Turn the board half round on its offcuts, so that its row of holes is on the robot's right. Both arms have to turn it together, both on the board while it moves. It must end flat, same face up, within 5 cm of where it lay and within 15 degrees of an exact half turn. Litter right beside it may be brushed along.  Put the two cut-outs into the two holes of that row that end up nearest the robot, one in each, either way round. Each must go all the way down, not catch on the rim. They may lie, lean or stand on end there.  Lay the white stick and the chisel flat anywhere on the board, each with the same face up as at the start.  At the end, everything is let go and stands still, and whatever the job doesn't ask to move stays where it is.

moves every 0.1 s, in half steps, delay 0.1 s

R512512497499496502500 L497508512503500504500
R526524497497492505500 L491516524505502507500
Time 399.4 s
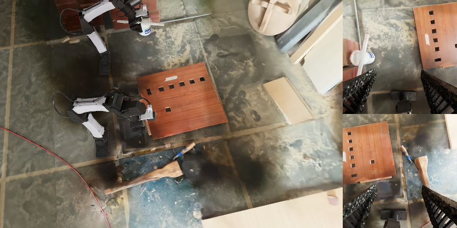C562 R474839416549587504506501400094 L462843587544590502508499400094

R558556490496482513489 L479534552510504516489
R587582486494474517489 L471554579516506526489
R611606482492466521485 L460574603523510535483
R621614483491462522491 L453584617527514542488
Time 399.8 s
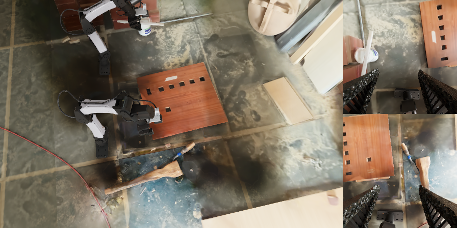C562 R482848415540591506514500401081 L459847595538592506509503400081

R627612481490458520486 L448586626530516543483
R631602481490456515490 L453582630533518542489
R631588481490454511486 L457576626534520541485
R626584483489456513491 L459572622533520538490
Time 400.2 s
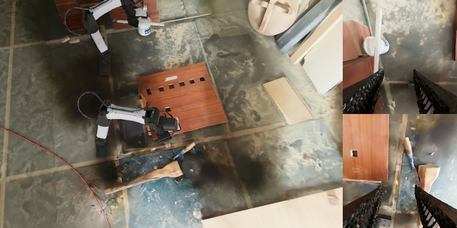C562 R501870411522597508532501405063 L451860613518597515504515401060

R604584483490458515488 L461564612529518532490
R577588484490462520493 L463558604525514527495
R539588488495472520500 L469552592518512518500
R519586489497482516500 L474548583512510512500
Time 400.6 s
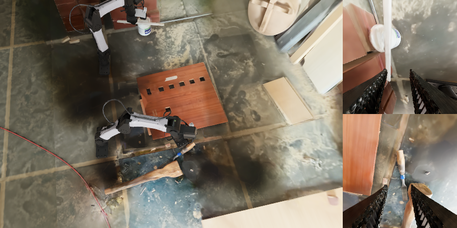C562 R522885407517598507549498413050 L445871629505597525496526403049

R500576491498488513500 L478544569507508508500
R501570489498492508500 L480538559506506505500
R500564491499496506500 L485532544505506504500
R499558493499498506500 L486526533503506504500
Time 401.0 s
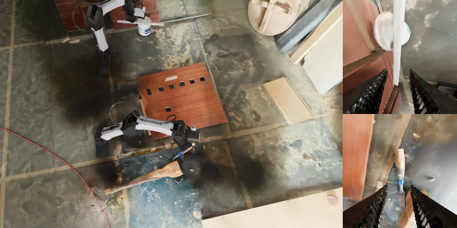C562 R523895406512599507554500416050 L442877639504596528494529404049

R499544493 L492518521502504505500
R496532494499498506500 L494516513
R494526495501498507500 L495514506
R489524495501498507500 L494512504
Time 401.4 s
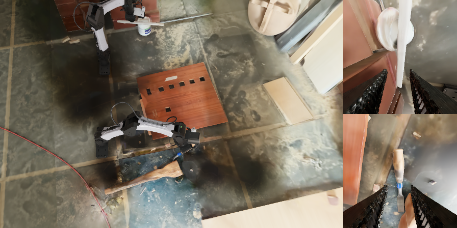C562 R525899406513599507554499416050 L442878641504595530493530405049

R488524497500500509500 L492512503
R487524496502500510500 L492512503
R488520497501500507500 L492510503
R490514497501500507500 L492508503
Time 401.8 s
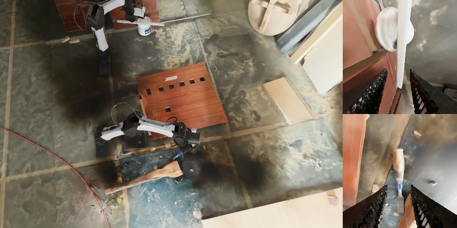C562 R525900406512599507555499416050 L442879642504595530492530405049

R492504498 L495504502
R496500500 L495502502
R496498500
R497496501
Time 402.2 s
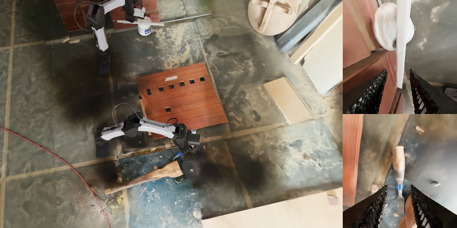C562 R524902405511599507555500416050 L441880642502596529491530405049

R497496501
R498496499
R500496500
R503494499
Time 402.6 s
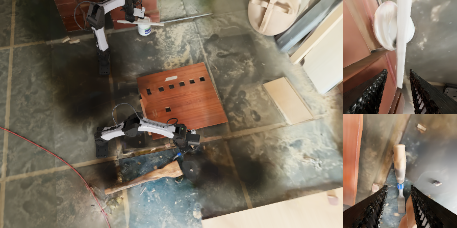C562 R523902406509599508555501416050 L441880642502596529491530405049

R504494500
R504494500
R503496499
hold
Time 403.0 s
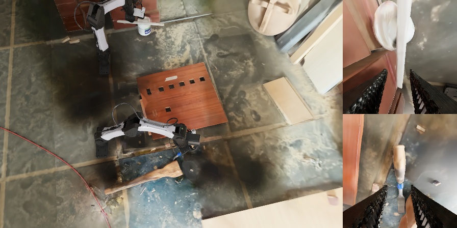C562 R523902405510599507555501416050 L441880642502596529491530405049

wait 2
R503514499 L495512506511504496500
R504530497501498498500 L489526514522508495500
R505544498 L489530513522506495500
R504556500 L501506521522504491500
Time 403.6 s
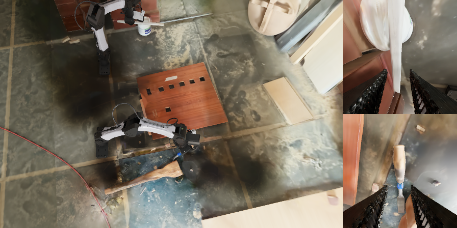C562 R523902405510599507555501416050 L438887641500596530489529405049

R508556502 L515490525521502488500
R510544503 L514486522516502490500
R510538503 L509488513512502493500
R509534504 L506488510512502494500
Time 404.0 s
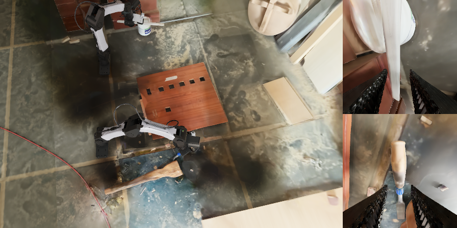C562 R524908405509599507555501417050 L439890643503594534488535407049

R506534505 L503492508509500495500
R504536506 L504494506509500495500
R501532507 L505488507507500495500
R501532507 L504492506507500495500
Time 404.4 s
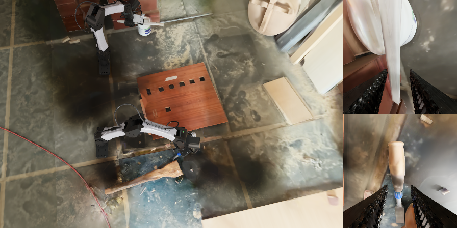C562 R524911405510599507555501417050 L439892643503593536488536407049

R503534508 L504492506507500495500
R503530508 L503492504506500496500
R500528509 L503488504506500496500
R500522509 L504484506506500496500
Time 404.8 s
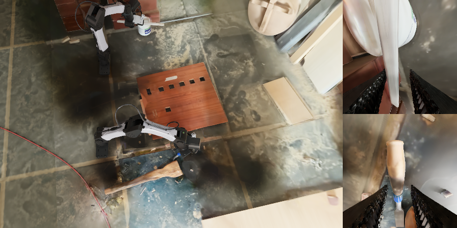C562 R525913405510599507555500417050 L439893643503593536489536407049

R498518508 L504484506506500496500
R500518509 L503484504506500496500
R500518509 L503484504506500496500
R500514509 L503486504504500495500
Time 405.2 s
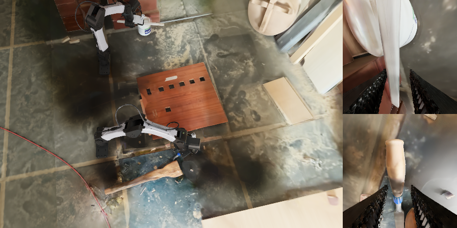C562 R525914405510599507555501417050 L439893643503593537489537408049

R501508507 L501486503
R500504504 L502490501
L502494501
hold
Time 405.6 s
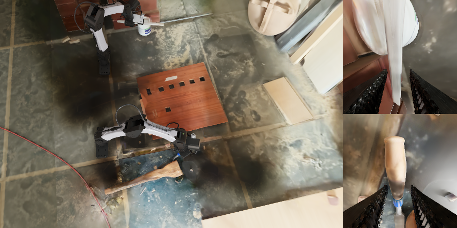C562 R524915405510599507555500417050 L439891644505592539489539408049

R500498504
R500498504
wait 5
R501498503500500500462 L500500500500502500463
R502498501500500500462 L500500500500502500463
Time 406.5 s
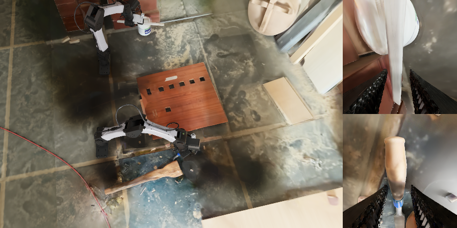C562 R524915405510599508555501417041 L439891644505592539489539409040

R502498501500500500480 L500500500500500500481
R502498501498500499487 L501500498500500500488
R502498501498500499486 L501500498500500500488
R502498501498500499486 L501500498500500500488
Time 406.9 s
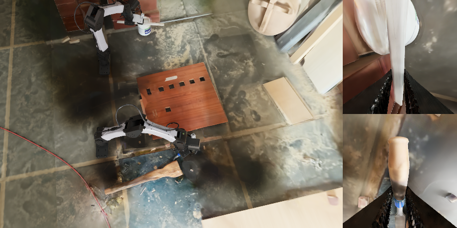C562 R525915405510599508555501417026 L439891644505592539489539409025

R497486505498502499490 L501484494498498499490
R492474512 L502468487
R482450524498508499490 L508446470494494499490
R470426534498510499490 L514424458492492498490
R461402544498514499490 L537434423487488498490
R461382544498516495490 L553458386482484500490
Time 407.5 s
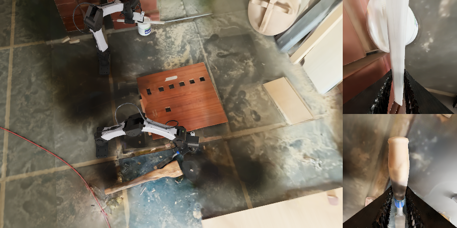C562 R522915410508599508554503416026 L441885642506592538491539408025

R467380560497518492490 L561486354479480503490
R468392576496518494490 L559498344477474507490
R471422606495518496490 L559502349480470506490
R471446624494518499490 L560506356481466507490
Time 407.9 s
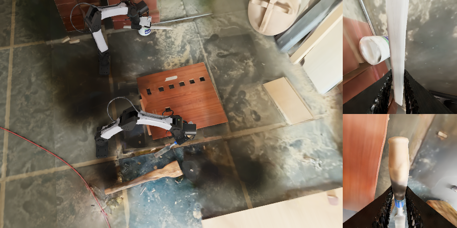C562 R520903422511599509551502414026 L455881620509595530492531405025

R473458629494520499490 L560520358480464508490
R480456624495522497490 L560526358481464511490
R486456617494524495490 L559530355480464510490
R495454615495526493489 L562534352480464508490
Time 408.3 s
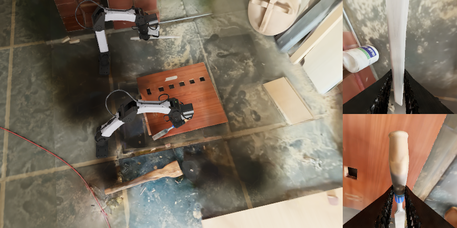C562 R515902448507599509549504413018 L468884597506597523500523403025

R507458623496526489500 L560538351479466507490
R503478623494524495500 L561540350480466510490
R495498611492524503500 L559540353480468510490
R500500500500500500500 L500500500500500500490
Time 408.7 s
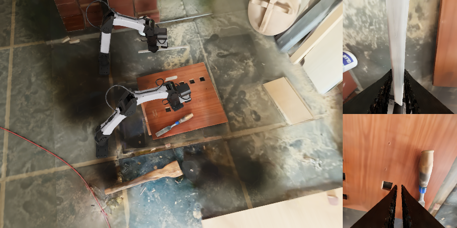C562 R516897473513599510545503411012 L482889574505599514509514401025

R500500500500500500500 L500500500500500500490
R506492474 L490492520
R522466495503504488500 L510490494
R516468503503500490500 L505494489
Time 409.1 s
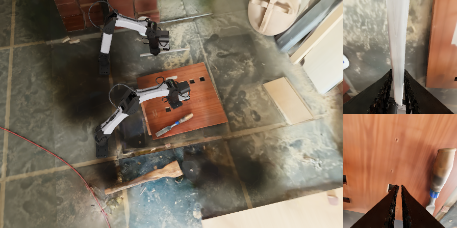C562 R513901476509599508544504411012 L482890572505599511512511401025

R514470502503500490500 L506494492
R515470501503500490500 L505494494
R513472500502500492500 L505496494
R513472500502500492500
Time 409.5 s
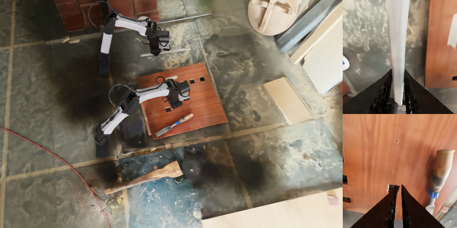C562 R514900476509599509545504411012 L484889571507599511510510401025

R510476498501500494500 L496506503
R504486495 L493508505504498506490
R501490494 L494508504502498505490
R503490495 L492504503
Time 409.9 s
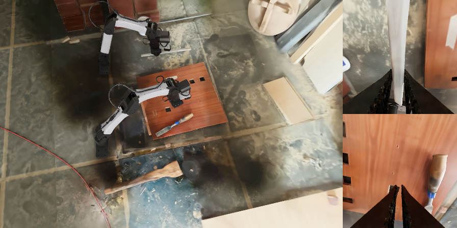C562 R515898477512599510545504411012 L484889570507599512510511401025

R502492496 L493500501
R500494496 L495500502
R497496496 L496500500
R497496496
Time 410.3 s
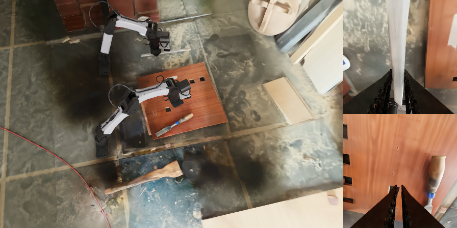C562 R516898477513599510545504411012 L484890571506599512510512401025

R496496498
R496496498
R498496499
R499496497
R501494494 L507504486497498501490
R503490488 L512506470497496501490
R509482478499498497514 L528516433494490504490
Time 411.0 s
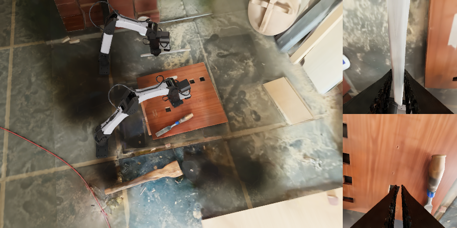C562 R515897477512599510545504411012 L484890570505599512511512401024

R514476467498498499514 L540524404488486506490
R522468450497498496522 L546532387485482508490
R525464439496498498515 L540534384482478509490
R520478434496496500517 L532536398482478509490
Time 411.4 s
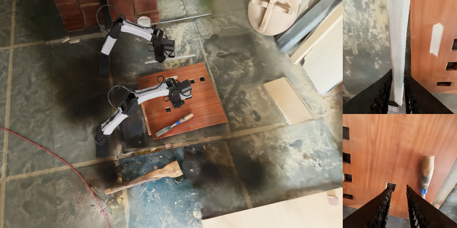C562 R517893473514598510546503411036 L492893556504599511515510402024

R519486438495496502509 L524538409484478510490
R516504443494494504505 L515546432487484509490
R515512450494494504500 L510554447489488508490
R515524456496494505500 L504552464492494507490
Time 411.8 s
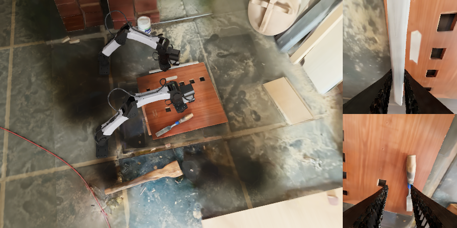C562 R521887463516598510547501412049 L497899544501600507522506403024

R514532458495496506500 L509546471492496503490
R515534465495496506500 L514538476492498498490
R514536471495498506500 L516532477491498496490
R513538477495498506500 L513534477491500496490
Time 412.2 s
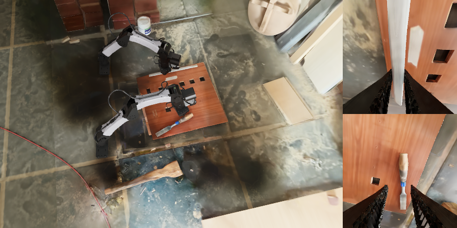C562 R523886458517598509548500412049 L497904542498600507524507403024

R510546480496498509500 L507538481492500498490
R508548484496500509500 L502538483493500501490
R506550487496500509500 L499534484494500504490
R504550491496500509500 L499528484494500504490
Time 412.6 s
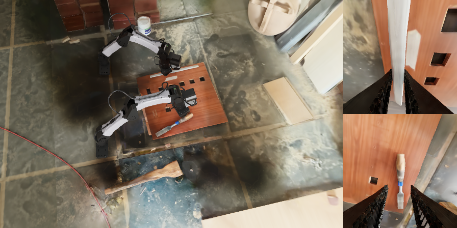C562 R524885456518598509549499413049 L498906541500600506525506403024

R504550491496500509500 L499526484492502503490
R504552491497502510500 L501522485493502501490
R503552493497502510500 L501520485493502501490
R502550492497502512500 L499520488
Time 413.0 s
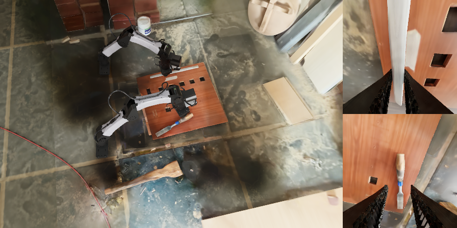C562 R524886456517598509549499413049 L498907541499600505525505403024

R503544495497500510500 L497516492
R502526496 L497510496
hold
R502490501
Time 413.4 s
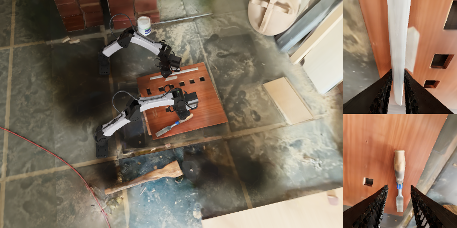C562 R524893455512599507549500413049 L498909539498600503525503403024

R502488501
R501488503
R501490503
R502490501
R502490501
R502490501
R502490501
R502490501
R502490501
R502490501
R502490501
R502490501
R502490501
R502490501
R502492501
R499494502
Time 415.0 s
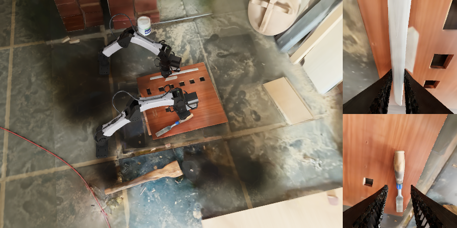C562 R524893455512599507549500413049 L498909539498600503524503403024

R499494502
R499496502
hold
hold
hold
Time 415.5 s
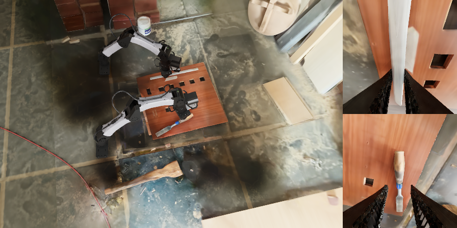C562 R524892455513599507549500413049 L498909539498600503524503403024

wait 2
R493530497498502504500
R488552492497502507500
R488560492497502507500
R500562496
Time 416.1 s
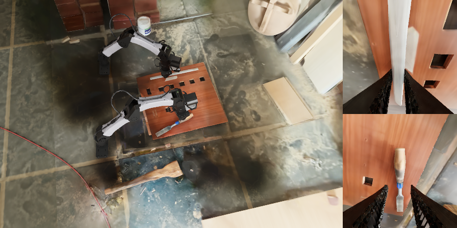C562 R522895454511599507549501413049 L498909539498600503524503403024

R508556497
R509550500
R509540500
R507536499
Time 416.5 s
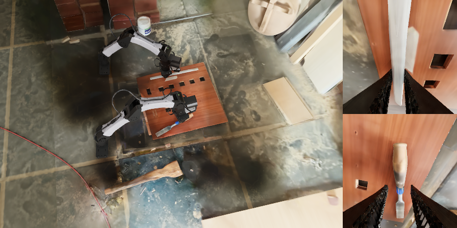C562 R522901454509599506549501413049 L498909539498600503524503403024

R507534499
R501540498
R501540498
R499536497
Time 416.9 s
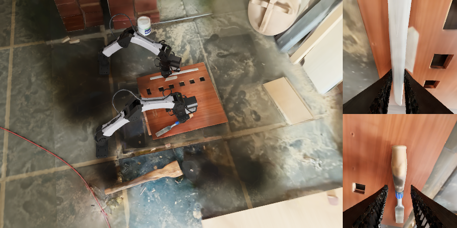C562 R523903454511599507549500413049 L498909539498600503524503403024

R499538497
R496544498
R495542497497502505500
R495538497497502505500
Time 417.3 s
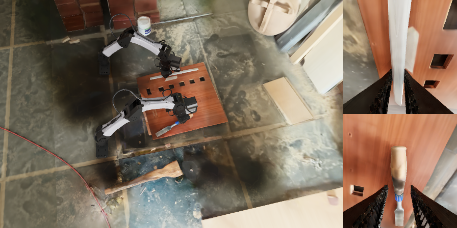C562 R524905454512599507549500413049 L498909539498600503524503403024

R496534498497502505500
R495534497497502505500
R493534497497502507500
R493534497497502507500
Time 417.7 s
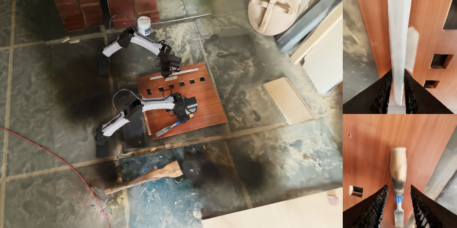C562 R524905454513599507549500413049 L498909539498600503524503403024

R493532497497502507500
R492532498497502505500
R494530499497502505500
R496524498
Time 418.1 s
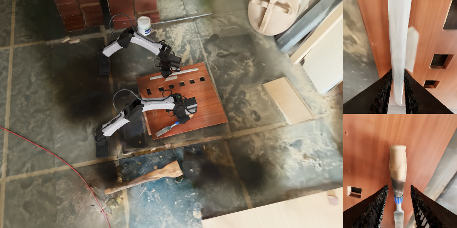C562 R523907454512599506549500413049 L498909539498600503524503403024

R500514500
R502508501
hold
hold
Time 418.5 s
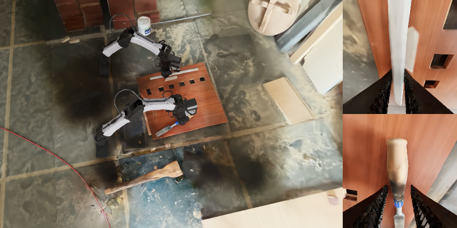C562 R523909454510599505548500412049 L498909539498600503524503403024

R502496501
R502496501
R502496501
R502496501
R502496501
R502496501
R502496501
R503496499
R502496501
R502496501
R502496501
R502496501
R502496501500500500463
R502496501500498500463
R500498500500500500480
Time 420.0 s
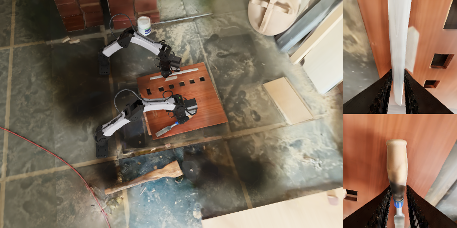C562 R523909454510599505548500412030 L498909539498600503524503403024

R498500499502498501486
R497500501502498501486
R497500501502498501486
R496484505501500503490
R497468505500504500490
R492444525500510500490
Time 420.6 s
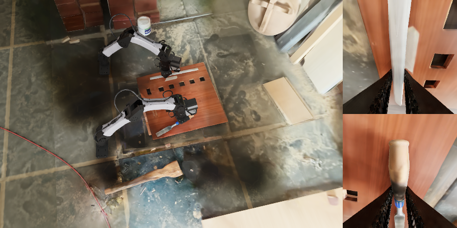C562 R524908454511599505548499412027 L498909539498600503524503403024

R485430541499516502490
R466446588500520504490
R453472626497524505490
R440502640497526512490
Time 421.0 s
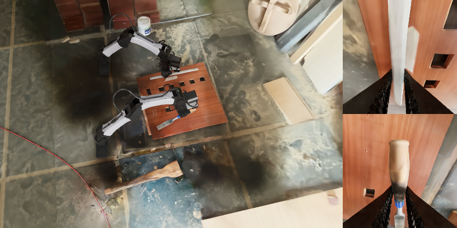C562 R525897463517598507543499410027 L498909539498600503524503403024

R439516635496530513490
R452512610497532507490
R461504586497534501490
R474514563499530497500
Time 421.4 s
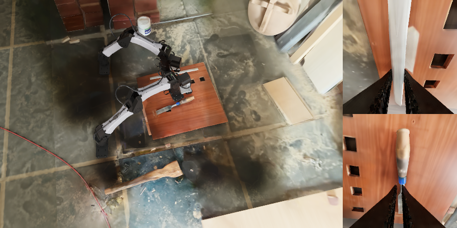C562 R517898489515599507537501407013 L498909539498600503524503403024

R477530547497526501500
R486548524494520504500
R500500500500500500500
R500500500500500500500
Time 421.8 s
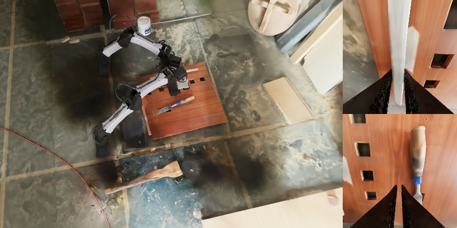C562 R514900497515599506528501404012 L498909539498600503524503403024

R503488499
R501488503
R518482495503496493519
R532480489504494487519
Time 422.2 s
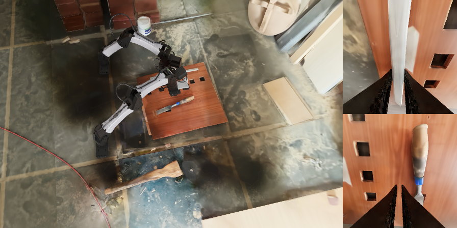C562 R514900497516599506528501404017 L498909539498600503524503403024

R557478479506488478535
R581472470509484471525
R589462467512484466513
R591450473514484462500
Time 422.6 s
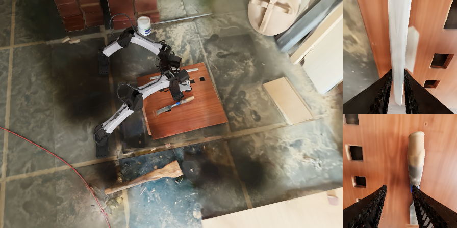C562 R520904494519598507532501405055 L498909539498600503524503403024

R573448486514484467500
R558448499513486468500
R537454507511488477500
R522454506509492482500
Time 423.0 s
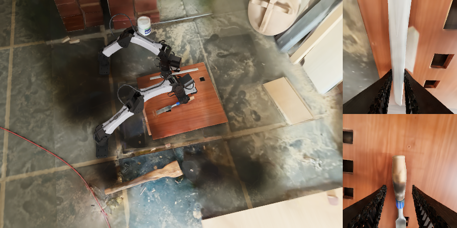C562 R529904490529595511537500407055 L498909539498600503524503403024

R519450507507494486500
R513450504508496488500
R512450503508496488500
R512450503508498488500
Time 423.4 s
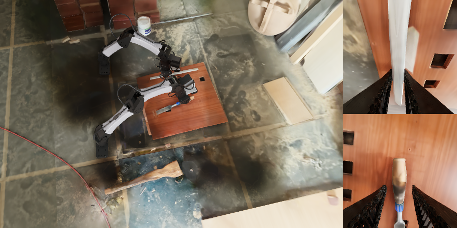C562 R530904490531594512539499408055 L498909539498600503524503403024

R510452503507498490500
R506468501505498494500
R503490499
R500508500
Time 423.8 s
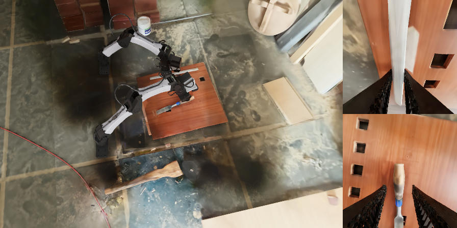C562 R532897491536592515540500408055 L498909539498600503524503403024

R497514501
R497512501
R497512501
R498512499
R498512499
R497512501
R498512499
R498512499
R498512499
R498512499
R498510499
R498510499
R498510499
R498510499
R498510499
R498508499
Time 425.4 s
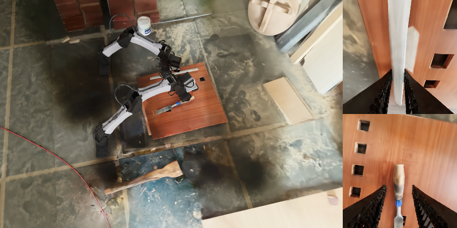C562 R532897491536592516540500408055 L498909539498600503524503403024

R498506499
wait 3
R499520502499502502500
R499540502496504503500
R501542503496504503500
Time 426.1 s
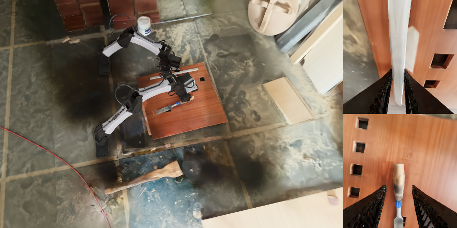C562 R532898490535592515540500408055 L498909539498600503524503403024

R508548506
R516542508
R520534510
R520522510
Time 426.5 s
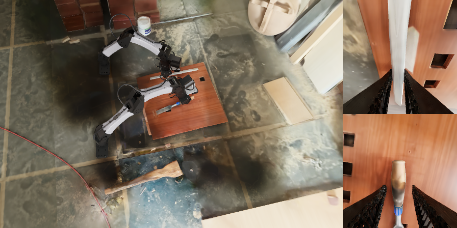C562 R532906490531594514540500408055 L498909539498600503524503403024

R520512510503504495500
R522504510503504493500
R525500512504504491500
R523502513503504493500
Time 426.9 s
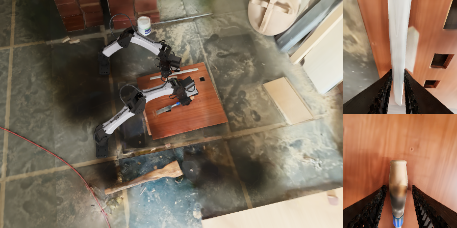C562 R532910491530594513540500408055 L498909539498600503524503403024

R522508510503504493500
R520514510501504494500
R514514507
R513512506
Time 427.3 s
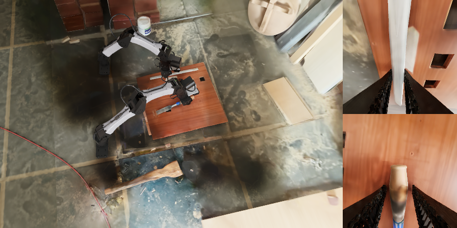C562 R534910492532594514540500408055 L498909539498600503524503403024

R509514504
R509514504
R509514504
R507514503
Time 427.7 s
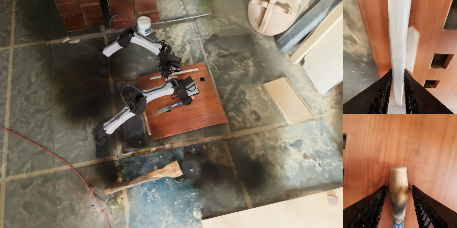C562 R535910492533593514540500408055 L498909539498600503524503403024

R505514503
R504514500
R503514499
R502512496
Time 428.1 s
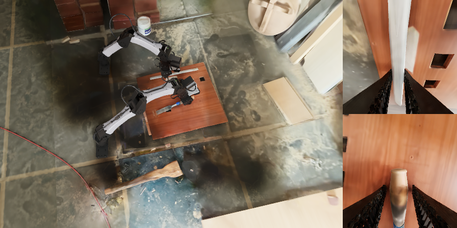C562 R536910492534593515539500408055 L498909539498600503524503403024

R500512496
R499512497
R497512496
R499508497499500502490
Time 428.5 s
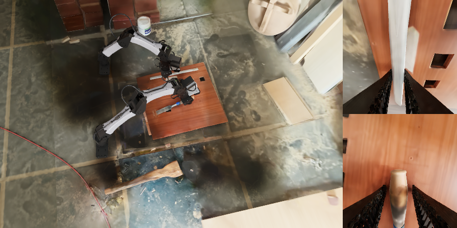C562 R536910492535593515539500408055 L498909539498600503524503403024

R497504496499500502490
R497504496499500502474
R495504497499500502479
R493506497498500504489
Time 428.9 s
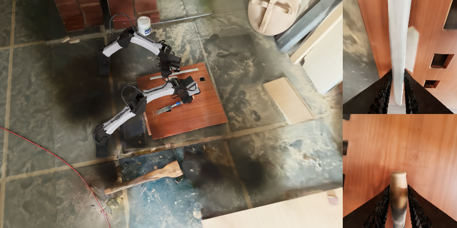C562 R537910493536592515538501408034 L498909539498600503524503403024

R491506496498500504493
R491506496498500504493
R491506496498500504493
R487494498498502504490
R483480503498504504490
R469478514498508504504
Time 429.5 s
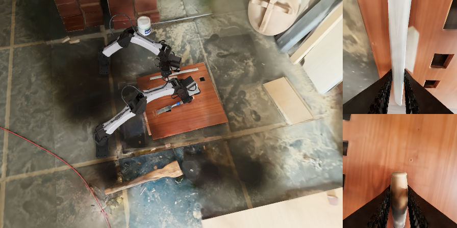C562 R537910493536592515538501408032 L498909539498600503524503403024

R452478526496510503500
R441478536496510503490
R432478540499508506490
R434478541501504507504
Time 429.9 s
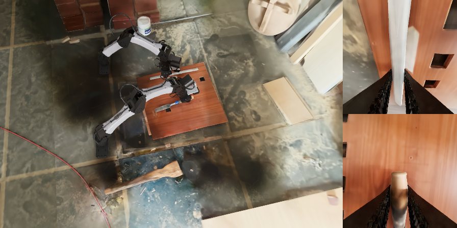C562 R535910494538592511532498405032 L498909539498600503524503403024

R438480537501502507500
R443482530501502507490
R448484526501500507490
R451488523500498509504
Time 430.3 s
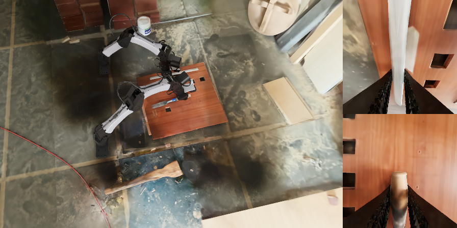C562 R531910498539591509528498404032 L498909539498600503524503403024

R452494521500496509500
R455494520500494509490
R453500520502494510490
R453506520502492510504
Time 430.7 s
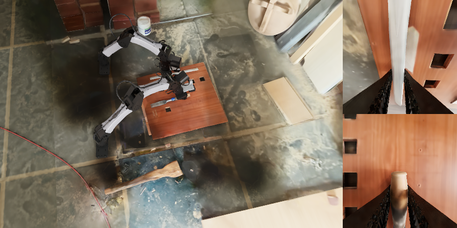C562 R530910498540591509526498403032 L498909539498600503524503403024

R453506520499492511500
R455506520498492513490
R455504520498492513490
R455504520498492513504
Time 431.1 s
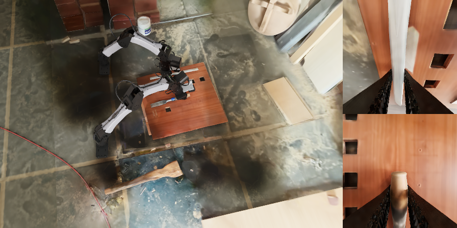C562 R530910498542591509525498403032 L498909539498600503524503403024

R455504520498492513500
R455504520498492513490
R455506520500492513490
R455506520500492513504
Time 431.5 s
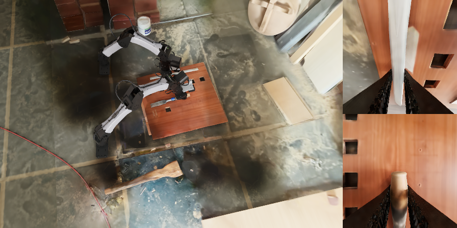C562 R530910499542590509525498403032 L498909539498600503524503403024

R455506520500490513500
R476496508499496506490
R496488498499500502490
R496490500499500502527 L500500500500500500520
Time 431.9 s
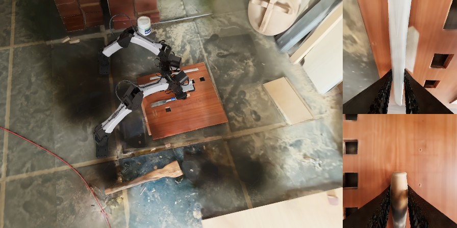C562 R530910499542590509525498403032 L498909539498600503524503403024

R493490501498500504527 L500500500500500500520
R493490501500500504518 L500500500500500500515
R490490502
R490492502
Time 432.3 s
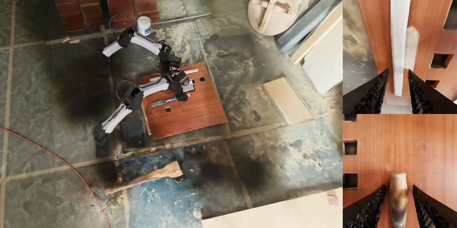C562 R530910499542590508524498403057 L498909539498600503524503403043

R490490502
R489480504502502505500 L501494498500508500500
R490470502505508507500 L500486500500516500500
R488448501509520509500 L501472498500532500500
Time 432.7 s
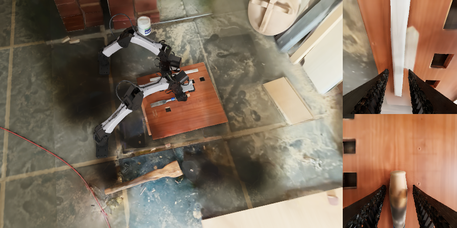C562 R529910498540591507523497403058 L498909539498600503524503403043

R489426504515530510500 L501460498500544500500
R488410501521536508500 L503450495499554497500
R482410496525540508500 L504448491499560497500
R466432479522542515492 L502454481499566497500
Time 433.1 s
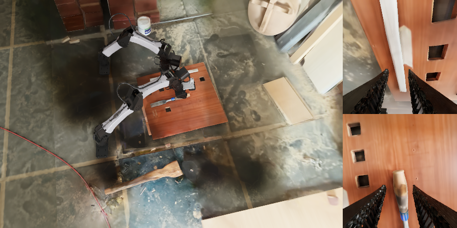C562 R529902499537593508510504401058 L498905539499600503506503400043

R458438471519544520492 L504464473499570497500
R446436452524552520479 L504476455500580500509
R438432435529560518483 L506484441500588500509
R431434418532564516476 L511494432500594500510
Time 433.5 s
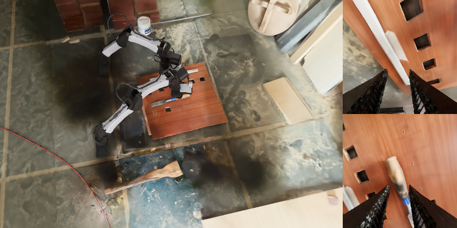C562 R519903494523597505488508401038 L499899535503600502474502404049

R450420429538566505484 L506518432503596504505
R470422448538562496481 L501542443506592510507
R476434462536558495489 L497554450507586512505
R482456473533550496488 L498552459507578512506
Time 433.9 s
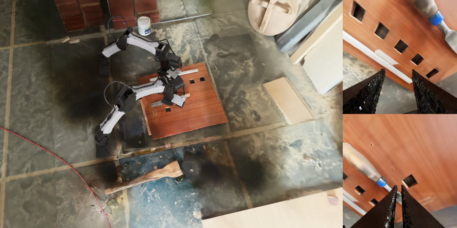C562 R506901480512599507456511411009 L502894526508600499435505424059

R487470481530546497495 L499548462505572509500
R499480493529542496500 L499552464503564508500
R509486500528538493500 L499560466503560508500
R515486505524534492500 L500566471503554508500
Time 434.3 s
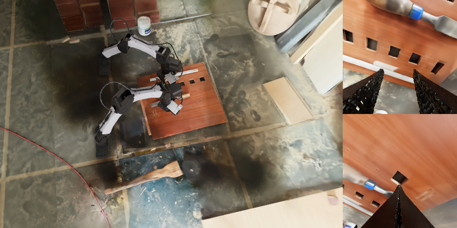C562 R501905475507599512436514425000 L502896521507600499415506448063

R516482508522530491500 L504570478501548507500
R521474508519522489500 L507566481499538506500
R519472507517518488500 L506566483499530506500
R518468504514512489500 L503564484499520506500
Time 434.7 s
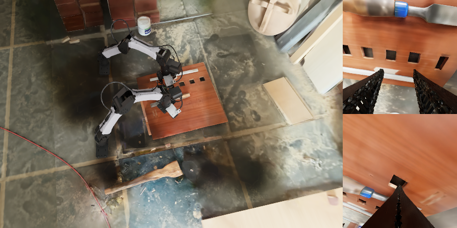C562 R501909476507598517426516434000 L501898520506600499406505466063

R514466502511508490500 L502562486499514506500
R513464500510506489500 L502558486499510506500
R513464500510504489500 L504552487499508506500
R513464500508502488500 L504550487499506506500
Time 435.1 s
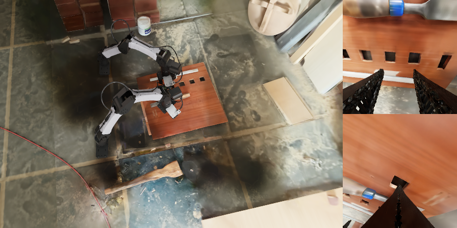C562 R502910476507598518424517437000 L501900520505600499404505471063

R512464499508502488500 L502546487499504506500
R509464500508502488500 L501532489
R508466502507500490500 L500512491
R507474503503500493500 L500500496
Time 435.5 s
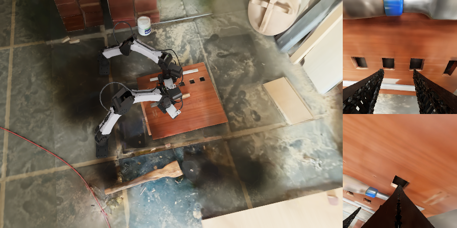C562 R502908476510597520424521439000 L502906518503600498404503473063

R505490503
hold
hold
hold
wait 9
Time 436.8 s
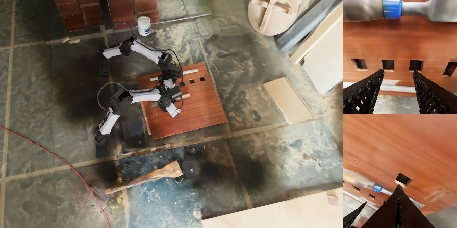C562 R503905476513597522424524439000 L502906518503600498404503474063

hold
R500504500
R500504500
R494518504498498504500 L498506504501500503500
R490528506497498505500 L497514505503500504500
R488534506497498507500 L497518505
R486538502496498509500 L496522505504500506500
R486538502496498509500 L496528505504500506500
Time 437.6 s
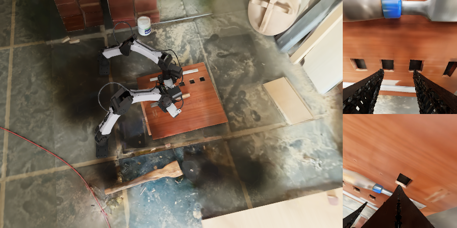C562 R504906476512597522424523439000 L502906518503600498404502474063

R488530503497498507500 L496526503504500506500
R488530501497498507500 L496528503504500506500
R488532501497498507500 L496530505504500506500
R487534500497498507500 L496530505504500506500
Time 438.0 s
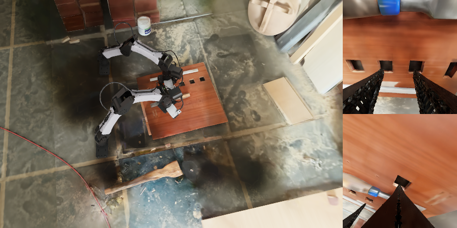C562 R503908476510597521424521439000 L501908518501600499404501474063

R487534500497498507500 L496530505504500506500
R488530501497498507500 L496530503504500506500
R488530501497498507500 L496530503504500506500
R488526501497498507500 L496524503504500506500
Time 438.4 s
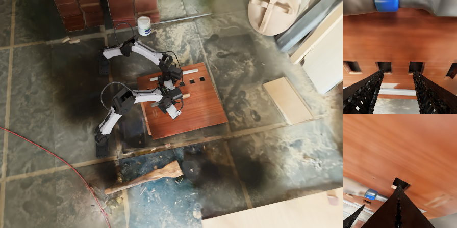C562 R503910476509598520424519438000 L501910518500600500404500474063

R490520502 L496520503
R492516503 L499516502
R494514504 L499512502
R494514504 L499512502
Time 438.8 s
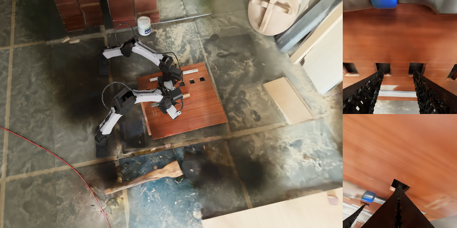C562 R502911476508598520423518438000 L501911518499600500404499474063

R494512504 L499512502
R496506503 L499508502
hold
L502494501
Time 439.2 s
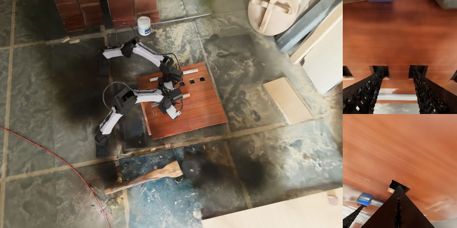C562 R502913477506598519424517438000 L500913519497600501404498474063

L502492501
L500496500
hold
hold
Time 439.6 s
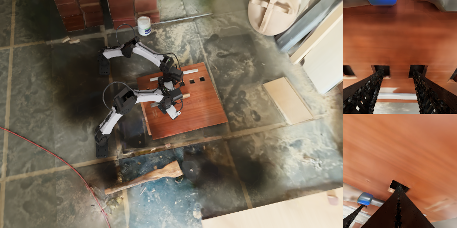C562 R502913477506598519424517438000 L501912518498600501404498474063

hold
L499506502
L497510501
L497510501
L497510501
L499510502
L498510504
L499508502
L503506499
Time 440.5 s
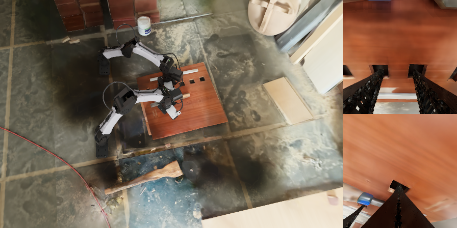C562 R502913477506598519424517438000 L499913519496600501404497474063

L508498497
L508496497
L505496498
L503496499
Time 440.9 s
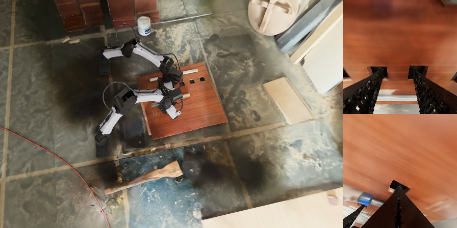C562 R502913477506598519424517438000 L500914519497600501404497474063

L503494499
L503494499
L500494500
L500494500
L502494501
L502494501
L500494500
L500494500
L500496500
L502496501
L500496500
L500496500
L500496500
L500496500
L500496500
L500496500500500500465
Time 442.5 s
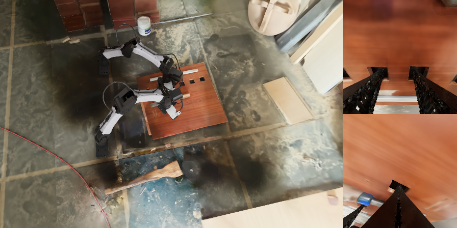C562 R502913477506598519424517438000 L500914519497600501404497474063

L500496500500500500465
L500496500500500500481
L500496500500500500489
L500496500500500500489
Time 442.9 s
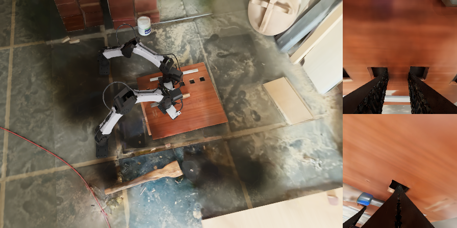C562 R502913477506598519424517438000 L500914519497600501404497474039

L500496500500500500489
R517500502502500496500 L489490495501498498490
R535500501503500493500 L478482490500496496490
R537498498503496495500 L472476484499488497490
R528498492504492497500 L470472475499482497490
R531498482504486497500 L466472459499470497490
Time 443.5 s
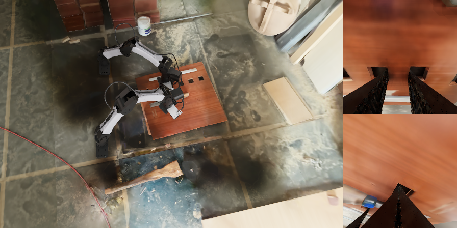C562 R504913477505598519424516437000 L498914519497600501404498471040

R538498476505480498500 L459472451499460497490
R544498477506478496500 L455472445499454497490
R547498480506474496500 L457472442496450498490
R548496488507474495500 L458474440496448498490
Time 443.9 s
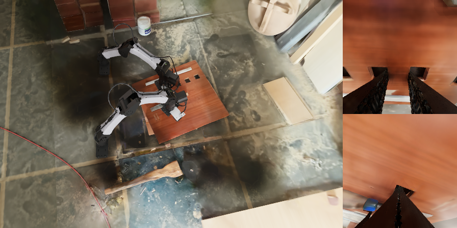C562 R506914473500598519428513431000 L494914513498600502410499456039

R550496493507472495500 L458474440496448498490
R547498498510472494500 L461478439496448498490
R544498501509474495500 L467482440496452498490
R534498503509478495500 L472482447496462498490
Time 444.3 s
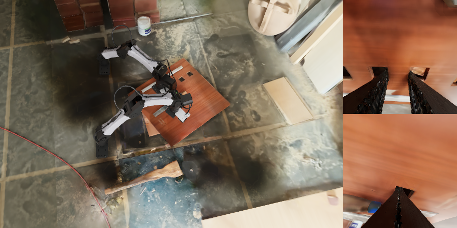C562 R511914470495598519436512424000 L490914507498600503423500436039

R529500505507480495500 L478484449496468498490
R525500508507484495500 L484486455496474498490
R525500508507486495500 L490488457496478498490
R525502508506488496500 L491490458496480498490
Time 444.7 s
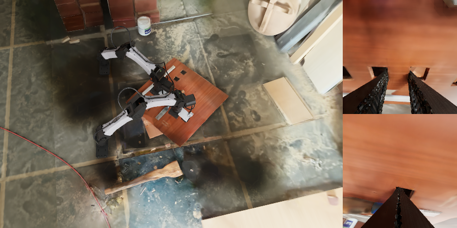C562 R514914470493598519443511419000 L487914502498600502434500424039

R523502507508488497500 L493490459496480498490
R521500508508488497500 L493494459496482498490
R519500507508488497500 L491496458496482498490
R516500508506492496500 L493496463498488499490
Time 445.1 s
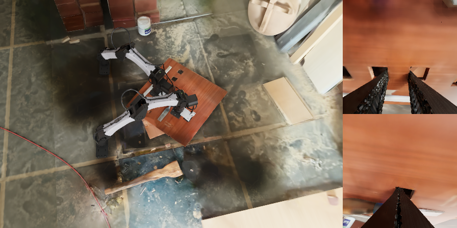C562 R517914470492598519447512416000 L486914500498600502442500419039

R512500508506494496500 L493496468498492499490
R509500509506496496500 L495496473
R507500508506496496500 L493496477
R507500508506498496500 L495496478
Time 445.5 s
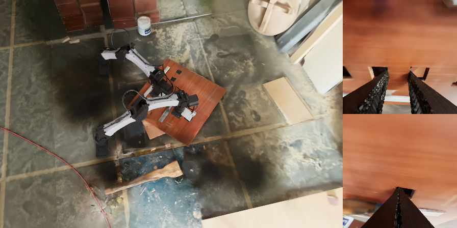C562 R517914470492598519448512415000 L486914498498600502445500417039

R507500508506498496500 L495496478
R506500510505498498500 L494496480
R505500509 L494496484
R505500509 L497496488
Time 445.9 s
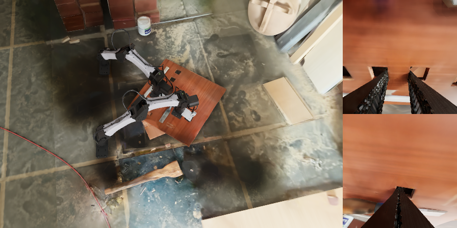C562 R518914469492598519449513415000 L486914497498600502447500415039

R504500506 L498496490
R504500506 L499496493
R504500506 L498496495
R504500506 L498496495
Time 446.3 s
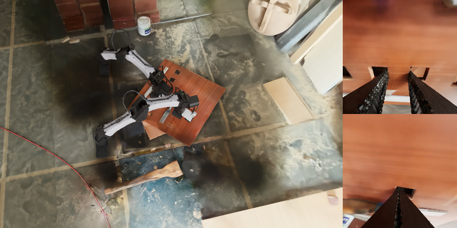C562 R518914469492598520449513415000 L486914496498600502448500415039

R504500506 L498496495
R504500506 L498496495
R504500506 L498496495
R504500506 L498496495
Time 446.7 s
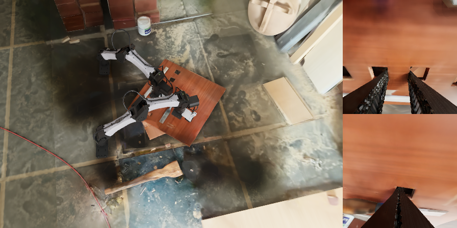C562 R518914469492598520449513415000 L486914496498600502448500415039

R504500506 L500496496
R499502502 L499496497500502500519
R495502496500500500500 L499494502500500500519
R495502496 L498498504501496503514
R494502495 L499512520501488507500
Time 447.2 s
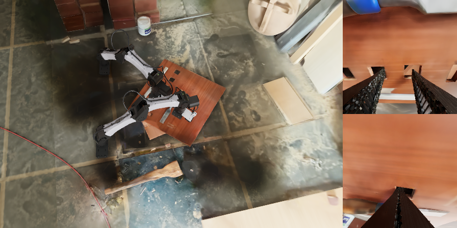C562 R518914469492598521449514415000 L486912493501600501442502418057

R492484494 L500496522501484507500
R493468492 L501484525502484505500
R494438490497502496500 L511462541505480504500
R494410488495502493500 L517446557505480504500
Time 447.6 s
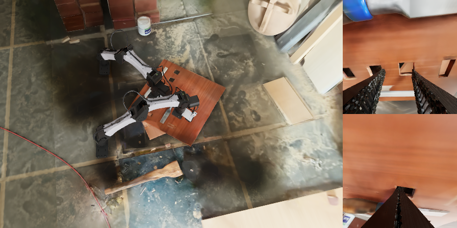C562 R518913470492597521449514415000 L485909491502600499440500420057

R491394491494504488500 L541456600505478503500
R487378496494504486500 L558476637507478503500
R452394526487506494516 L584496676507476503500
R432404558484508497516 L597512700509476504500
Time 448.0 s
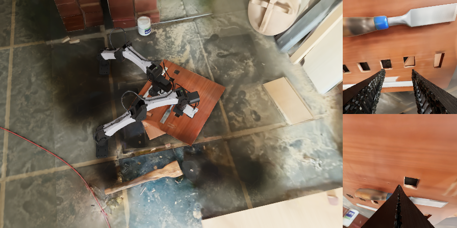C562 R521904473499597524451520415002 L489899496505600497438501421057

R411420593481510498530 L597524704509478504500
R401434608477512498519 L591526693508482502500
R408442600477516493525 L586524681506486501505
R414446592480518490516 L591522670504488497505
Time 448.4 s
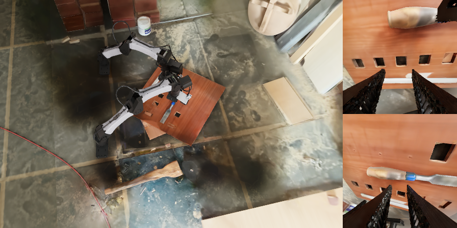C562 R510898494499597523454520413037 L503898522505600499442502419058

R430460566479522488522 L590526659502488496500
R452468548481526484514 L576548656505486504500
R480494519478526485508 L550578644505484513500
R498522495475524488500 L538588634504484515500
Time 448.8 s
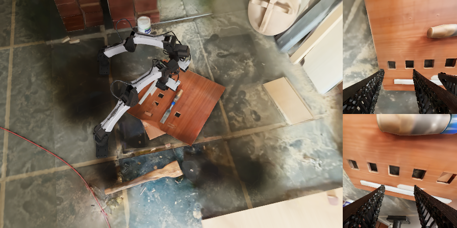C562 R495897514500598520455518413063 L520891540519598496441508419061

R512544470472522493500 L520594612502484519500
R516566457469520496500 L516594592501482516500
R515560454470516497500 L506594571500482518500
R514544453473514496500 L501596558499480520500
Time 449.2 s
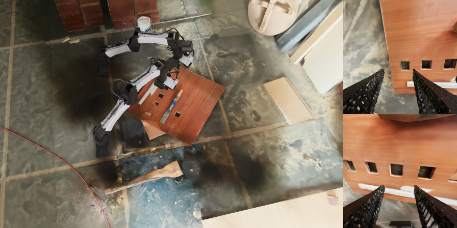C562 R494902518502598517451516415063 L525894550519598498440510421061

R509530453475512497500 L496594554499480520500
R506526452475512497500 L496590554499478520500
R505524449474512499500 L496578554499476515500
R505520449474512499500 L496574554499476515500
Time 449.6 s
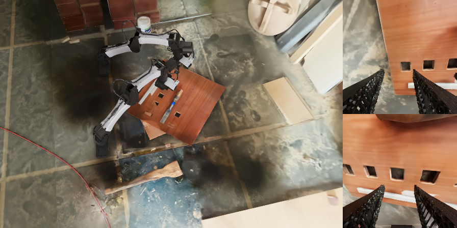C562 R496905518503599517450516415063 L524897550517599498438509422061

R502518450475510497500 L498574555499476515500
R503514453477510498500 L503562553499476511500
R504508455479508497500 L502560547499478511500
R506496465485506495500 L500552533499482511500
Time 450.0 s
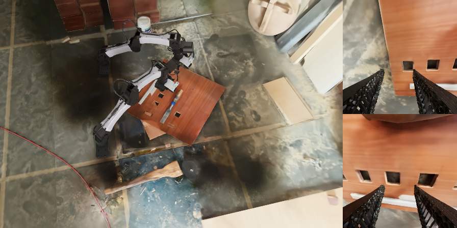C562 R496908516503599512448512415063 L524901554514599499441507420061

R500494471487504498500 L498532513499488506500
R498492481492502498500 L502508496
R498486490 L504488491
R499486497 L502484492
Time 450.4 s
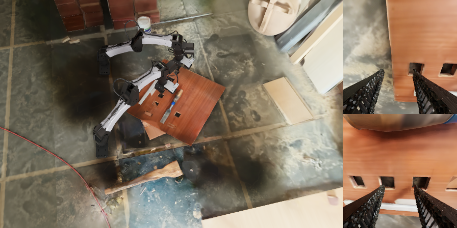C562 R496909513504600506446507416063 L524908558508600500447504416061

R500484500 L503484495
R501482503 L504486497
R502480505 L503486499
R502482505 L503486499
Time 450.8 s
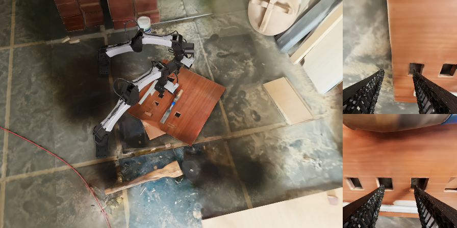C562 R496909512504600505446506416063 L524908558509600499447504415061

R503488504 L501486498
R501494503 L501486498
R501498503 L501488498
L500488500
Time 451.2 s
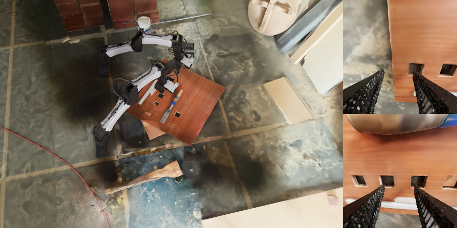C562 R496907512505600506446508416063 L524908558509600499447504415061

L501488498
L501490498
L501490498
L501490498
L500490500
L500492500
L500494500
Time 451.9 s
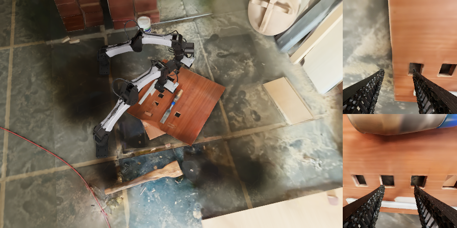C562 R496907512505600506446508416063 L524907558510600499447505415061

hold
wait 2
R500508500499500502500 L500508504
R501514498 L500514509499498502500
R499518497496500503500 L496520509500498504500
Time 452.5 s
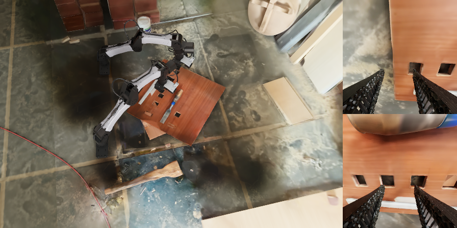C562 R496907512505600506446508416063 L524906558510599499447505415061

R499524497 L496526509501498507500
R501522498 L495526506501500507500
R499526497496500505500 L495532506501500507500
R499530497496500505500 L490544506501500512500
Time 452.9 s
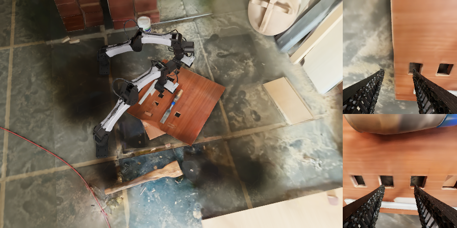C562 R496908512505600505446507416063 L525905558512599499447505415061

R499534497495500506500 L488550507501500512500
R497538496495500506500 L488554507500500513500
R497540496495500506500 L486556506502500514500
R495542496494500508500 L486554506502500514500
R495542496494500508500 L488554507502500514500
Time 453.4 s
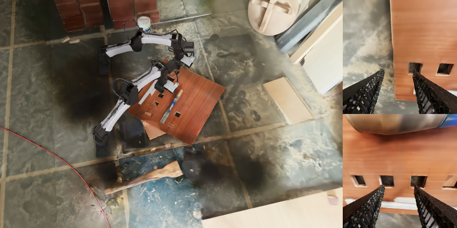C562 R496907512505600505446507416063 L525906558511599499447505415061

R497542496494500508500 L489552508501500512500
R498542495492500507500 L489552508501500512500
R496542494492500507500 L486556506502500514500
R495534493492500507500 L486554506502500514500
R495518493496500505500 L487552505502500514500
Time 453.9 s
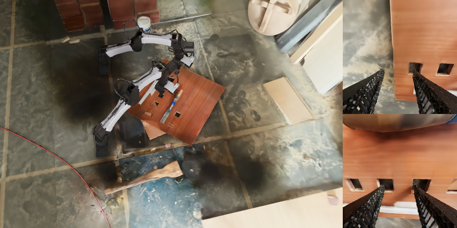C562 R496911512503600504446505416063 L525906558511599499447505415061

R497504496 L489544504502500510500
L494526504
L498502504
L505490503
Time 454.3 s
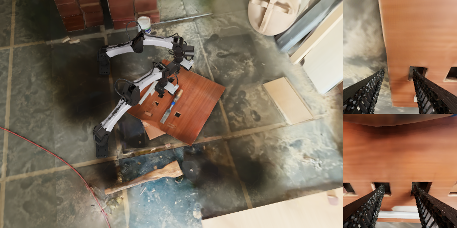C562 R495913512502600502446503416063 L522913558504600500447502415061

L505490503
R502492501 L505490503
R503490504 L505490503
R504488506 L504490502
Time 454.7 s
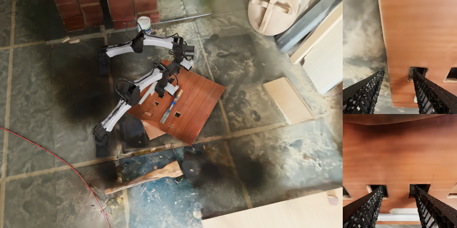C562 R495914511500600501446501416063 L523914558505600500447502415061

R504488506 L501490503
R504488506 L501490503
R504488506 L501492503
R502488505 L501488503
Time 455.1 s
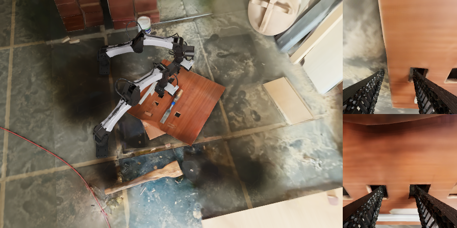C562 R495914511501600501446501416063 L523914558505600500447502415061

R502488505 L501488503
R500490504 L501488503
R501492503 L504488502
L504488502
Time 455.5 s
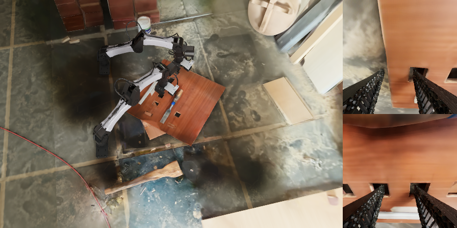C562 R495913511502600502446503416063 L522914558505600500447502415061

L504492502
L504492502
L504492502
R500502500499502502465 L504492502499500497466
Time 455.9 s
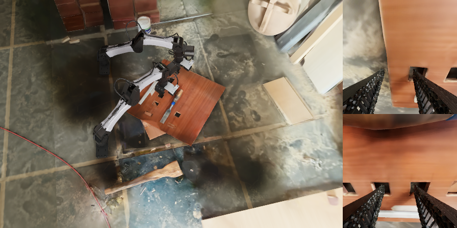C562 R495913511502600502446503416063 L522913558505600500447502415061

R500502500500500500465 L504494502500500500466
R500502500500500500481 L502500501500500500482
R500502500500500500489 L505498503501500498487
R500502500500500500489 L504500502501500498487
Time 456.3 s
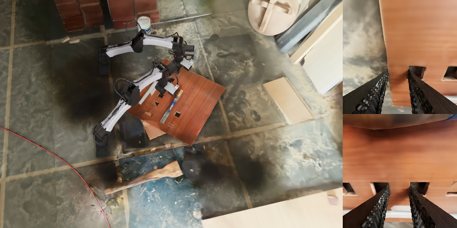C562 R495913511502600502446503416040 L523913558505600499447502415041

R500502500500500500488 L504500502501500498487
R499496497499496502490 L492492498499496502490
R497488496499490502490 L478486496500492504490
R494482490497480501490 L459476498500482509490
R490474484496472503490 L443466499500474513490
R486474473494460504490 L418462496500462513490
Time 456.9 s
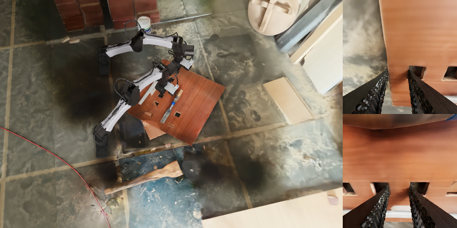C562 R495913511501600502448503415040 L522913558505600499448502414041

R484472464493450505490 L397458493498450513490
R486472464494456504490 L408458489497456510490
R493476459495456502490 L408462478496454505490
R499484451494456499490 L408468469495452502490
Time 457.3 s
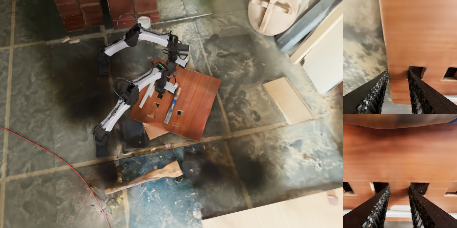C562 R492911509498600502465501406040 L510911560500600502464502407041

R504486455495462497490 L424470473496458500490
R508484451495460496490 L423470465496456500490
R512488448495458496490 L420474459495454497490
R515488456495462496490 L431474463495458497490
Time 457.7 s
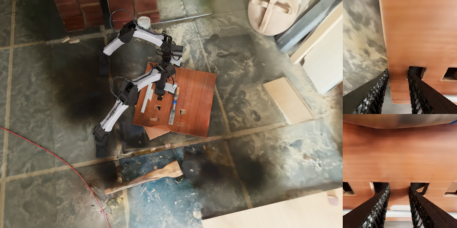C562 R490911505496600501483501402040 L500910558499600502481502402041

R517486455496460494490 L427474458495454497490
R521488452497456492490 L424476450495452497490
R519490456497462492490 L433478455495458497490
R524488458497458492490 L432478447495454497490
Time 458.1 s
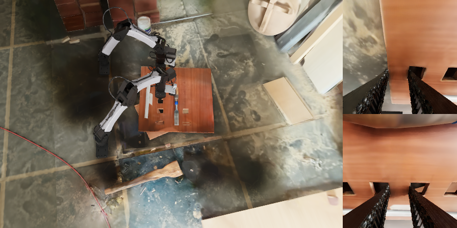C562 R489911499494600501501501400040 L489910553498600503500503400041

R530490457496456489490 L432482443495452497490
R528490465496460489490 L439484451495456497490
R531490464499458488490 L437484443495454497490
R533490463499454488490 L436486436495450497490
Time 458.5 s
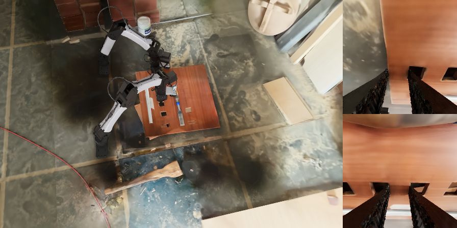C562 R490911494493600500518501402040 L481910547498600503517503401041

R531490468499460488490 L443486444495456497490
R535490468499456488490 L444488437495452497490
R537492469500452487490 L443492430495448497490
R534492474502458487490 L449492440495454497490
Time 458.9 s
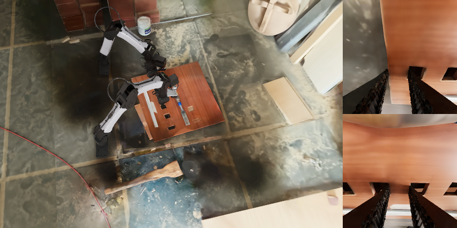C562 R492911488492600499534502406040 L474910540498600503533503406041

R538490476502454487490 L449492431495450496490
R542490478502452487490 L449494427495448496490
R538490485503456488490 L455494436495454497490
R540494486503454488490 L458500431495450497490
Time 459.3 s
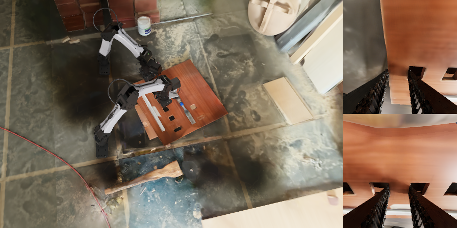C562 R494911483493600498551502414040 L467910530498600503550503413041

R542496487503456488490 L459504429494450499490
R540498490503458488490 L463506433496454500490
R541500493505460489490 L471510435496456500490
R543502494505464489490 L480512439496460500490
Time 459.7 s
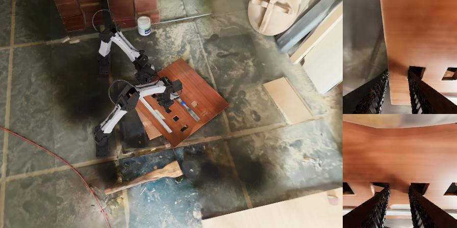C562 R497911480494600497565502424040 L462910521499600503564503424041

R543504494504468491490 L486514442496464500490
R543504494504470491490 L490514446496468500490
R540504499504474491490 L491514454496470500490
R537506502504476491490 L492514461497474501490
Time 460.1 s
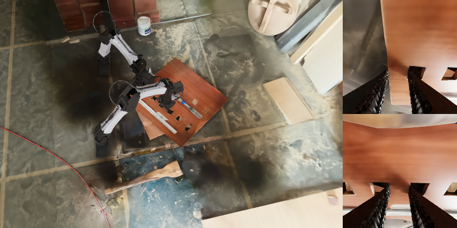C562 R499911477495600497573501432040 L460910515499600503573502431041

R535506506503480493490 L494514471497478501490
R534506508505482494490 L496514471497480501490
R534508508505482494490 L496512471497480501490
R534508508505482494490 L495512469497480501490
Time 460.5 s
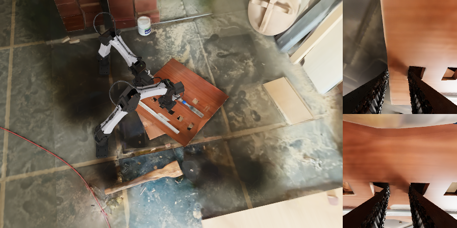C562 R500912476496600496577501436040 L459911511499600502576502436041

R534508508505482494490 L495512469497480501490
R531508510505484494490 L496512476497482501490
R528508511505486494490 L496510480497484501490
R527508513504488495490 L497510483499486502490
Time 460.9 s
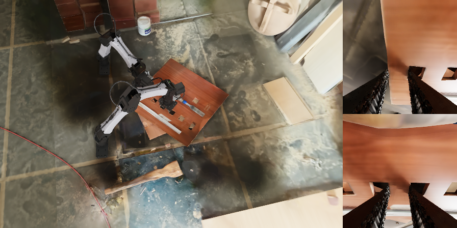C562 R501912475496600496579501439040 L459911509499600502579501439041

R525508512504490495490 L497510483499488502490
R522508510504492495490 L496510485497490501490
R514506507504494497490 L495508487497494501490
R511506505 L496508489
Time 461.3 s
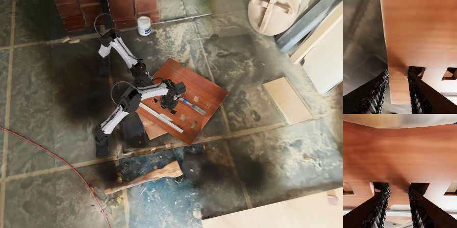C562 R503912476497600497581500442040 L459911508500600502581501442041

R511506505 L495506491
R507504503 L495504493
R504504502 L495502496
R502502501 L495502497
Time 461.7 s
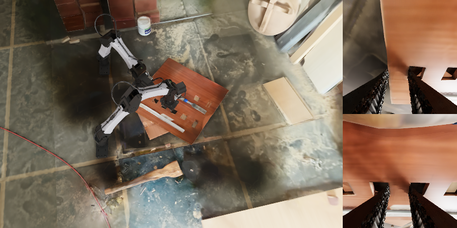C562 R504912477498600497583500444040 L460912508500600501583501444041

L496502498
R499502502500502500519 L498498499502500501518
R499502502500500500519 L500494500501500498518
R497502501497500501514 L499494502502500501513
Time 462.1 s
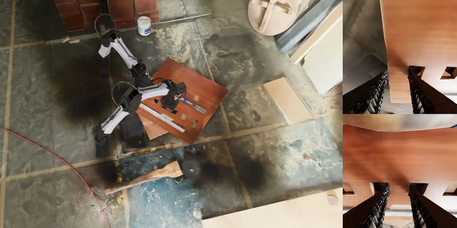C562 R506912478500600499583499445050 L460912507501600500583499444051

R481506493492502507500 L491504514505502503500
R479502492492502507500 L488488516505510503500
R481498493492502507500 L487472518504518500500
R482484491495502506500 L491450522502532496500
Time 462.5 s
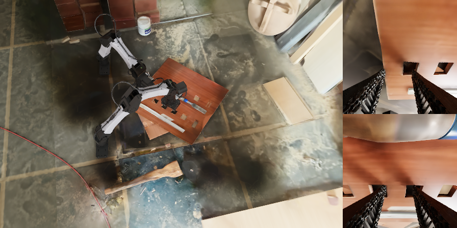C562 R507912478502600500584499445057 L461910505502600498583497445057

R482474491495502506500 L494430531499544493500
R478464491495502506500 L522438561498558490500
R473456491495502506500 L545456591501568489500
R463454498495502506500 L575484625502578487506
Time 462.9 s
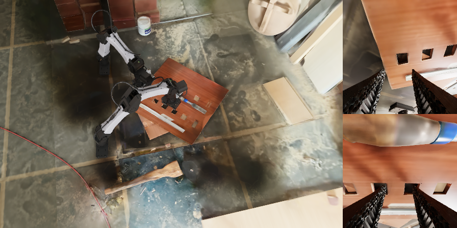C562 R508909479503600501584498445057 L464900505510599490571486431057

R454450504495504506500 L591504644501588485506
R444452515496504503500 L593514643500598482506
R434450526 L595512630495606478500
R427452532 L596510619492610476505
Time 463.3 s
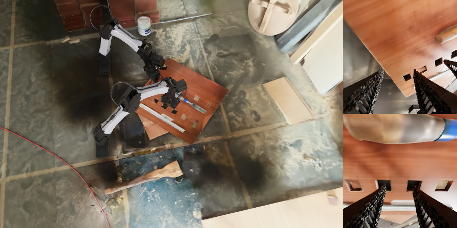C562 R505907480501600500583499445057 L482897527515598484545479413064

R431458529501506498500 L602510611490612475500
R440470524502508496506 L607516605490612475506
R448478521502508496506 L594524605490610480500
R455482520503508495500 L569530593491604487500
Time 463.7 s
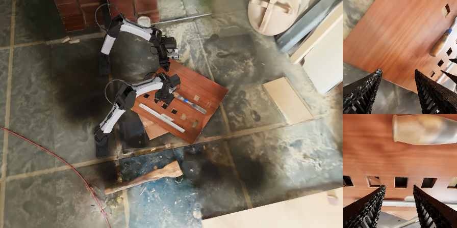C562 R496905485500600500584500446061 L504893546523593471500470405071

R459486520503508495500 L545532582489598490500
R468490511503506495500 L518536560490588497500
R477494507503506495500 L497540543488578501500
R484494501503506495500 L482554529489564508500
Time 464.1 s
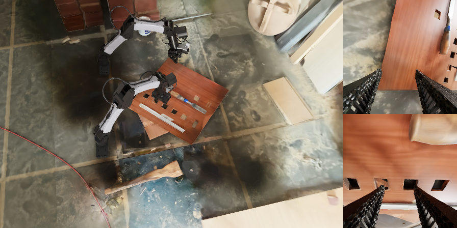C562 R492907488501600500584499445063 L521893561523589461459473413072

R485492499503506495500 L474566523489552513500
R484486501503506495500 L466570515490540515500
R484484501502504496500 L458570509490532515500
R484476501 L457556506490522515500
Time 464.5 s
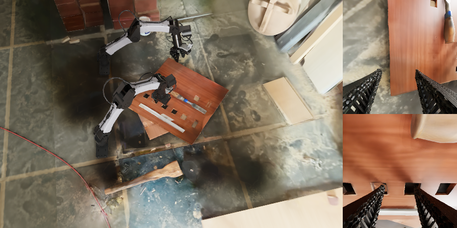C562 R492910488501600501583499444063 L524897564517588456440474424072

R485474499 L462544506490516515500
R483474498 L463546507491510518500
R481474498 L463546509493508519500
R481474498 L465546508493506519500
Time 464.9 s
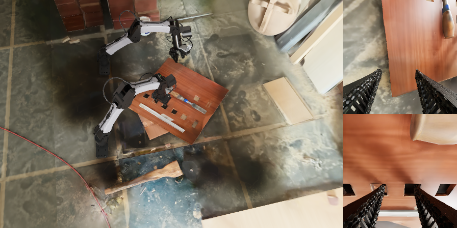C562 R492911488502600501583499444063 L523897563515588455436474428072

R481474498 L465546508493506519500
R485476499 L468542507494504517500
R489484499 L473532505495502515500
R491496496 L483516498496502509500
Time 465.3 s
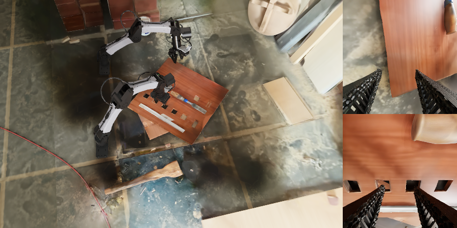C562 R491907489504600502583498444063 L520902565510588453436469430072

R493506492 L493504497
R495506493 L497498496
R498502495
R498502495
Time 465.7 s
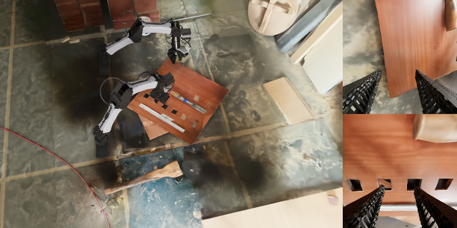C562 R490907488503600502582498443063 L518904564506587451436466431072

R498502495 L503494499
R500502496 L503494499
L503494499
L503494499
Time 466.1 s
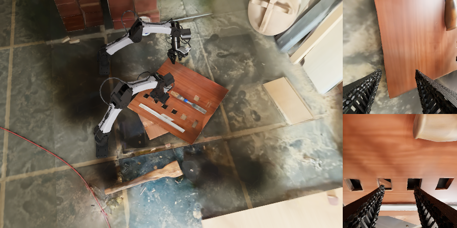C562 R490907488503600502582499443063 L518904564506587451436465431072

L504494500
L503494499
L503494499
L503494499
L502494501
L503494499
L503494499
L503496499
R502506496500502500500 L503502504502498501500
R503512493499502502500 L501510507
R503518493 L499516506501498503500
R501522494497502505500 L499524506502498505500
R501522494 L501522507
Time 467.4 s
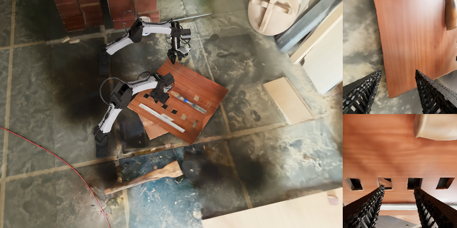C562 R490907488503600502582499443063 L518904564505587451437465431072

R499528493496502505500 L501526507
R500532491495502506500 L499532506502498505500
R500532491495502506500 L499532506502498505500
R498536490495502506500 L499536506503498508500
R498538490494502508500 L499540506503498508500
R497538492494502508500 L499542506503498508500
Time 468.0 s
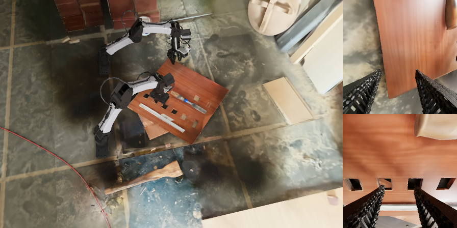C562 R490908488502600501582499443063 L518905564505587451437464431072

R497540492494502508500 L499542506503498508500
R499534493495502506500 L499538506503498508500
R499528493496502505500 L499538506504498506500
R499526493497502505500 L499536506504498506500
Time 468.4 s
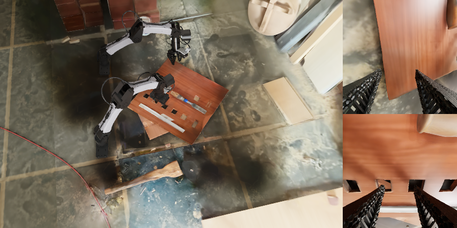C562 R489909488501600500582499443063 L517906564504587451437464431072

R499526493497502505500 L499536506502500505500
R499526493497502505500 L501534507502500505500
R501524494 L501534507502500505500
R501518494 L501530507
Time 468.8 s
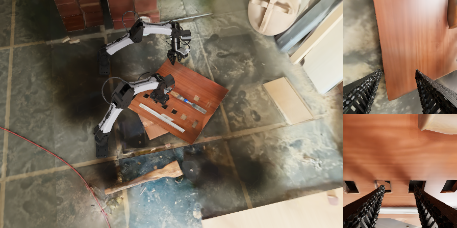C562 R489911487500600499582500443063 L517907564503587451438463431072

R501508498 L504516506
L505500507
L508492506
L508492506
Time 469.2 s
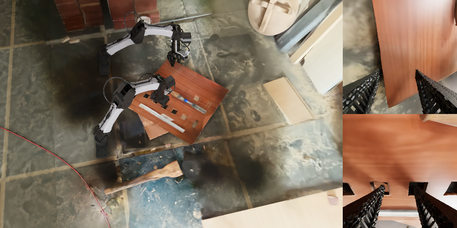C562 R489913487498600498582500442063 L516911564500587451439461431072

L506494505
L503498504
hold
hold
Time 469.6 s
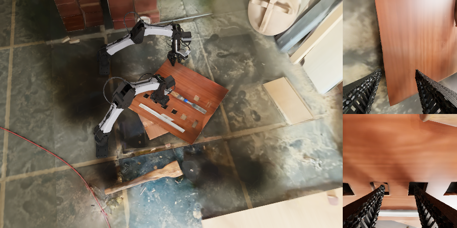C562 R489913487498600499582500442063 L517910565502587451438462431072

hold
R500500500500500500465
R500500500500500500465
R500500500500500500481
R500500500498500499490
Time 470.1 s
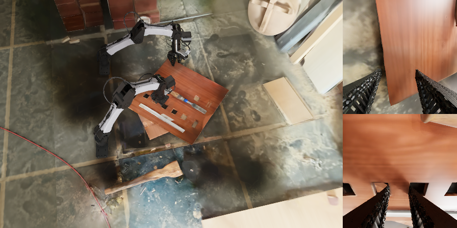C562 R489913487498600499582501442039 L517910565502587451438463431072

R500500500498500499490
R500500500500500500490
L494500484505500503500
L489498468510500507500
R506498510501490498490 L481494462514498511500
R514496518501482498490 L470490457515496516500
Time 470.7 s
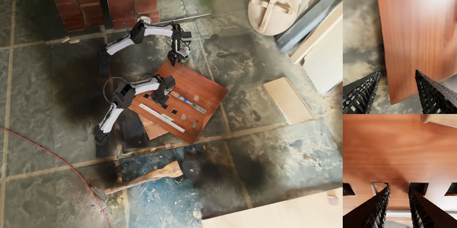C562 R489913487498600499582501442039 L517911565501589454440464429072

R514494511501472498490 L459486460514492522500
R517490502501464498490 L448482470516486527500
R518490495504462497490 L440476478515482529500
R520490496504460495490 L433472479514482531500
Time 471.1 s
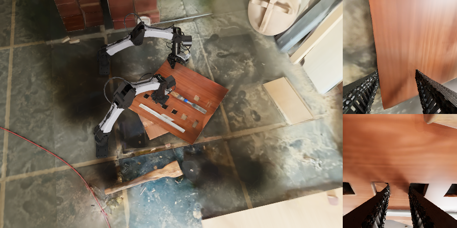C562 R490913486497600498584501445039 L515913562496592460445465424072

R518490495504458495490 L433464477513482528500
R515490496504460495490 L433462479513482528500
R518490491504454495490 L422462473510476525500
R519492485504450495490 L408462469507472519500
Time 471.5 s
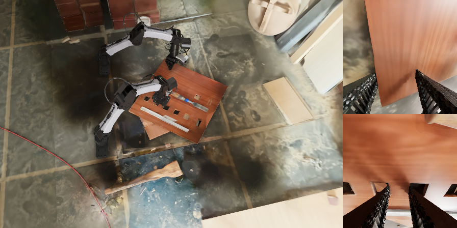C562 R491913483497600497589501454039 L509914561489593465457464417072

R520492481506444496490 L401462461503466512500
R522492482506444496490 L413464454500464504500
R523494484508446497490 L424466446500464500500
R522494486510448498490 L433468441497464496500
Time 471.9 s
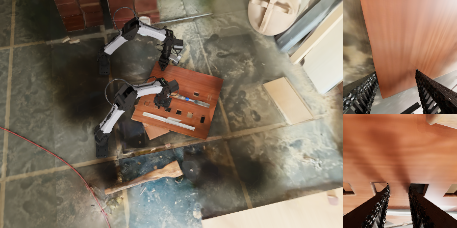C562 R494913478498600495596501471039 L495913559487593466474464410072

R523494489509448500490 L437470437496464494500
R524494492509446500490 L440470436495462493500
R524494496511444501490 L444472433495462493500
R527494500511444501490 L447474430493460492500
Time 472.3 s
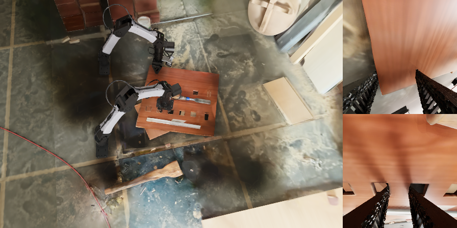C562 R498913472499600495599500487039 L483913553492594467490466406072

R528496502511446501490 L452476428493462492500
R526498506511448501490 L457478433493464492500
R520498514510456503490 L470480443493470492500
R515500519510460503490 L476480448493474492500
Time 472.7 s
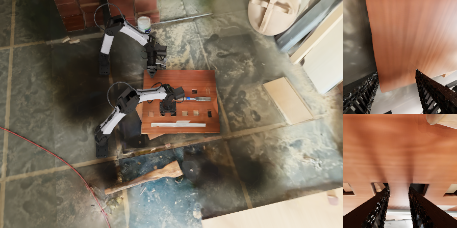C562 R502913468500600494600500502039 L474912545498594467506467406072

R514500522510462503490 L480480455493478492500
R511502523512466503490 L481480456493482492500
R508502524512468503490 L482478458494484490500
R506502525512470503490 L485478462494488490500
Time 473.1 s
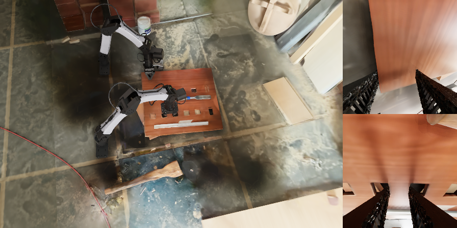C562 R505913466501600494599500510039 L471913541500594467517468407072

R505502527512472503490 L490478466494490490500
R504502529511474505490 L490480466494492490500
R506502529511476505490 L490480466494492490500
R504502529511476505490 L490480466493492488500
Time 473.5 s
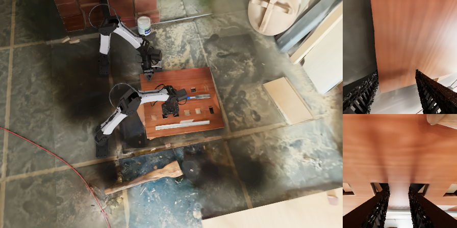C562 R506913465501600494599500515039 L469913538502595468522468408072

R500502529511480505490 L492480470492496489500
R495504529511482505490 L497480474492498489500
R495504529511484505490 L498480477494500490500
R494504531511484505490 L498480477494502490500
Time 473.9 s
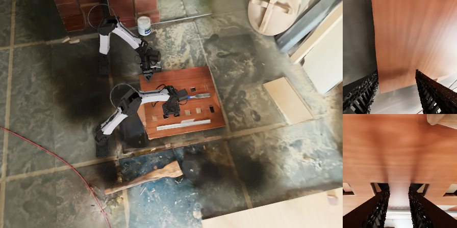C562 R507913465501600494599500517039 L468913537504595468525468409072

R494502531511484505490 L498480477492502489500
R495502529511484505490 L498480477492504489500
R491504527511486505490 L501480480492504489500
R491502527511488505490 L506482483493502492500
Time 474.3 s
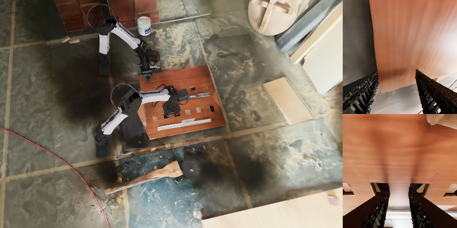C562 R508913465501600494598500520039 L467913536504595468525468409072

R489502528511490505490 L510484485493502492500
R489502528511492505490 L512486488495500493500
R489504528511492505490 L512486488495500493500
R489502528511492505490 L514488489495500493500
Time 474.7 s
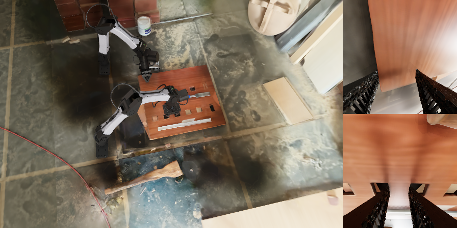C562 R508913465501600494598500521039 L466912536505594468524467409072

R489502528509492504490 L513488491495502493500
R489502528509494504490 L513488491495502493500
R489502528509494504490 L513488491495502493500
R495502515505496503520 L509492495499502497500
R499502502500500500520 L504496502502500501500
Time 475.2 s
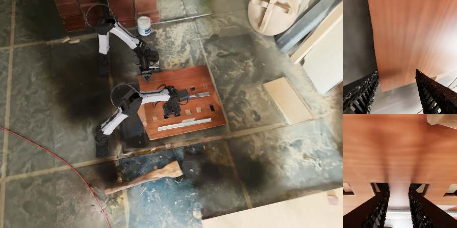C562 R508913465501600495598500522041 L466912536505594467525467409073

R502500496498504499514 L504496502
R507498495497506496500 L503498504
R509484495500514496500 L503498504
R509470495501522494500 L503498504
R504448495503534493500 L503498504
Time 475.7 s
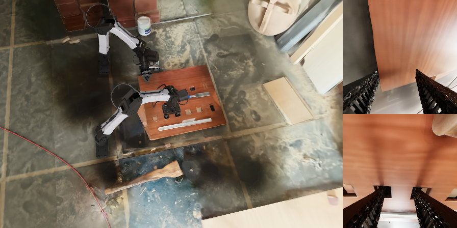C562 R507913466499600496597502523057 L466912535505594467524467409073

R500428496506546492500 L503498504
R478424490509558491500 L503498504
R458418486512568488500 L503498504
R417424482516582485508 L503498504
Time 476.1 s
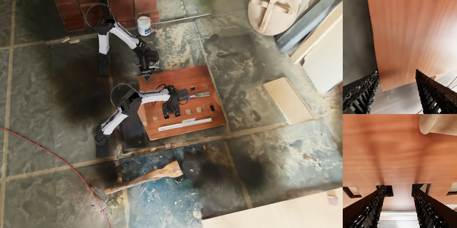C562 R506911466499600498600501510058 L466911535505594467524467409073

R383436475518594486507 L503498504
R381452471517602479509 L497504505
R393462473518606476505 L495508506
R407468475518608471508 L492510507
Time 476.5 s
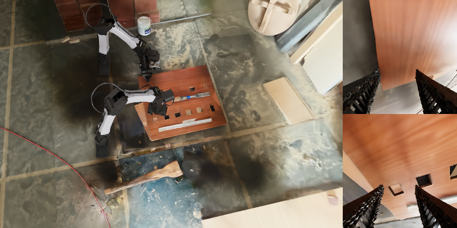C562 R483907464499600505597502475068 L467910535506594466524466409073

R414470476518608471505 L492510507
R428474479517602473506 L492510507
R440478478517598475500 L492510507
R457488475514590476500 L492510507
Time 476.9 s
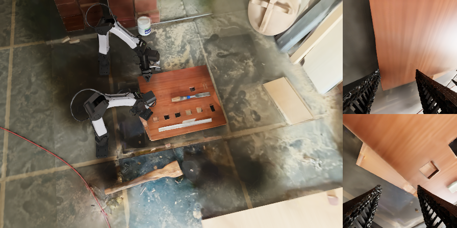C562 R462905462507599511580501439077 L467910535506594466524466409073

R464498474510584478500 L492510507
R482508473506574478500 L492510507
R497516474504566478500 L492508507
R512514475502558477500 L493508505
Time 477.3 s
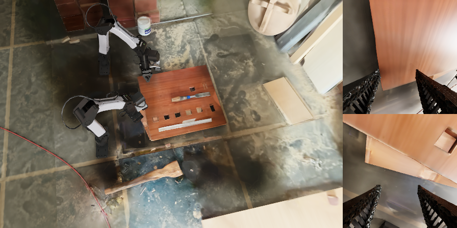C562 R451908461511598514560505420078 L467910535506594466524466409073

R520506476503550475500 L493508505
R530492479501540474500 L493508505
R534486481501532476500 L493508505
R535482479498526477500 L493508505
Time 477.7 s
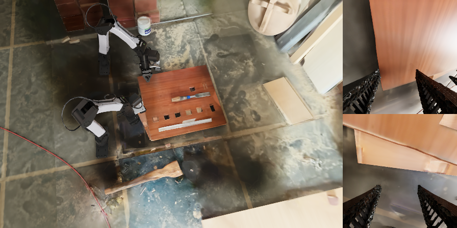C562 R448912461513598514549506413078 L467910535506594466524466409073

R534484476497524479500 L493508505
R532484475495522478500 L493508505
R532484475495522478500 L493508505
R526486477495520482500 L494508504
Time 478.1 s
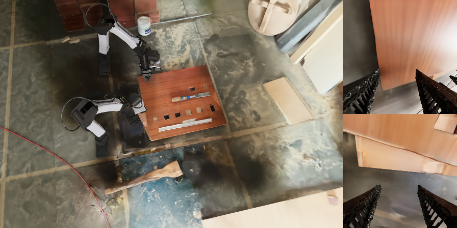C562 R449911461517598514546505411078 L467910535506594466524466409073

R521492479495516487500 L494506504
R514498485495510491500 L492506503
R508500488495504496500 L492506503
R505500494 L495506502
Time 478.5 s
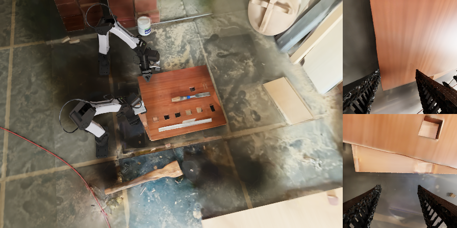C562 R452910459523597512540501408078 L467910535506594467524466409073

R504498497 L497504501
hold
hold
hold
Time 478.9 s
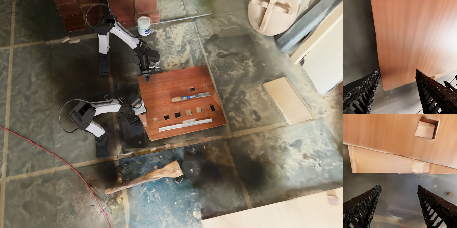C562 R452910458524596510539500408078 L467911535505594467524467409073

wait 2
R502504501
R504510500
R505522503
R506534505
R506540505
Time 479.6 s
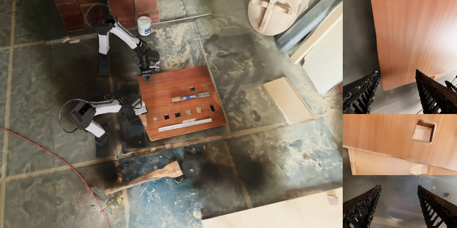C562 R454910458526596511539500408078 L467911535505594467524467409073

R506540505497496505500
R512528508
R513520511
R514514518501500503500
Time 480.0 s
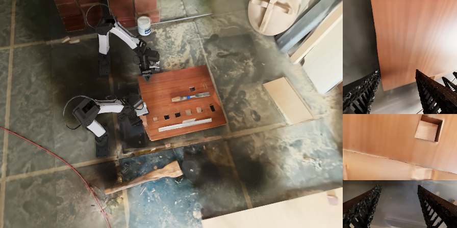C562 R455914459525596510539499408078 L467911535505594467524467409073

R514508527502502501500
R518504537502506501500
R520498545503510499500
R520496550503512499500
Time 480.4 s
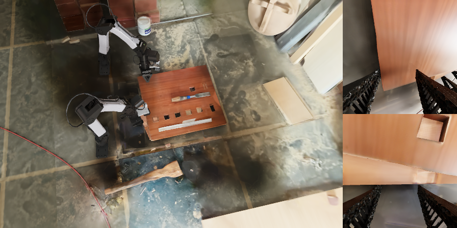C562 R456916460523597509538499407078 L467911535505594467524467409073

R521496548504514497500
R528494549504516495500
R530494548505516494500
R530494543505514494500
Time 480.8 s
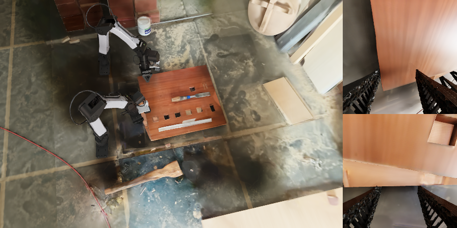C562 R456916464521597507534499406078 L467911535505594467524467409073

R531494542506514492500
R530494539504512491500
R533494542504512491500
R534494541504510491500
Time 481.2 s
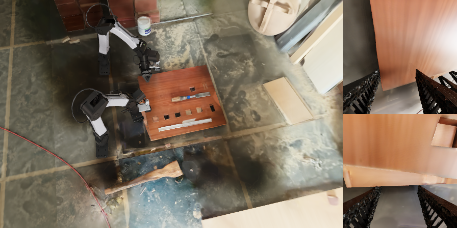C562 R457916467521598505531499405078 L467911535505594467524467409073

R532494540507510490500
R529496536505510489500
R530494534505510489500
R530494534507508490500
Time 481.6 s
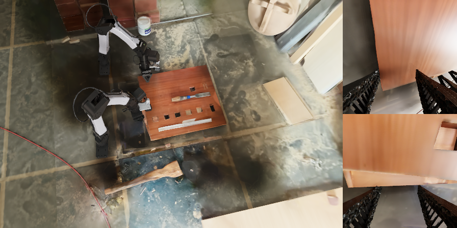C562 R458916468521598505528498404078 L467911535505594467524467409073

R530496530507506490500
R528496529507506490500
R528494529507506490500
R528494529507506490500
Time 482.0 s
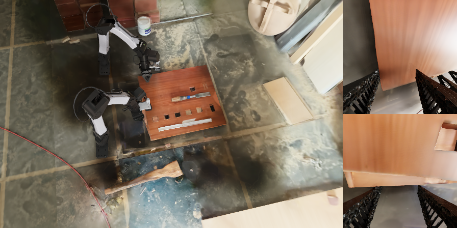C562 R458916469521598504527498404078 L467911535505594467524467409073

R525496526504504491500
R520496518503502493500
R516496512503502493500
R515496510503502495500
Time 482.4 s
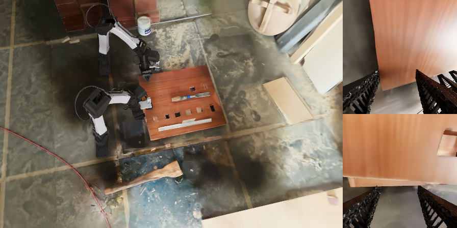C562 R459916471522597505526499403078 L467911535505594467524467409073

R515496510503502495500
R514496509503502495500
R509496504
R502496501
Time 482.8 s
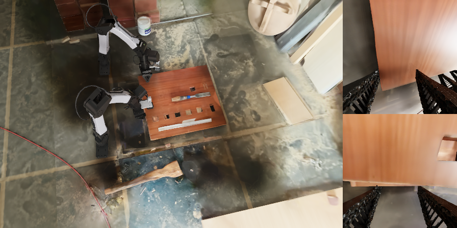C562 R461916472524597506525500403078 L467911535505594467524467409073

hold
hold
R488490497502500496500 L501496507502500501500
R473482491 L500494513
R467458480503498493500 L500486513
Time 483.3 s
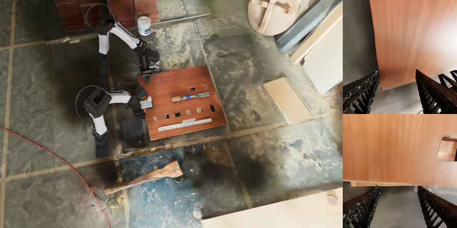C562 R461916473525597506525499403078 L467911535505594468524467409073

R463438467504498491500 L499478511
R482426427500498491500 L500460513
R494434393493496497500 L502442514
R517476353486492502489 L507424517501502494500
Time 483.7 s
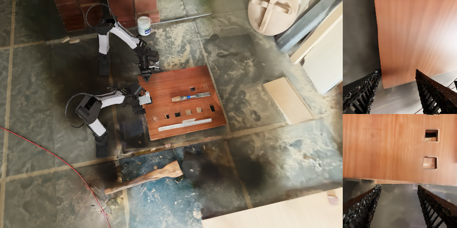C562 R465901473541590516523507403078 L465911536502595469526469408073

R535512335482488505489 L510412520500502491500
R538538343484480506485 L504404533500504491495
R540542366491470505491 L498404546499504493495
R547534394500464500487 L492408558498504495489
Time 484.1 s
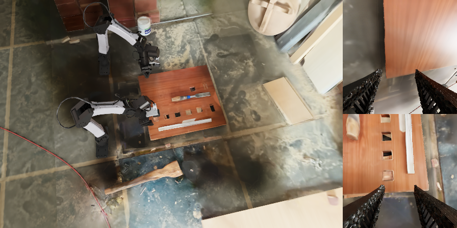C562 R480895446550587506513499401061 L466902539504595469526469409070

R553534408504462500491 L486410562498504495491
R548536428507462499488 L484412557498506495488
R552524443510464494492 L480414550497508496492
R549524463511464490493 L482418542497510496491
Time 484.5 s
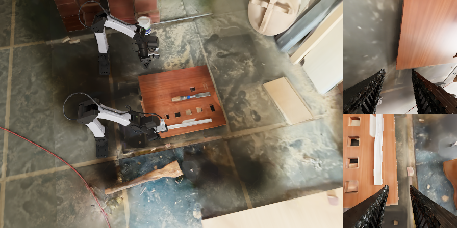C562 R491899424552585505515496401045 L465893549505595470528470409055

R543534474511468490500 L481424540495508496494
R523550493512470493500 L482430533495508496493
R508558506513472495500 L482432529494508495495
R496550518513474495500 L485436522494508495495
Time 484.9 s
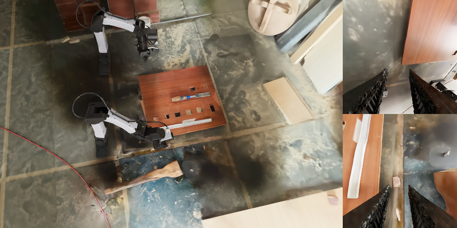C562 R501904414558581508520495402040 L464887557504596471528471408045

R484550523513478500500 L486440515495508493500
R471546528513480506500 L487446509495506493500
R463542531513482511500 L488450506495506493500
R458538531512482512500 L492454503493504492500
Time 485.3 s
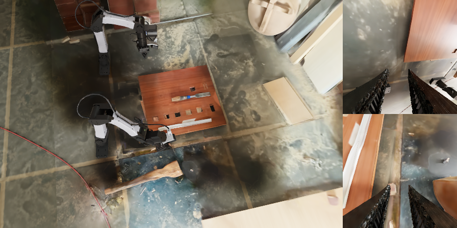C562 R505906413563577510523494403040 L463884560502596471526472408042

R457538530514484513500 L494458499493504492500
R454540531513484515500 L495462496494504490500
R452542530513484515500 L498462495494504490500
R457536528511486514500 L498462495494504490500
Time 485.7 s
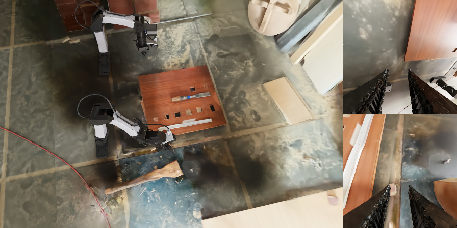C562 R504907413562577511524494403040 L462883561502596471526472408042

R471524524510488511500 L498462495494502490500
R482512518507492508500 L498466495495502491500
R489508510506496505500 L497478496495502496500
R491506505 L498492499
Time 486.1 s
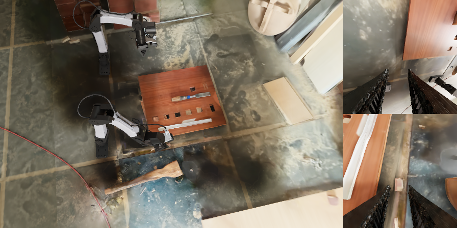C562 R500910416559579517530499405040 L462878560505595469524469408042

R495504502
R496504500 L500504500
L503504499
L503504499
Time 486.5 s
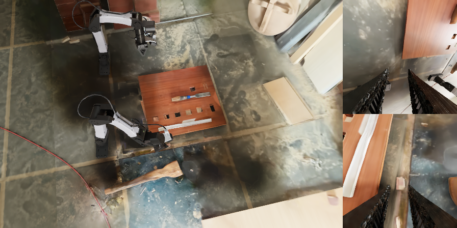C562 R499910417557580519530501405040 L462877560505595468523467408042

L503504499
L503504499
L503504499
L503504499
L503504499
L502504501
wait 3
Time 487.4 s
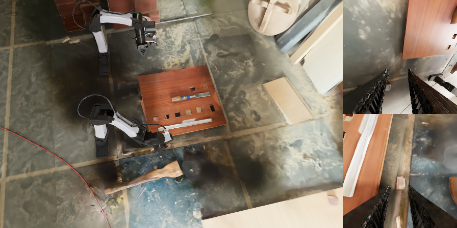C562 R499910417557580519530501405040 L462878560505595468524468408042

hold
R508510497498498499500
R513520495
R514518494
R519512493497498496500
R522502495495498491500
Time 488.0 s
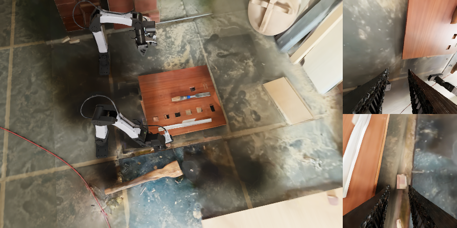C562 R498915417554582520530503405040 L462878560505595468524468408042

R524502496495496491500
R524498496496496489500
R521502497497498492500
R518508500496498494500
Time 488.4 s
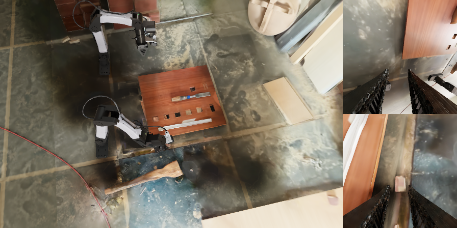C562 R500916416555581519531502405040 L462878560505595468524468408042

R513508500
R509510500
R504514500
R502514501
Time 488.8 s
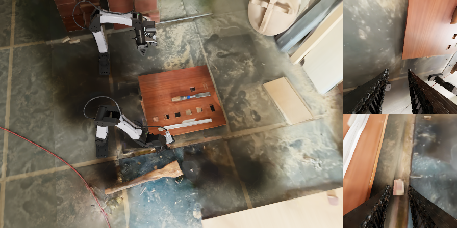C562 R502916416558579519531500405040 L462878560505595468524468408042

R499514502
R497514501
R496514500
R496514500
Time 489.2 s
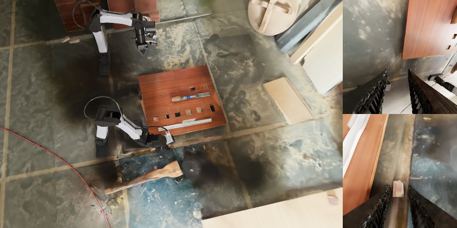C562 R502916416559579519531500405040 L462878560505595468524468408042

R496514500
R494514499
R493514497
R493514497
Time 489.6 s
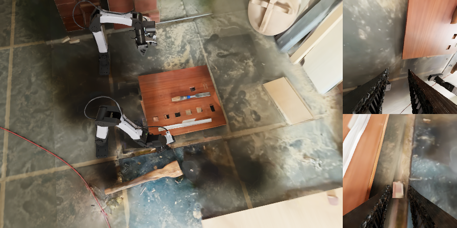C562 R503916416559578519531500405040 L462878560505595468524468408042

R492514498
R492514498497500505470
R492514498497500505470
R491514496497500505484
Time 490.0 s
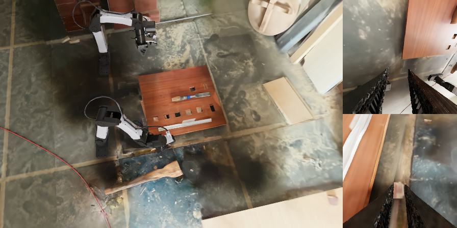C562 R503916417559578520532501405023 L462878560505595468524468408042

R491512496497500505490
R491512496497500505490
R492512498497500505490
R492496498497502510490
R492478498496502513490
R488440501493504523490
R488402501490506531490
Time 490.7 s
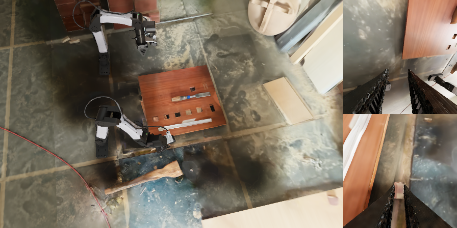C562 R503916417557580520531502405021 L462878560505595468524468408042

R474388541487508536490
R463382577486510538490
R436416615489512541490
R417448626489518546490
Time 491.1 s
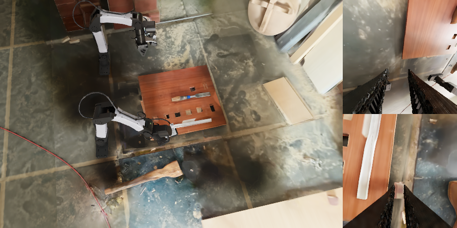C562 R501905425541590514532501405021 L462878560505595468524468408042

R415466612488522543490
R427468600487524536490
R448478581488526530490
R455494571489524528490
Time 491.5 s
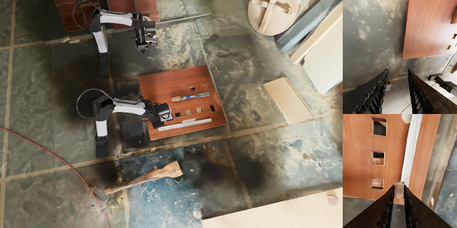C562 R489902447521597509530503405021 L462878560505595468524468408042

R461508552491522524490
R469512541491520518490
R483504527493516510490
R492498521495514506490
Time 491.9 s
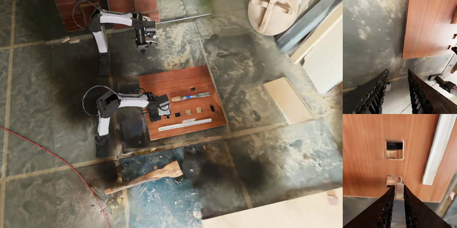C562 R483907456507600504524502403021 L462878560505595468524468408042

R502484514497510501490
R505482509498508499490
R504480506498506499490
R506476505
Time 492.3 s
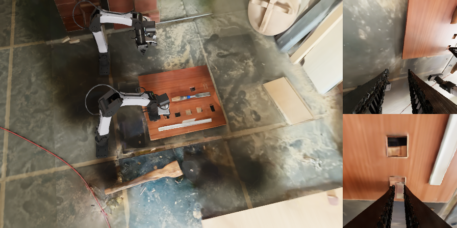C562 R482909458505600502521501402021 L462878560505595468524468408042

R506476505
R506476505
R505480504
R502486501
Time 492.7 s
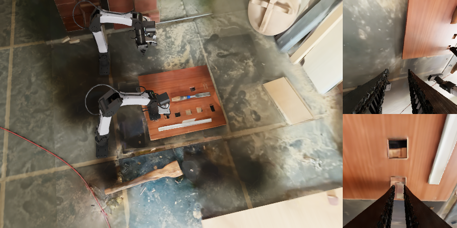C562 R482908459505600502520501402021 L462878560505595468524468408042

R499490497
R501492498
R502494501
R504494502
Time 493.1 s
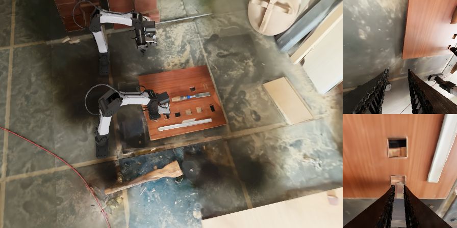C562 R482907458504600501519500402021 L462878560505595468524468408042

R504494502
R504494502
R504494502
R504494502
R504494502
R502496501
R502496501
R502496501
R502496501
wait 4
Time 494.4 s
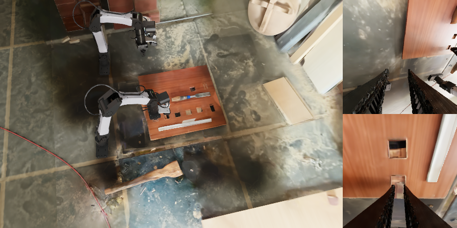C562 R482906459505600501519500402021 L462878560505595468524468408042

hold
R496510503499498502490
R492518507498496504490
R492518507
R491524505497498505490
R492528498497498507490
R493532497496500509490
R493534497496500509490
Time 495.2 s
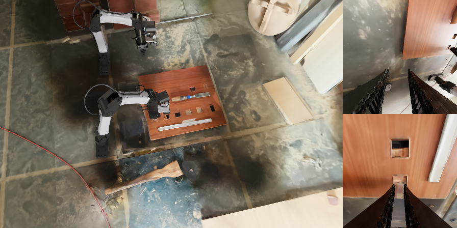C562 R482906459505600501520500402021 L462878560505595468524468408042

R496534498498502508490
R501536498500502504490
R503536499
R503536499499502506490
R501538498498502508490
R499540497498502508490
R498538499498502508490
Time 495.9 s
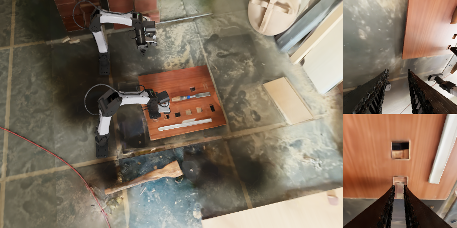C562 R482906460506600501520500402021 L462878560505595468524468408042

R498536499498502508490
R498536499498502508490
R498536499498502508490
R498534499498502508490
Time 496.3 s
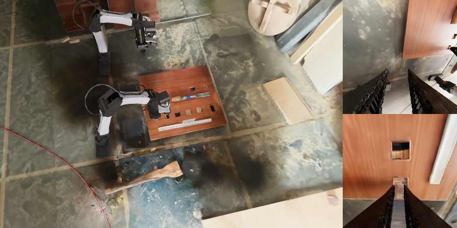C562 R483907460506600501520500402021 L462878560505595468524468408042

R498528499499502506490
R498516499
R498506499
R496504498
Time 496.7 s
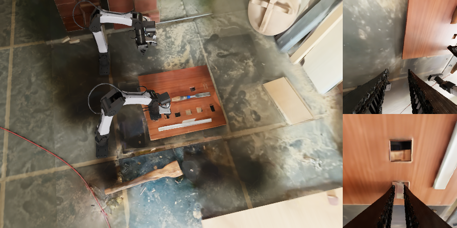C562 R483911460504600500520500402021 L462878560505595468524468408042

R495504496
R495504496
R495504496
R495504497
R494504499
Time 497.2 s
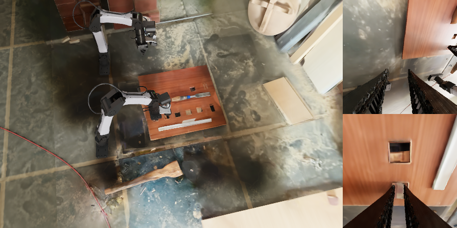C562 R483911460505600501519500402021 L462878560505595468524468408042

R494504499
R494504499
R494504499
R495504497
R495504497
R495504497
R495504497499498502514
R495502497499498502514
R495502497499498502510
R496502500499500502505
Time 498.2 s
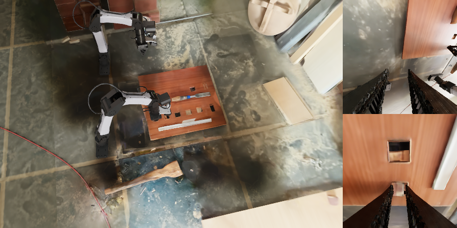C562 R483911460504600501519500402028 L462878560505595468524468408042

R496502500499500502505
R496502500499500502505
R496484500499502502505
R497466501500504500505
R508436484498512499505
R520406467497518496505
R555402431496522489500
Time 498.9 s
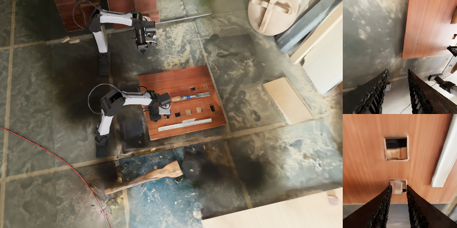C562 R482910458502600499517499401033 L462878560505595468524468408042

R583408398496526485500
R594424370494526484500
R599436359492522485500
R601450360488516488496
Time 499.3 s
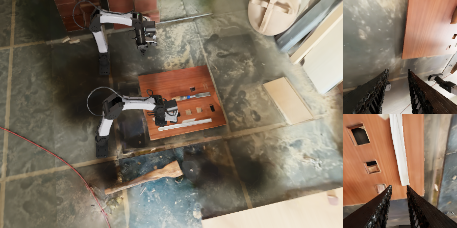C562 R495900442507600500498500400033 L462878560505595468524468408042

R597462363488514492500
R595462362488512492495
R595458362486514491500
R594456361486514491500
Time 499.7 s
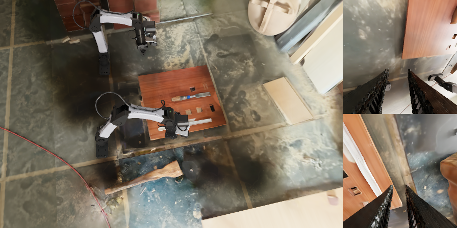C562 R511897420511599496484498401028 L462878560505595468524468408042

R591458362486514491500
R581464368486514491500
R571470375486516489500
R554494393486516489500
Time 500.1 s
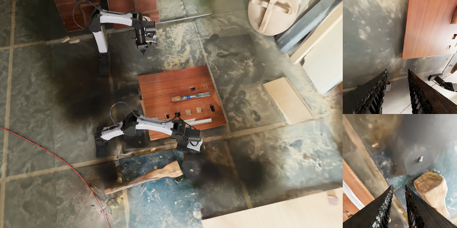C562 R529893397518598491471497404027 L462878560505595468524468408042

R541514406486516487500
R521542433489514495500
R523556447490514497500
R524562460489512499500
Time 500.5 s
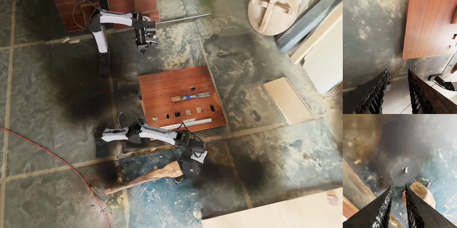C562 R533898385519597487463495407027 L462878560505595468524468408042

R520562467491512500500
R518538471490510497500
R517518473490508493500
R517504475490506493500
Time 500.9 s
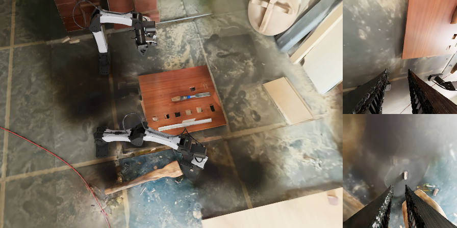C562 R534909382515598487459494409027 L462878560505595468524468408042

R515498478492506494500
R517488479490504493500
R516486481490504493500
R516484481490504493500
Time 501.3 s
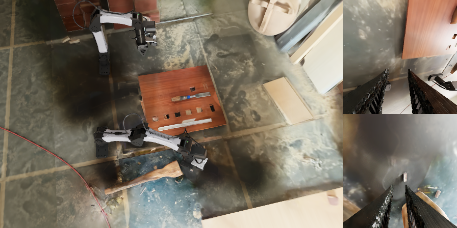C562 R533911382514598487458494409027 L462878560505595468524468408042

R518482482491502491500
R517482484493502492500
R515484487495502493500
R511488492495500496500
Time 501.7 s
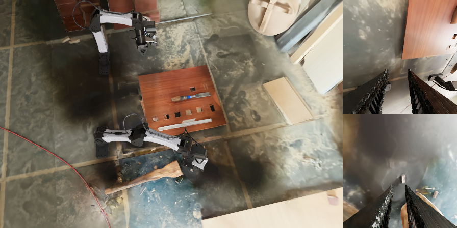C562 R535910380516597484457492410027 L462878560505595468524468408042

R502498496
R498504499
R497504501
R496506503
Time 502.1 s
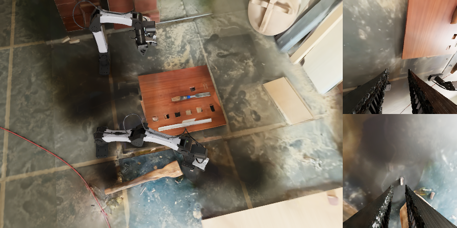C562 R536909379518597482457491410027 L462878560505595468524468408042

R496506503
R496506503
R496506503
R496506503
R496504503
R496506503
R497504501
R497504501
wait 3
R498510499501500503500
R497520496502500505500
R498528495502500505500
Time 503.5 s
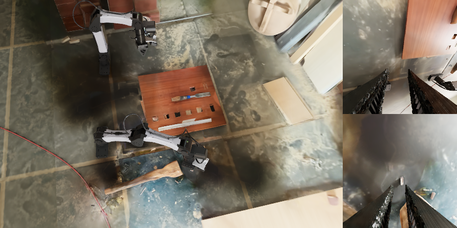C562 R535910379517597482457491410027 L462878560505595468524468408042

R501520494
R503504493500500500500
R505490494
R507494495
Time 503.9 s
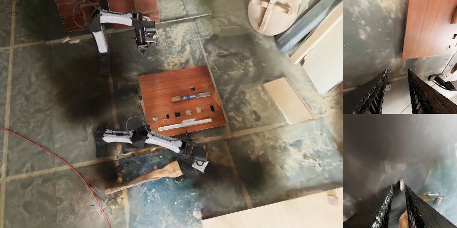C562 R535916379513598483457490410027 L462878560505595468524468408042

R505498494
R505498494
R503502493
R504506491
R504506491
R503506493
R503506493
R503506493
R503506493
R503506493
R503506493
R503506493
R503502493501502498494
R504500491501502498494
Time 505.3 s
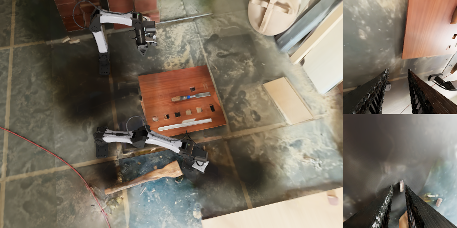C562 R535916378514598483457490410026 L462878560505595468524468408042

R503498493
R503498493
R500498496
hold
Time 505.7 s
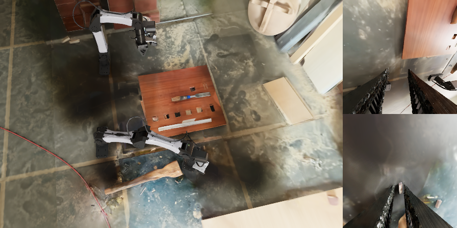C562 R536916377514597483457491410022 L462878560505595468523468408042

hold
hold
R498498499500500500495
R498498499500500500495
R498500499500500500491
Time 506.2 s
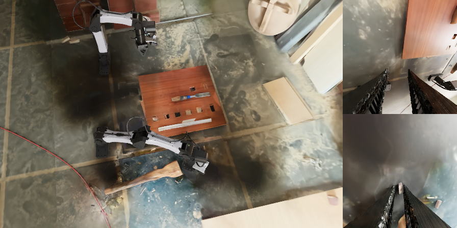C562 R536916377514597483457491410018 L462878560505595468523468408042

R499500502500500500492
R500500504500498500493
R500500504500498500495
R500500504500498500495
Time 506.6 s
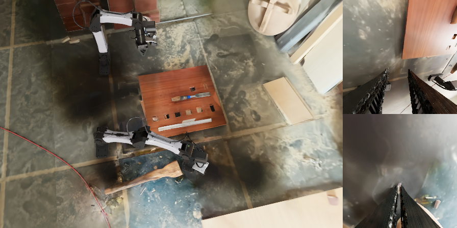C562 R535916377514597483456491411006 L462878560505595468523468408042

R502498505500498500495
R502498505
R502498505
R501484507500492500506
R500470509500484500500
R499440515498468499500
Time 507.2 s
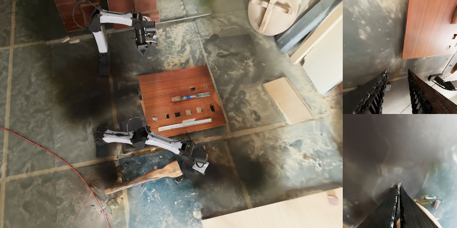C562 R535916377514597483458490410005 L462878560505595468523468408042

R500408522497456496500
R499380530498444495500
R500352538498438490500
R499344553499434488500
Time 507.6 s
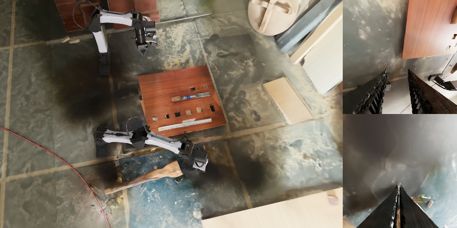C562 R534914378513598485476488404005 L462878560505595468523468408042

R497350565500432491500
R483378596502424496500
R467408619505418503500
R448436641506412505500
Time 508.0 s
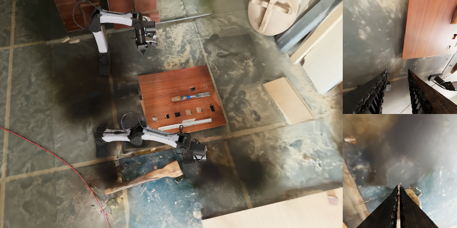C562 R532901386515598489509488401005 L462878560505595468523468408042

R452448646505410498500
R457458644506410492500
R470458641507410486500
R475458639509412482500
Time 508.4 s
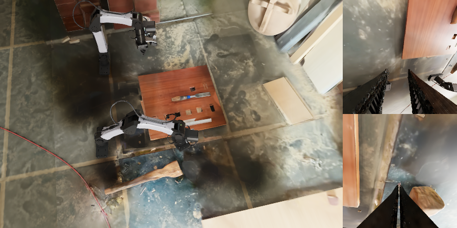C562 R519901408506600498552495414005 L462878560505595468523468408042

R473458640508412484500
R470460641510412485500
R467462642511412487500
R464464636510416489500
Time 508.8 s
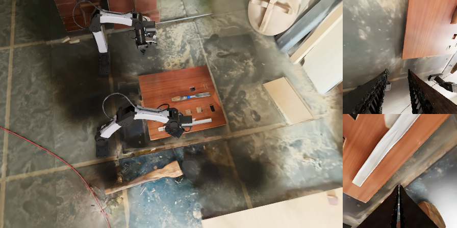C562 R511903429505600502584497445005 L462878560505595468523468408042

R463466628511420490500
R466468612511428492500
R473468598512436493500
R477476584512446493500
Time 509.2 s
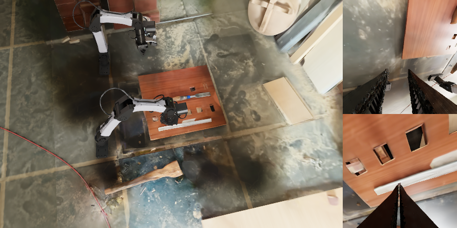C562 R504904448501600505599500483005 L462878560505595468523468408042

R477486580512452494500
R479494567511458496500
R485498559511462496500
R492498545511472496500
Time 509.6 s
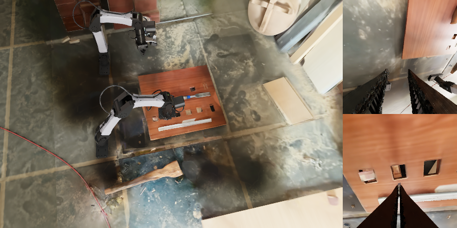C562 R500906457499600506600500507005 L462878560505595468523468408042

R493500537510478498500
R497496530510486498500
R497494525509492500500
R497492521509496500500
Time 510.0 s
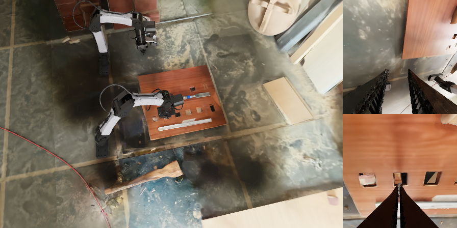C562 R500908460500600507599498517005 L462878560505595468523468408042

R496490518508496502500
R496490518508498502500
R496490518508498502500
R497490516506498501500
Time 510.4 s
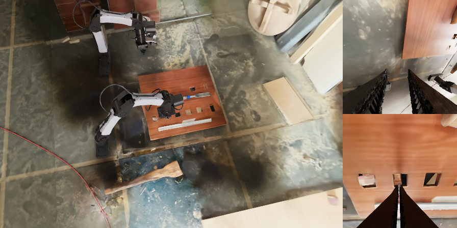C562 R500908461500600508598498518005 L462878560505595468523468408042

R498490513
R498490508
R501490503
R502492501
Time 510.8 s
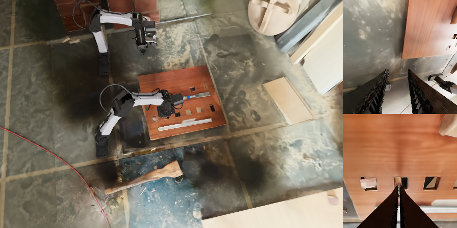C562 R499908463499599510598499519005 L462878560505595468523468408042

R503492499
R503492499
R503492499
R503492499
R501494498
R501494498
R501496498
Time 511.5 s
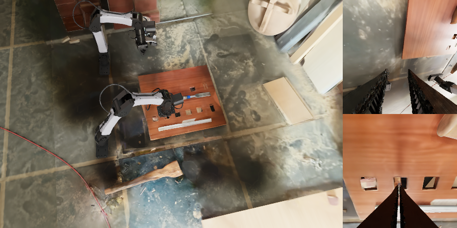C562 R499907463500599511598498519005 L462878560505595468523468408042

R501496498
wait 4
R500504496499502502500
R502510492
R500516491498502504500
R499522493497502505500
R498520495497502505500
R496526494497502507500
R495532493496502509500
R495534493496500509500
R495536493496500509500
R495540493496500509500
R495540493496502509500
R495540493496502509500
R495538493496502509500
R495538493496500509500
R495538493496500509500
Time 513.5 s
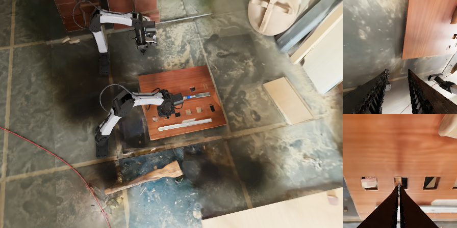C562 R499908463499599510598499519005 L462878560505595468523468408042

R496532494497500507500
R498516495
R502504496
hold
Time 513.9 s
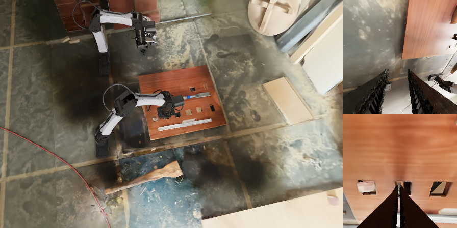C562 R498912463495599509598503519005 L462878560505595468523468408042

hold
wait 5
R500502500500500500514
R500502500500500500507
hold
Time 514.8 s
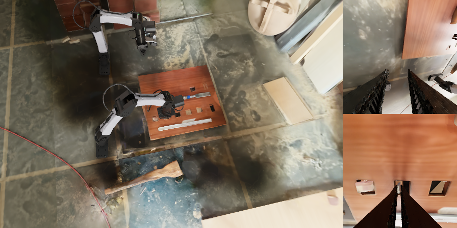C562 R499912462496599509598502519012 L462878560505595468523468408042

R490502497
R490502497
R492502498
R494502499
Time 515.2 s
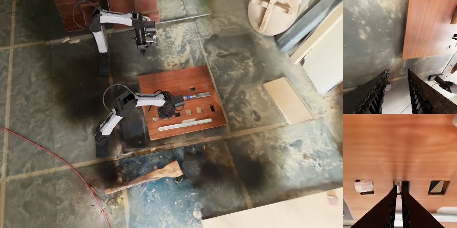C562 R499912462496599509598502519012 L462878560505595468523468408042

R494484499
R494468499
R493444497
R492422494
R486400482500500500513
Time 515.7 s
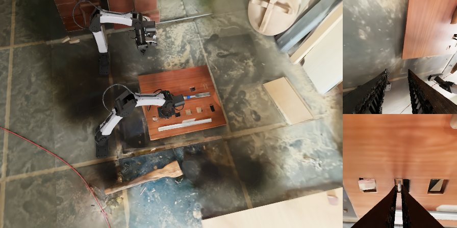C562 R498910462494599509598504519011 L462878560505595468523468408042

R486380473502500496513
R483368465502500492518
R484358464503500488511
R484370468503500488513
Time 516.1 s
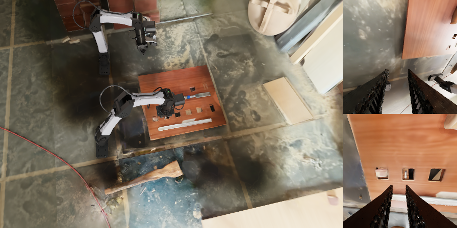C562 R495899458490599508598509518032 L462878560505595468523468408042

R483386472503498490507
R486412478502498492507
R488426483502498492500
R494438490503498490500
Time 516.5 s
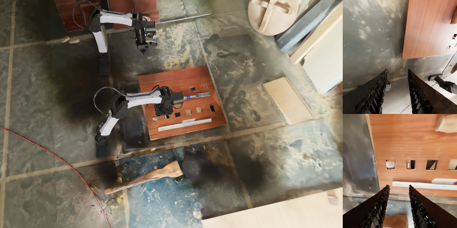C562 R493888454490599508598509518044 L462878560505595468523468408042

R498444495502500487500
R504448497502500486500
R505450498503500484500
R507450499503500484500
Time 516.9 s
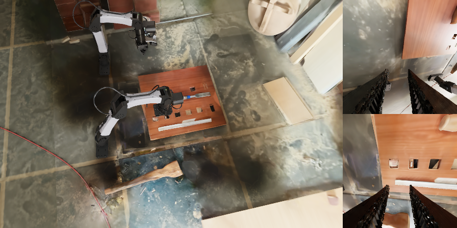C562 R492887453487599507598511518044 L462878560505595468523468408042

R509450500504500482500
R507456499503500484500
R507472499503500490500
R505490498
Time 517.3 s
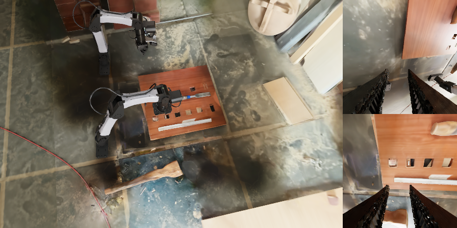C562 R492881453494599509598504518044 L462878560505595468523468408042

R504506497
R501510498
R500510500
R499510502
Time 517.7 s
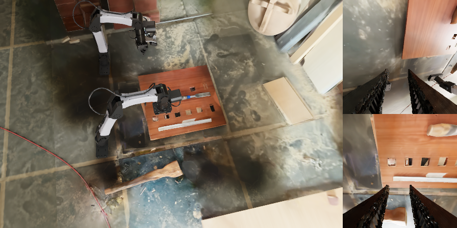C562 R493880453496599509598502518044 L462878560505595468523468408042

R499510502
R499510502
R499510502
R500510500
R499510502
R499510502
R499508502
R499508502
R500506500
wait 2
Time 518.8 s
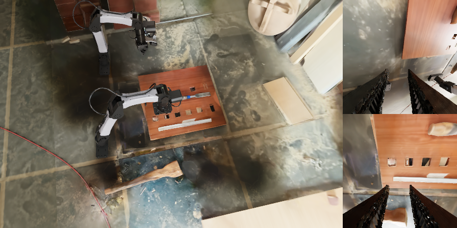C562 R493881453495599509598503518044 L462878560505595468523468408042

hold
hold
hold
hold
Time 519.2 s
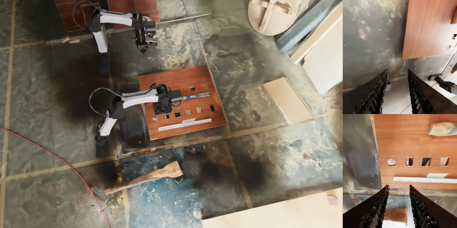C562 R493881453495599509598503518044 L462878560505595468523468408042

hold
hold
hold
hold
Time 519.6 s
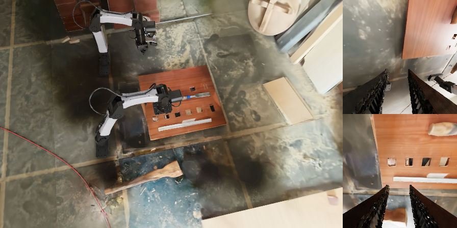C562 R493881453495599509598503518044 L462878560505595468523468408042

hold
hold
hold
hold
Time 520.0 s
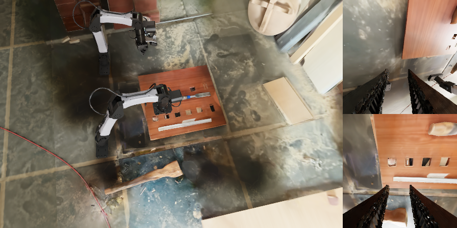C562 R493881453495599509598504518044 L462878560505595468523468408042

done
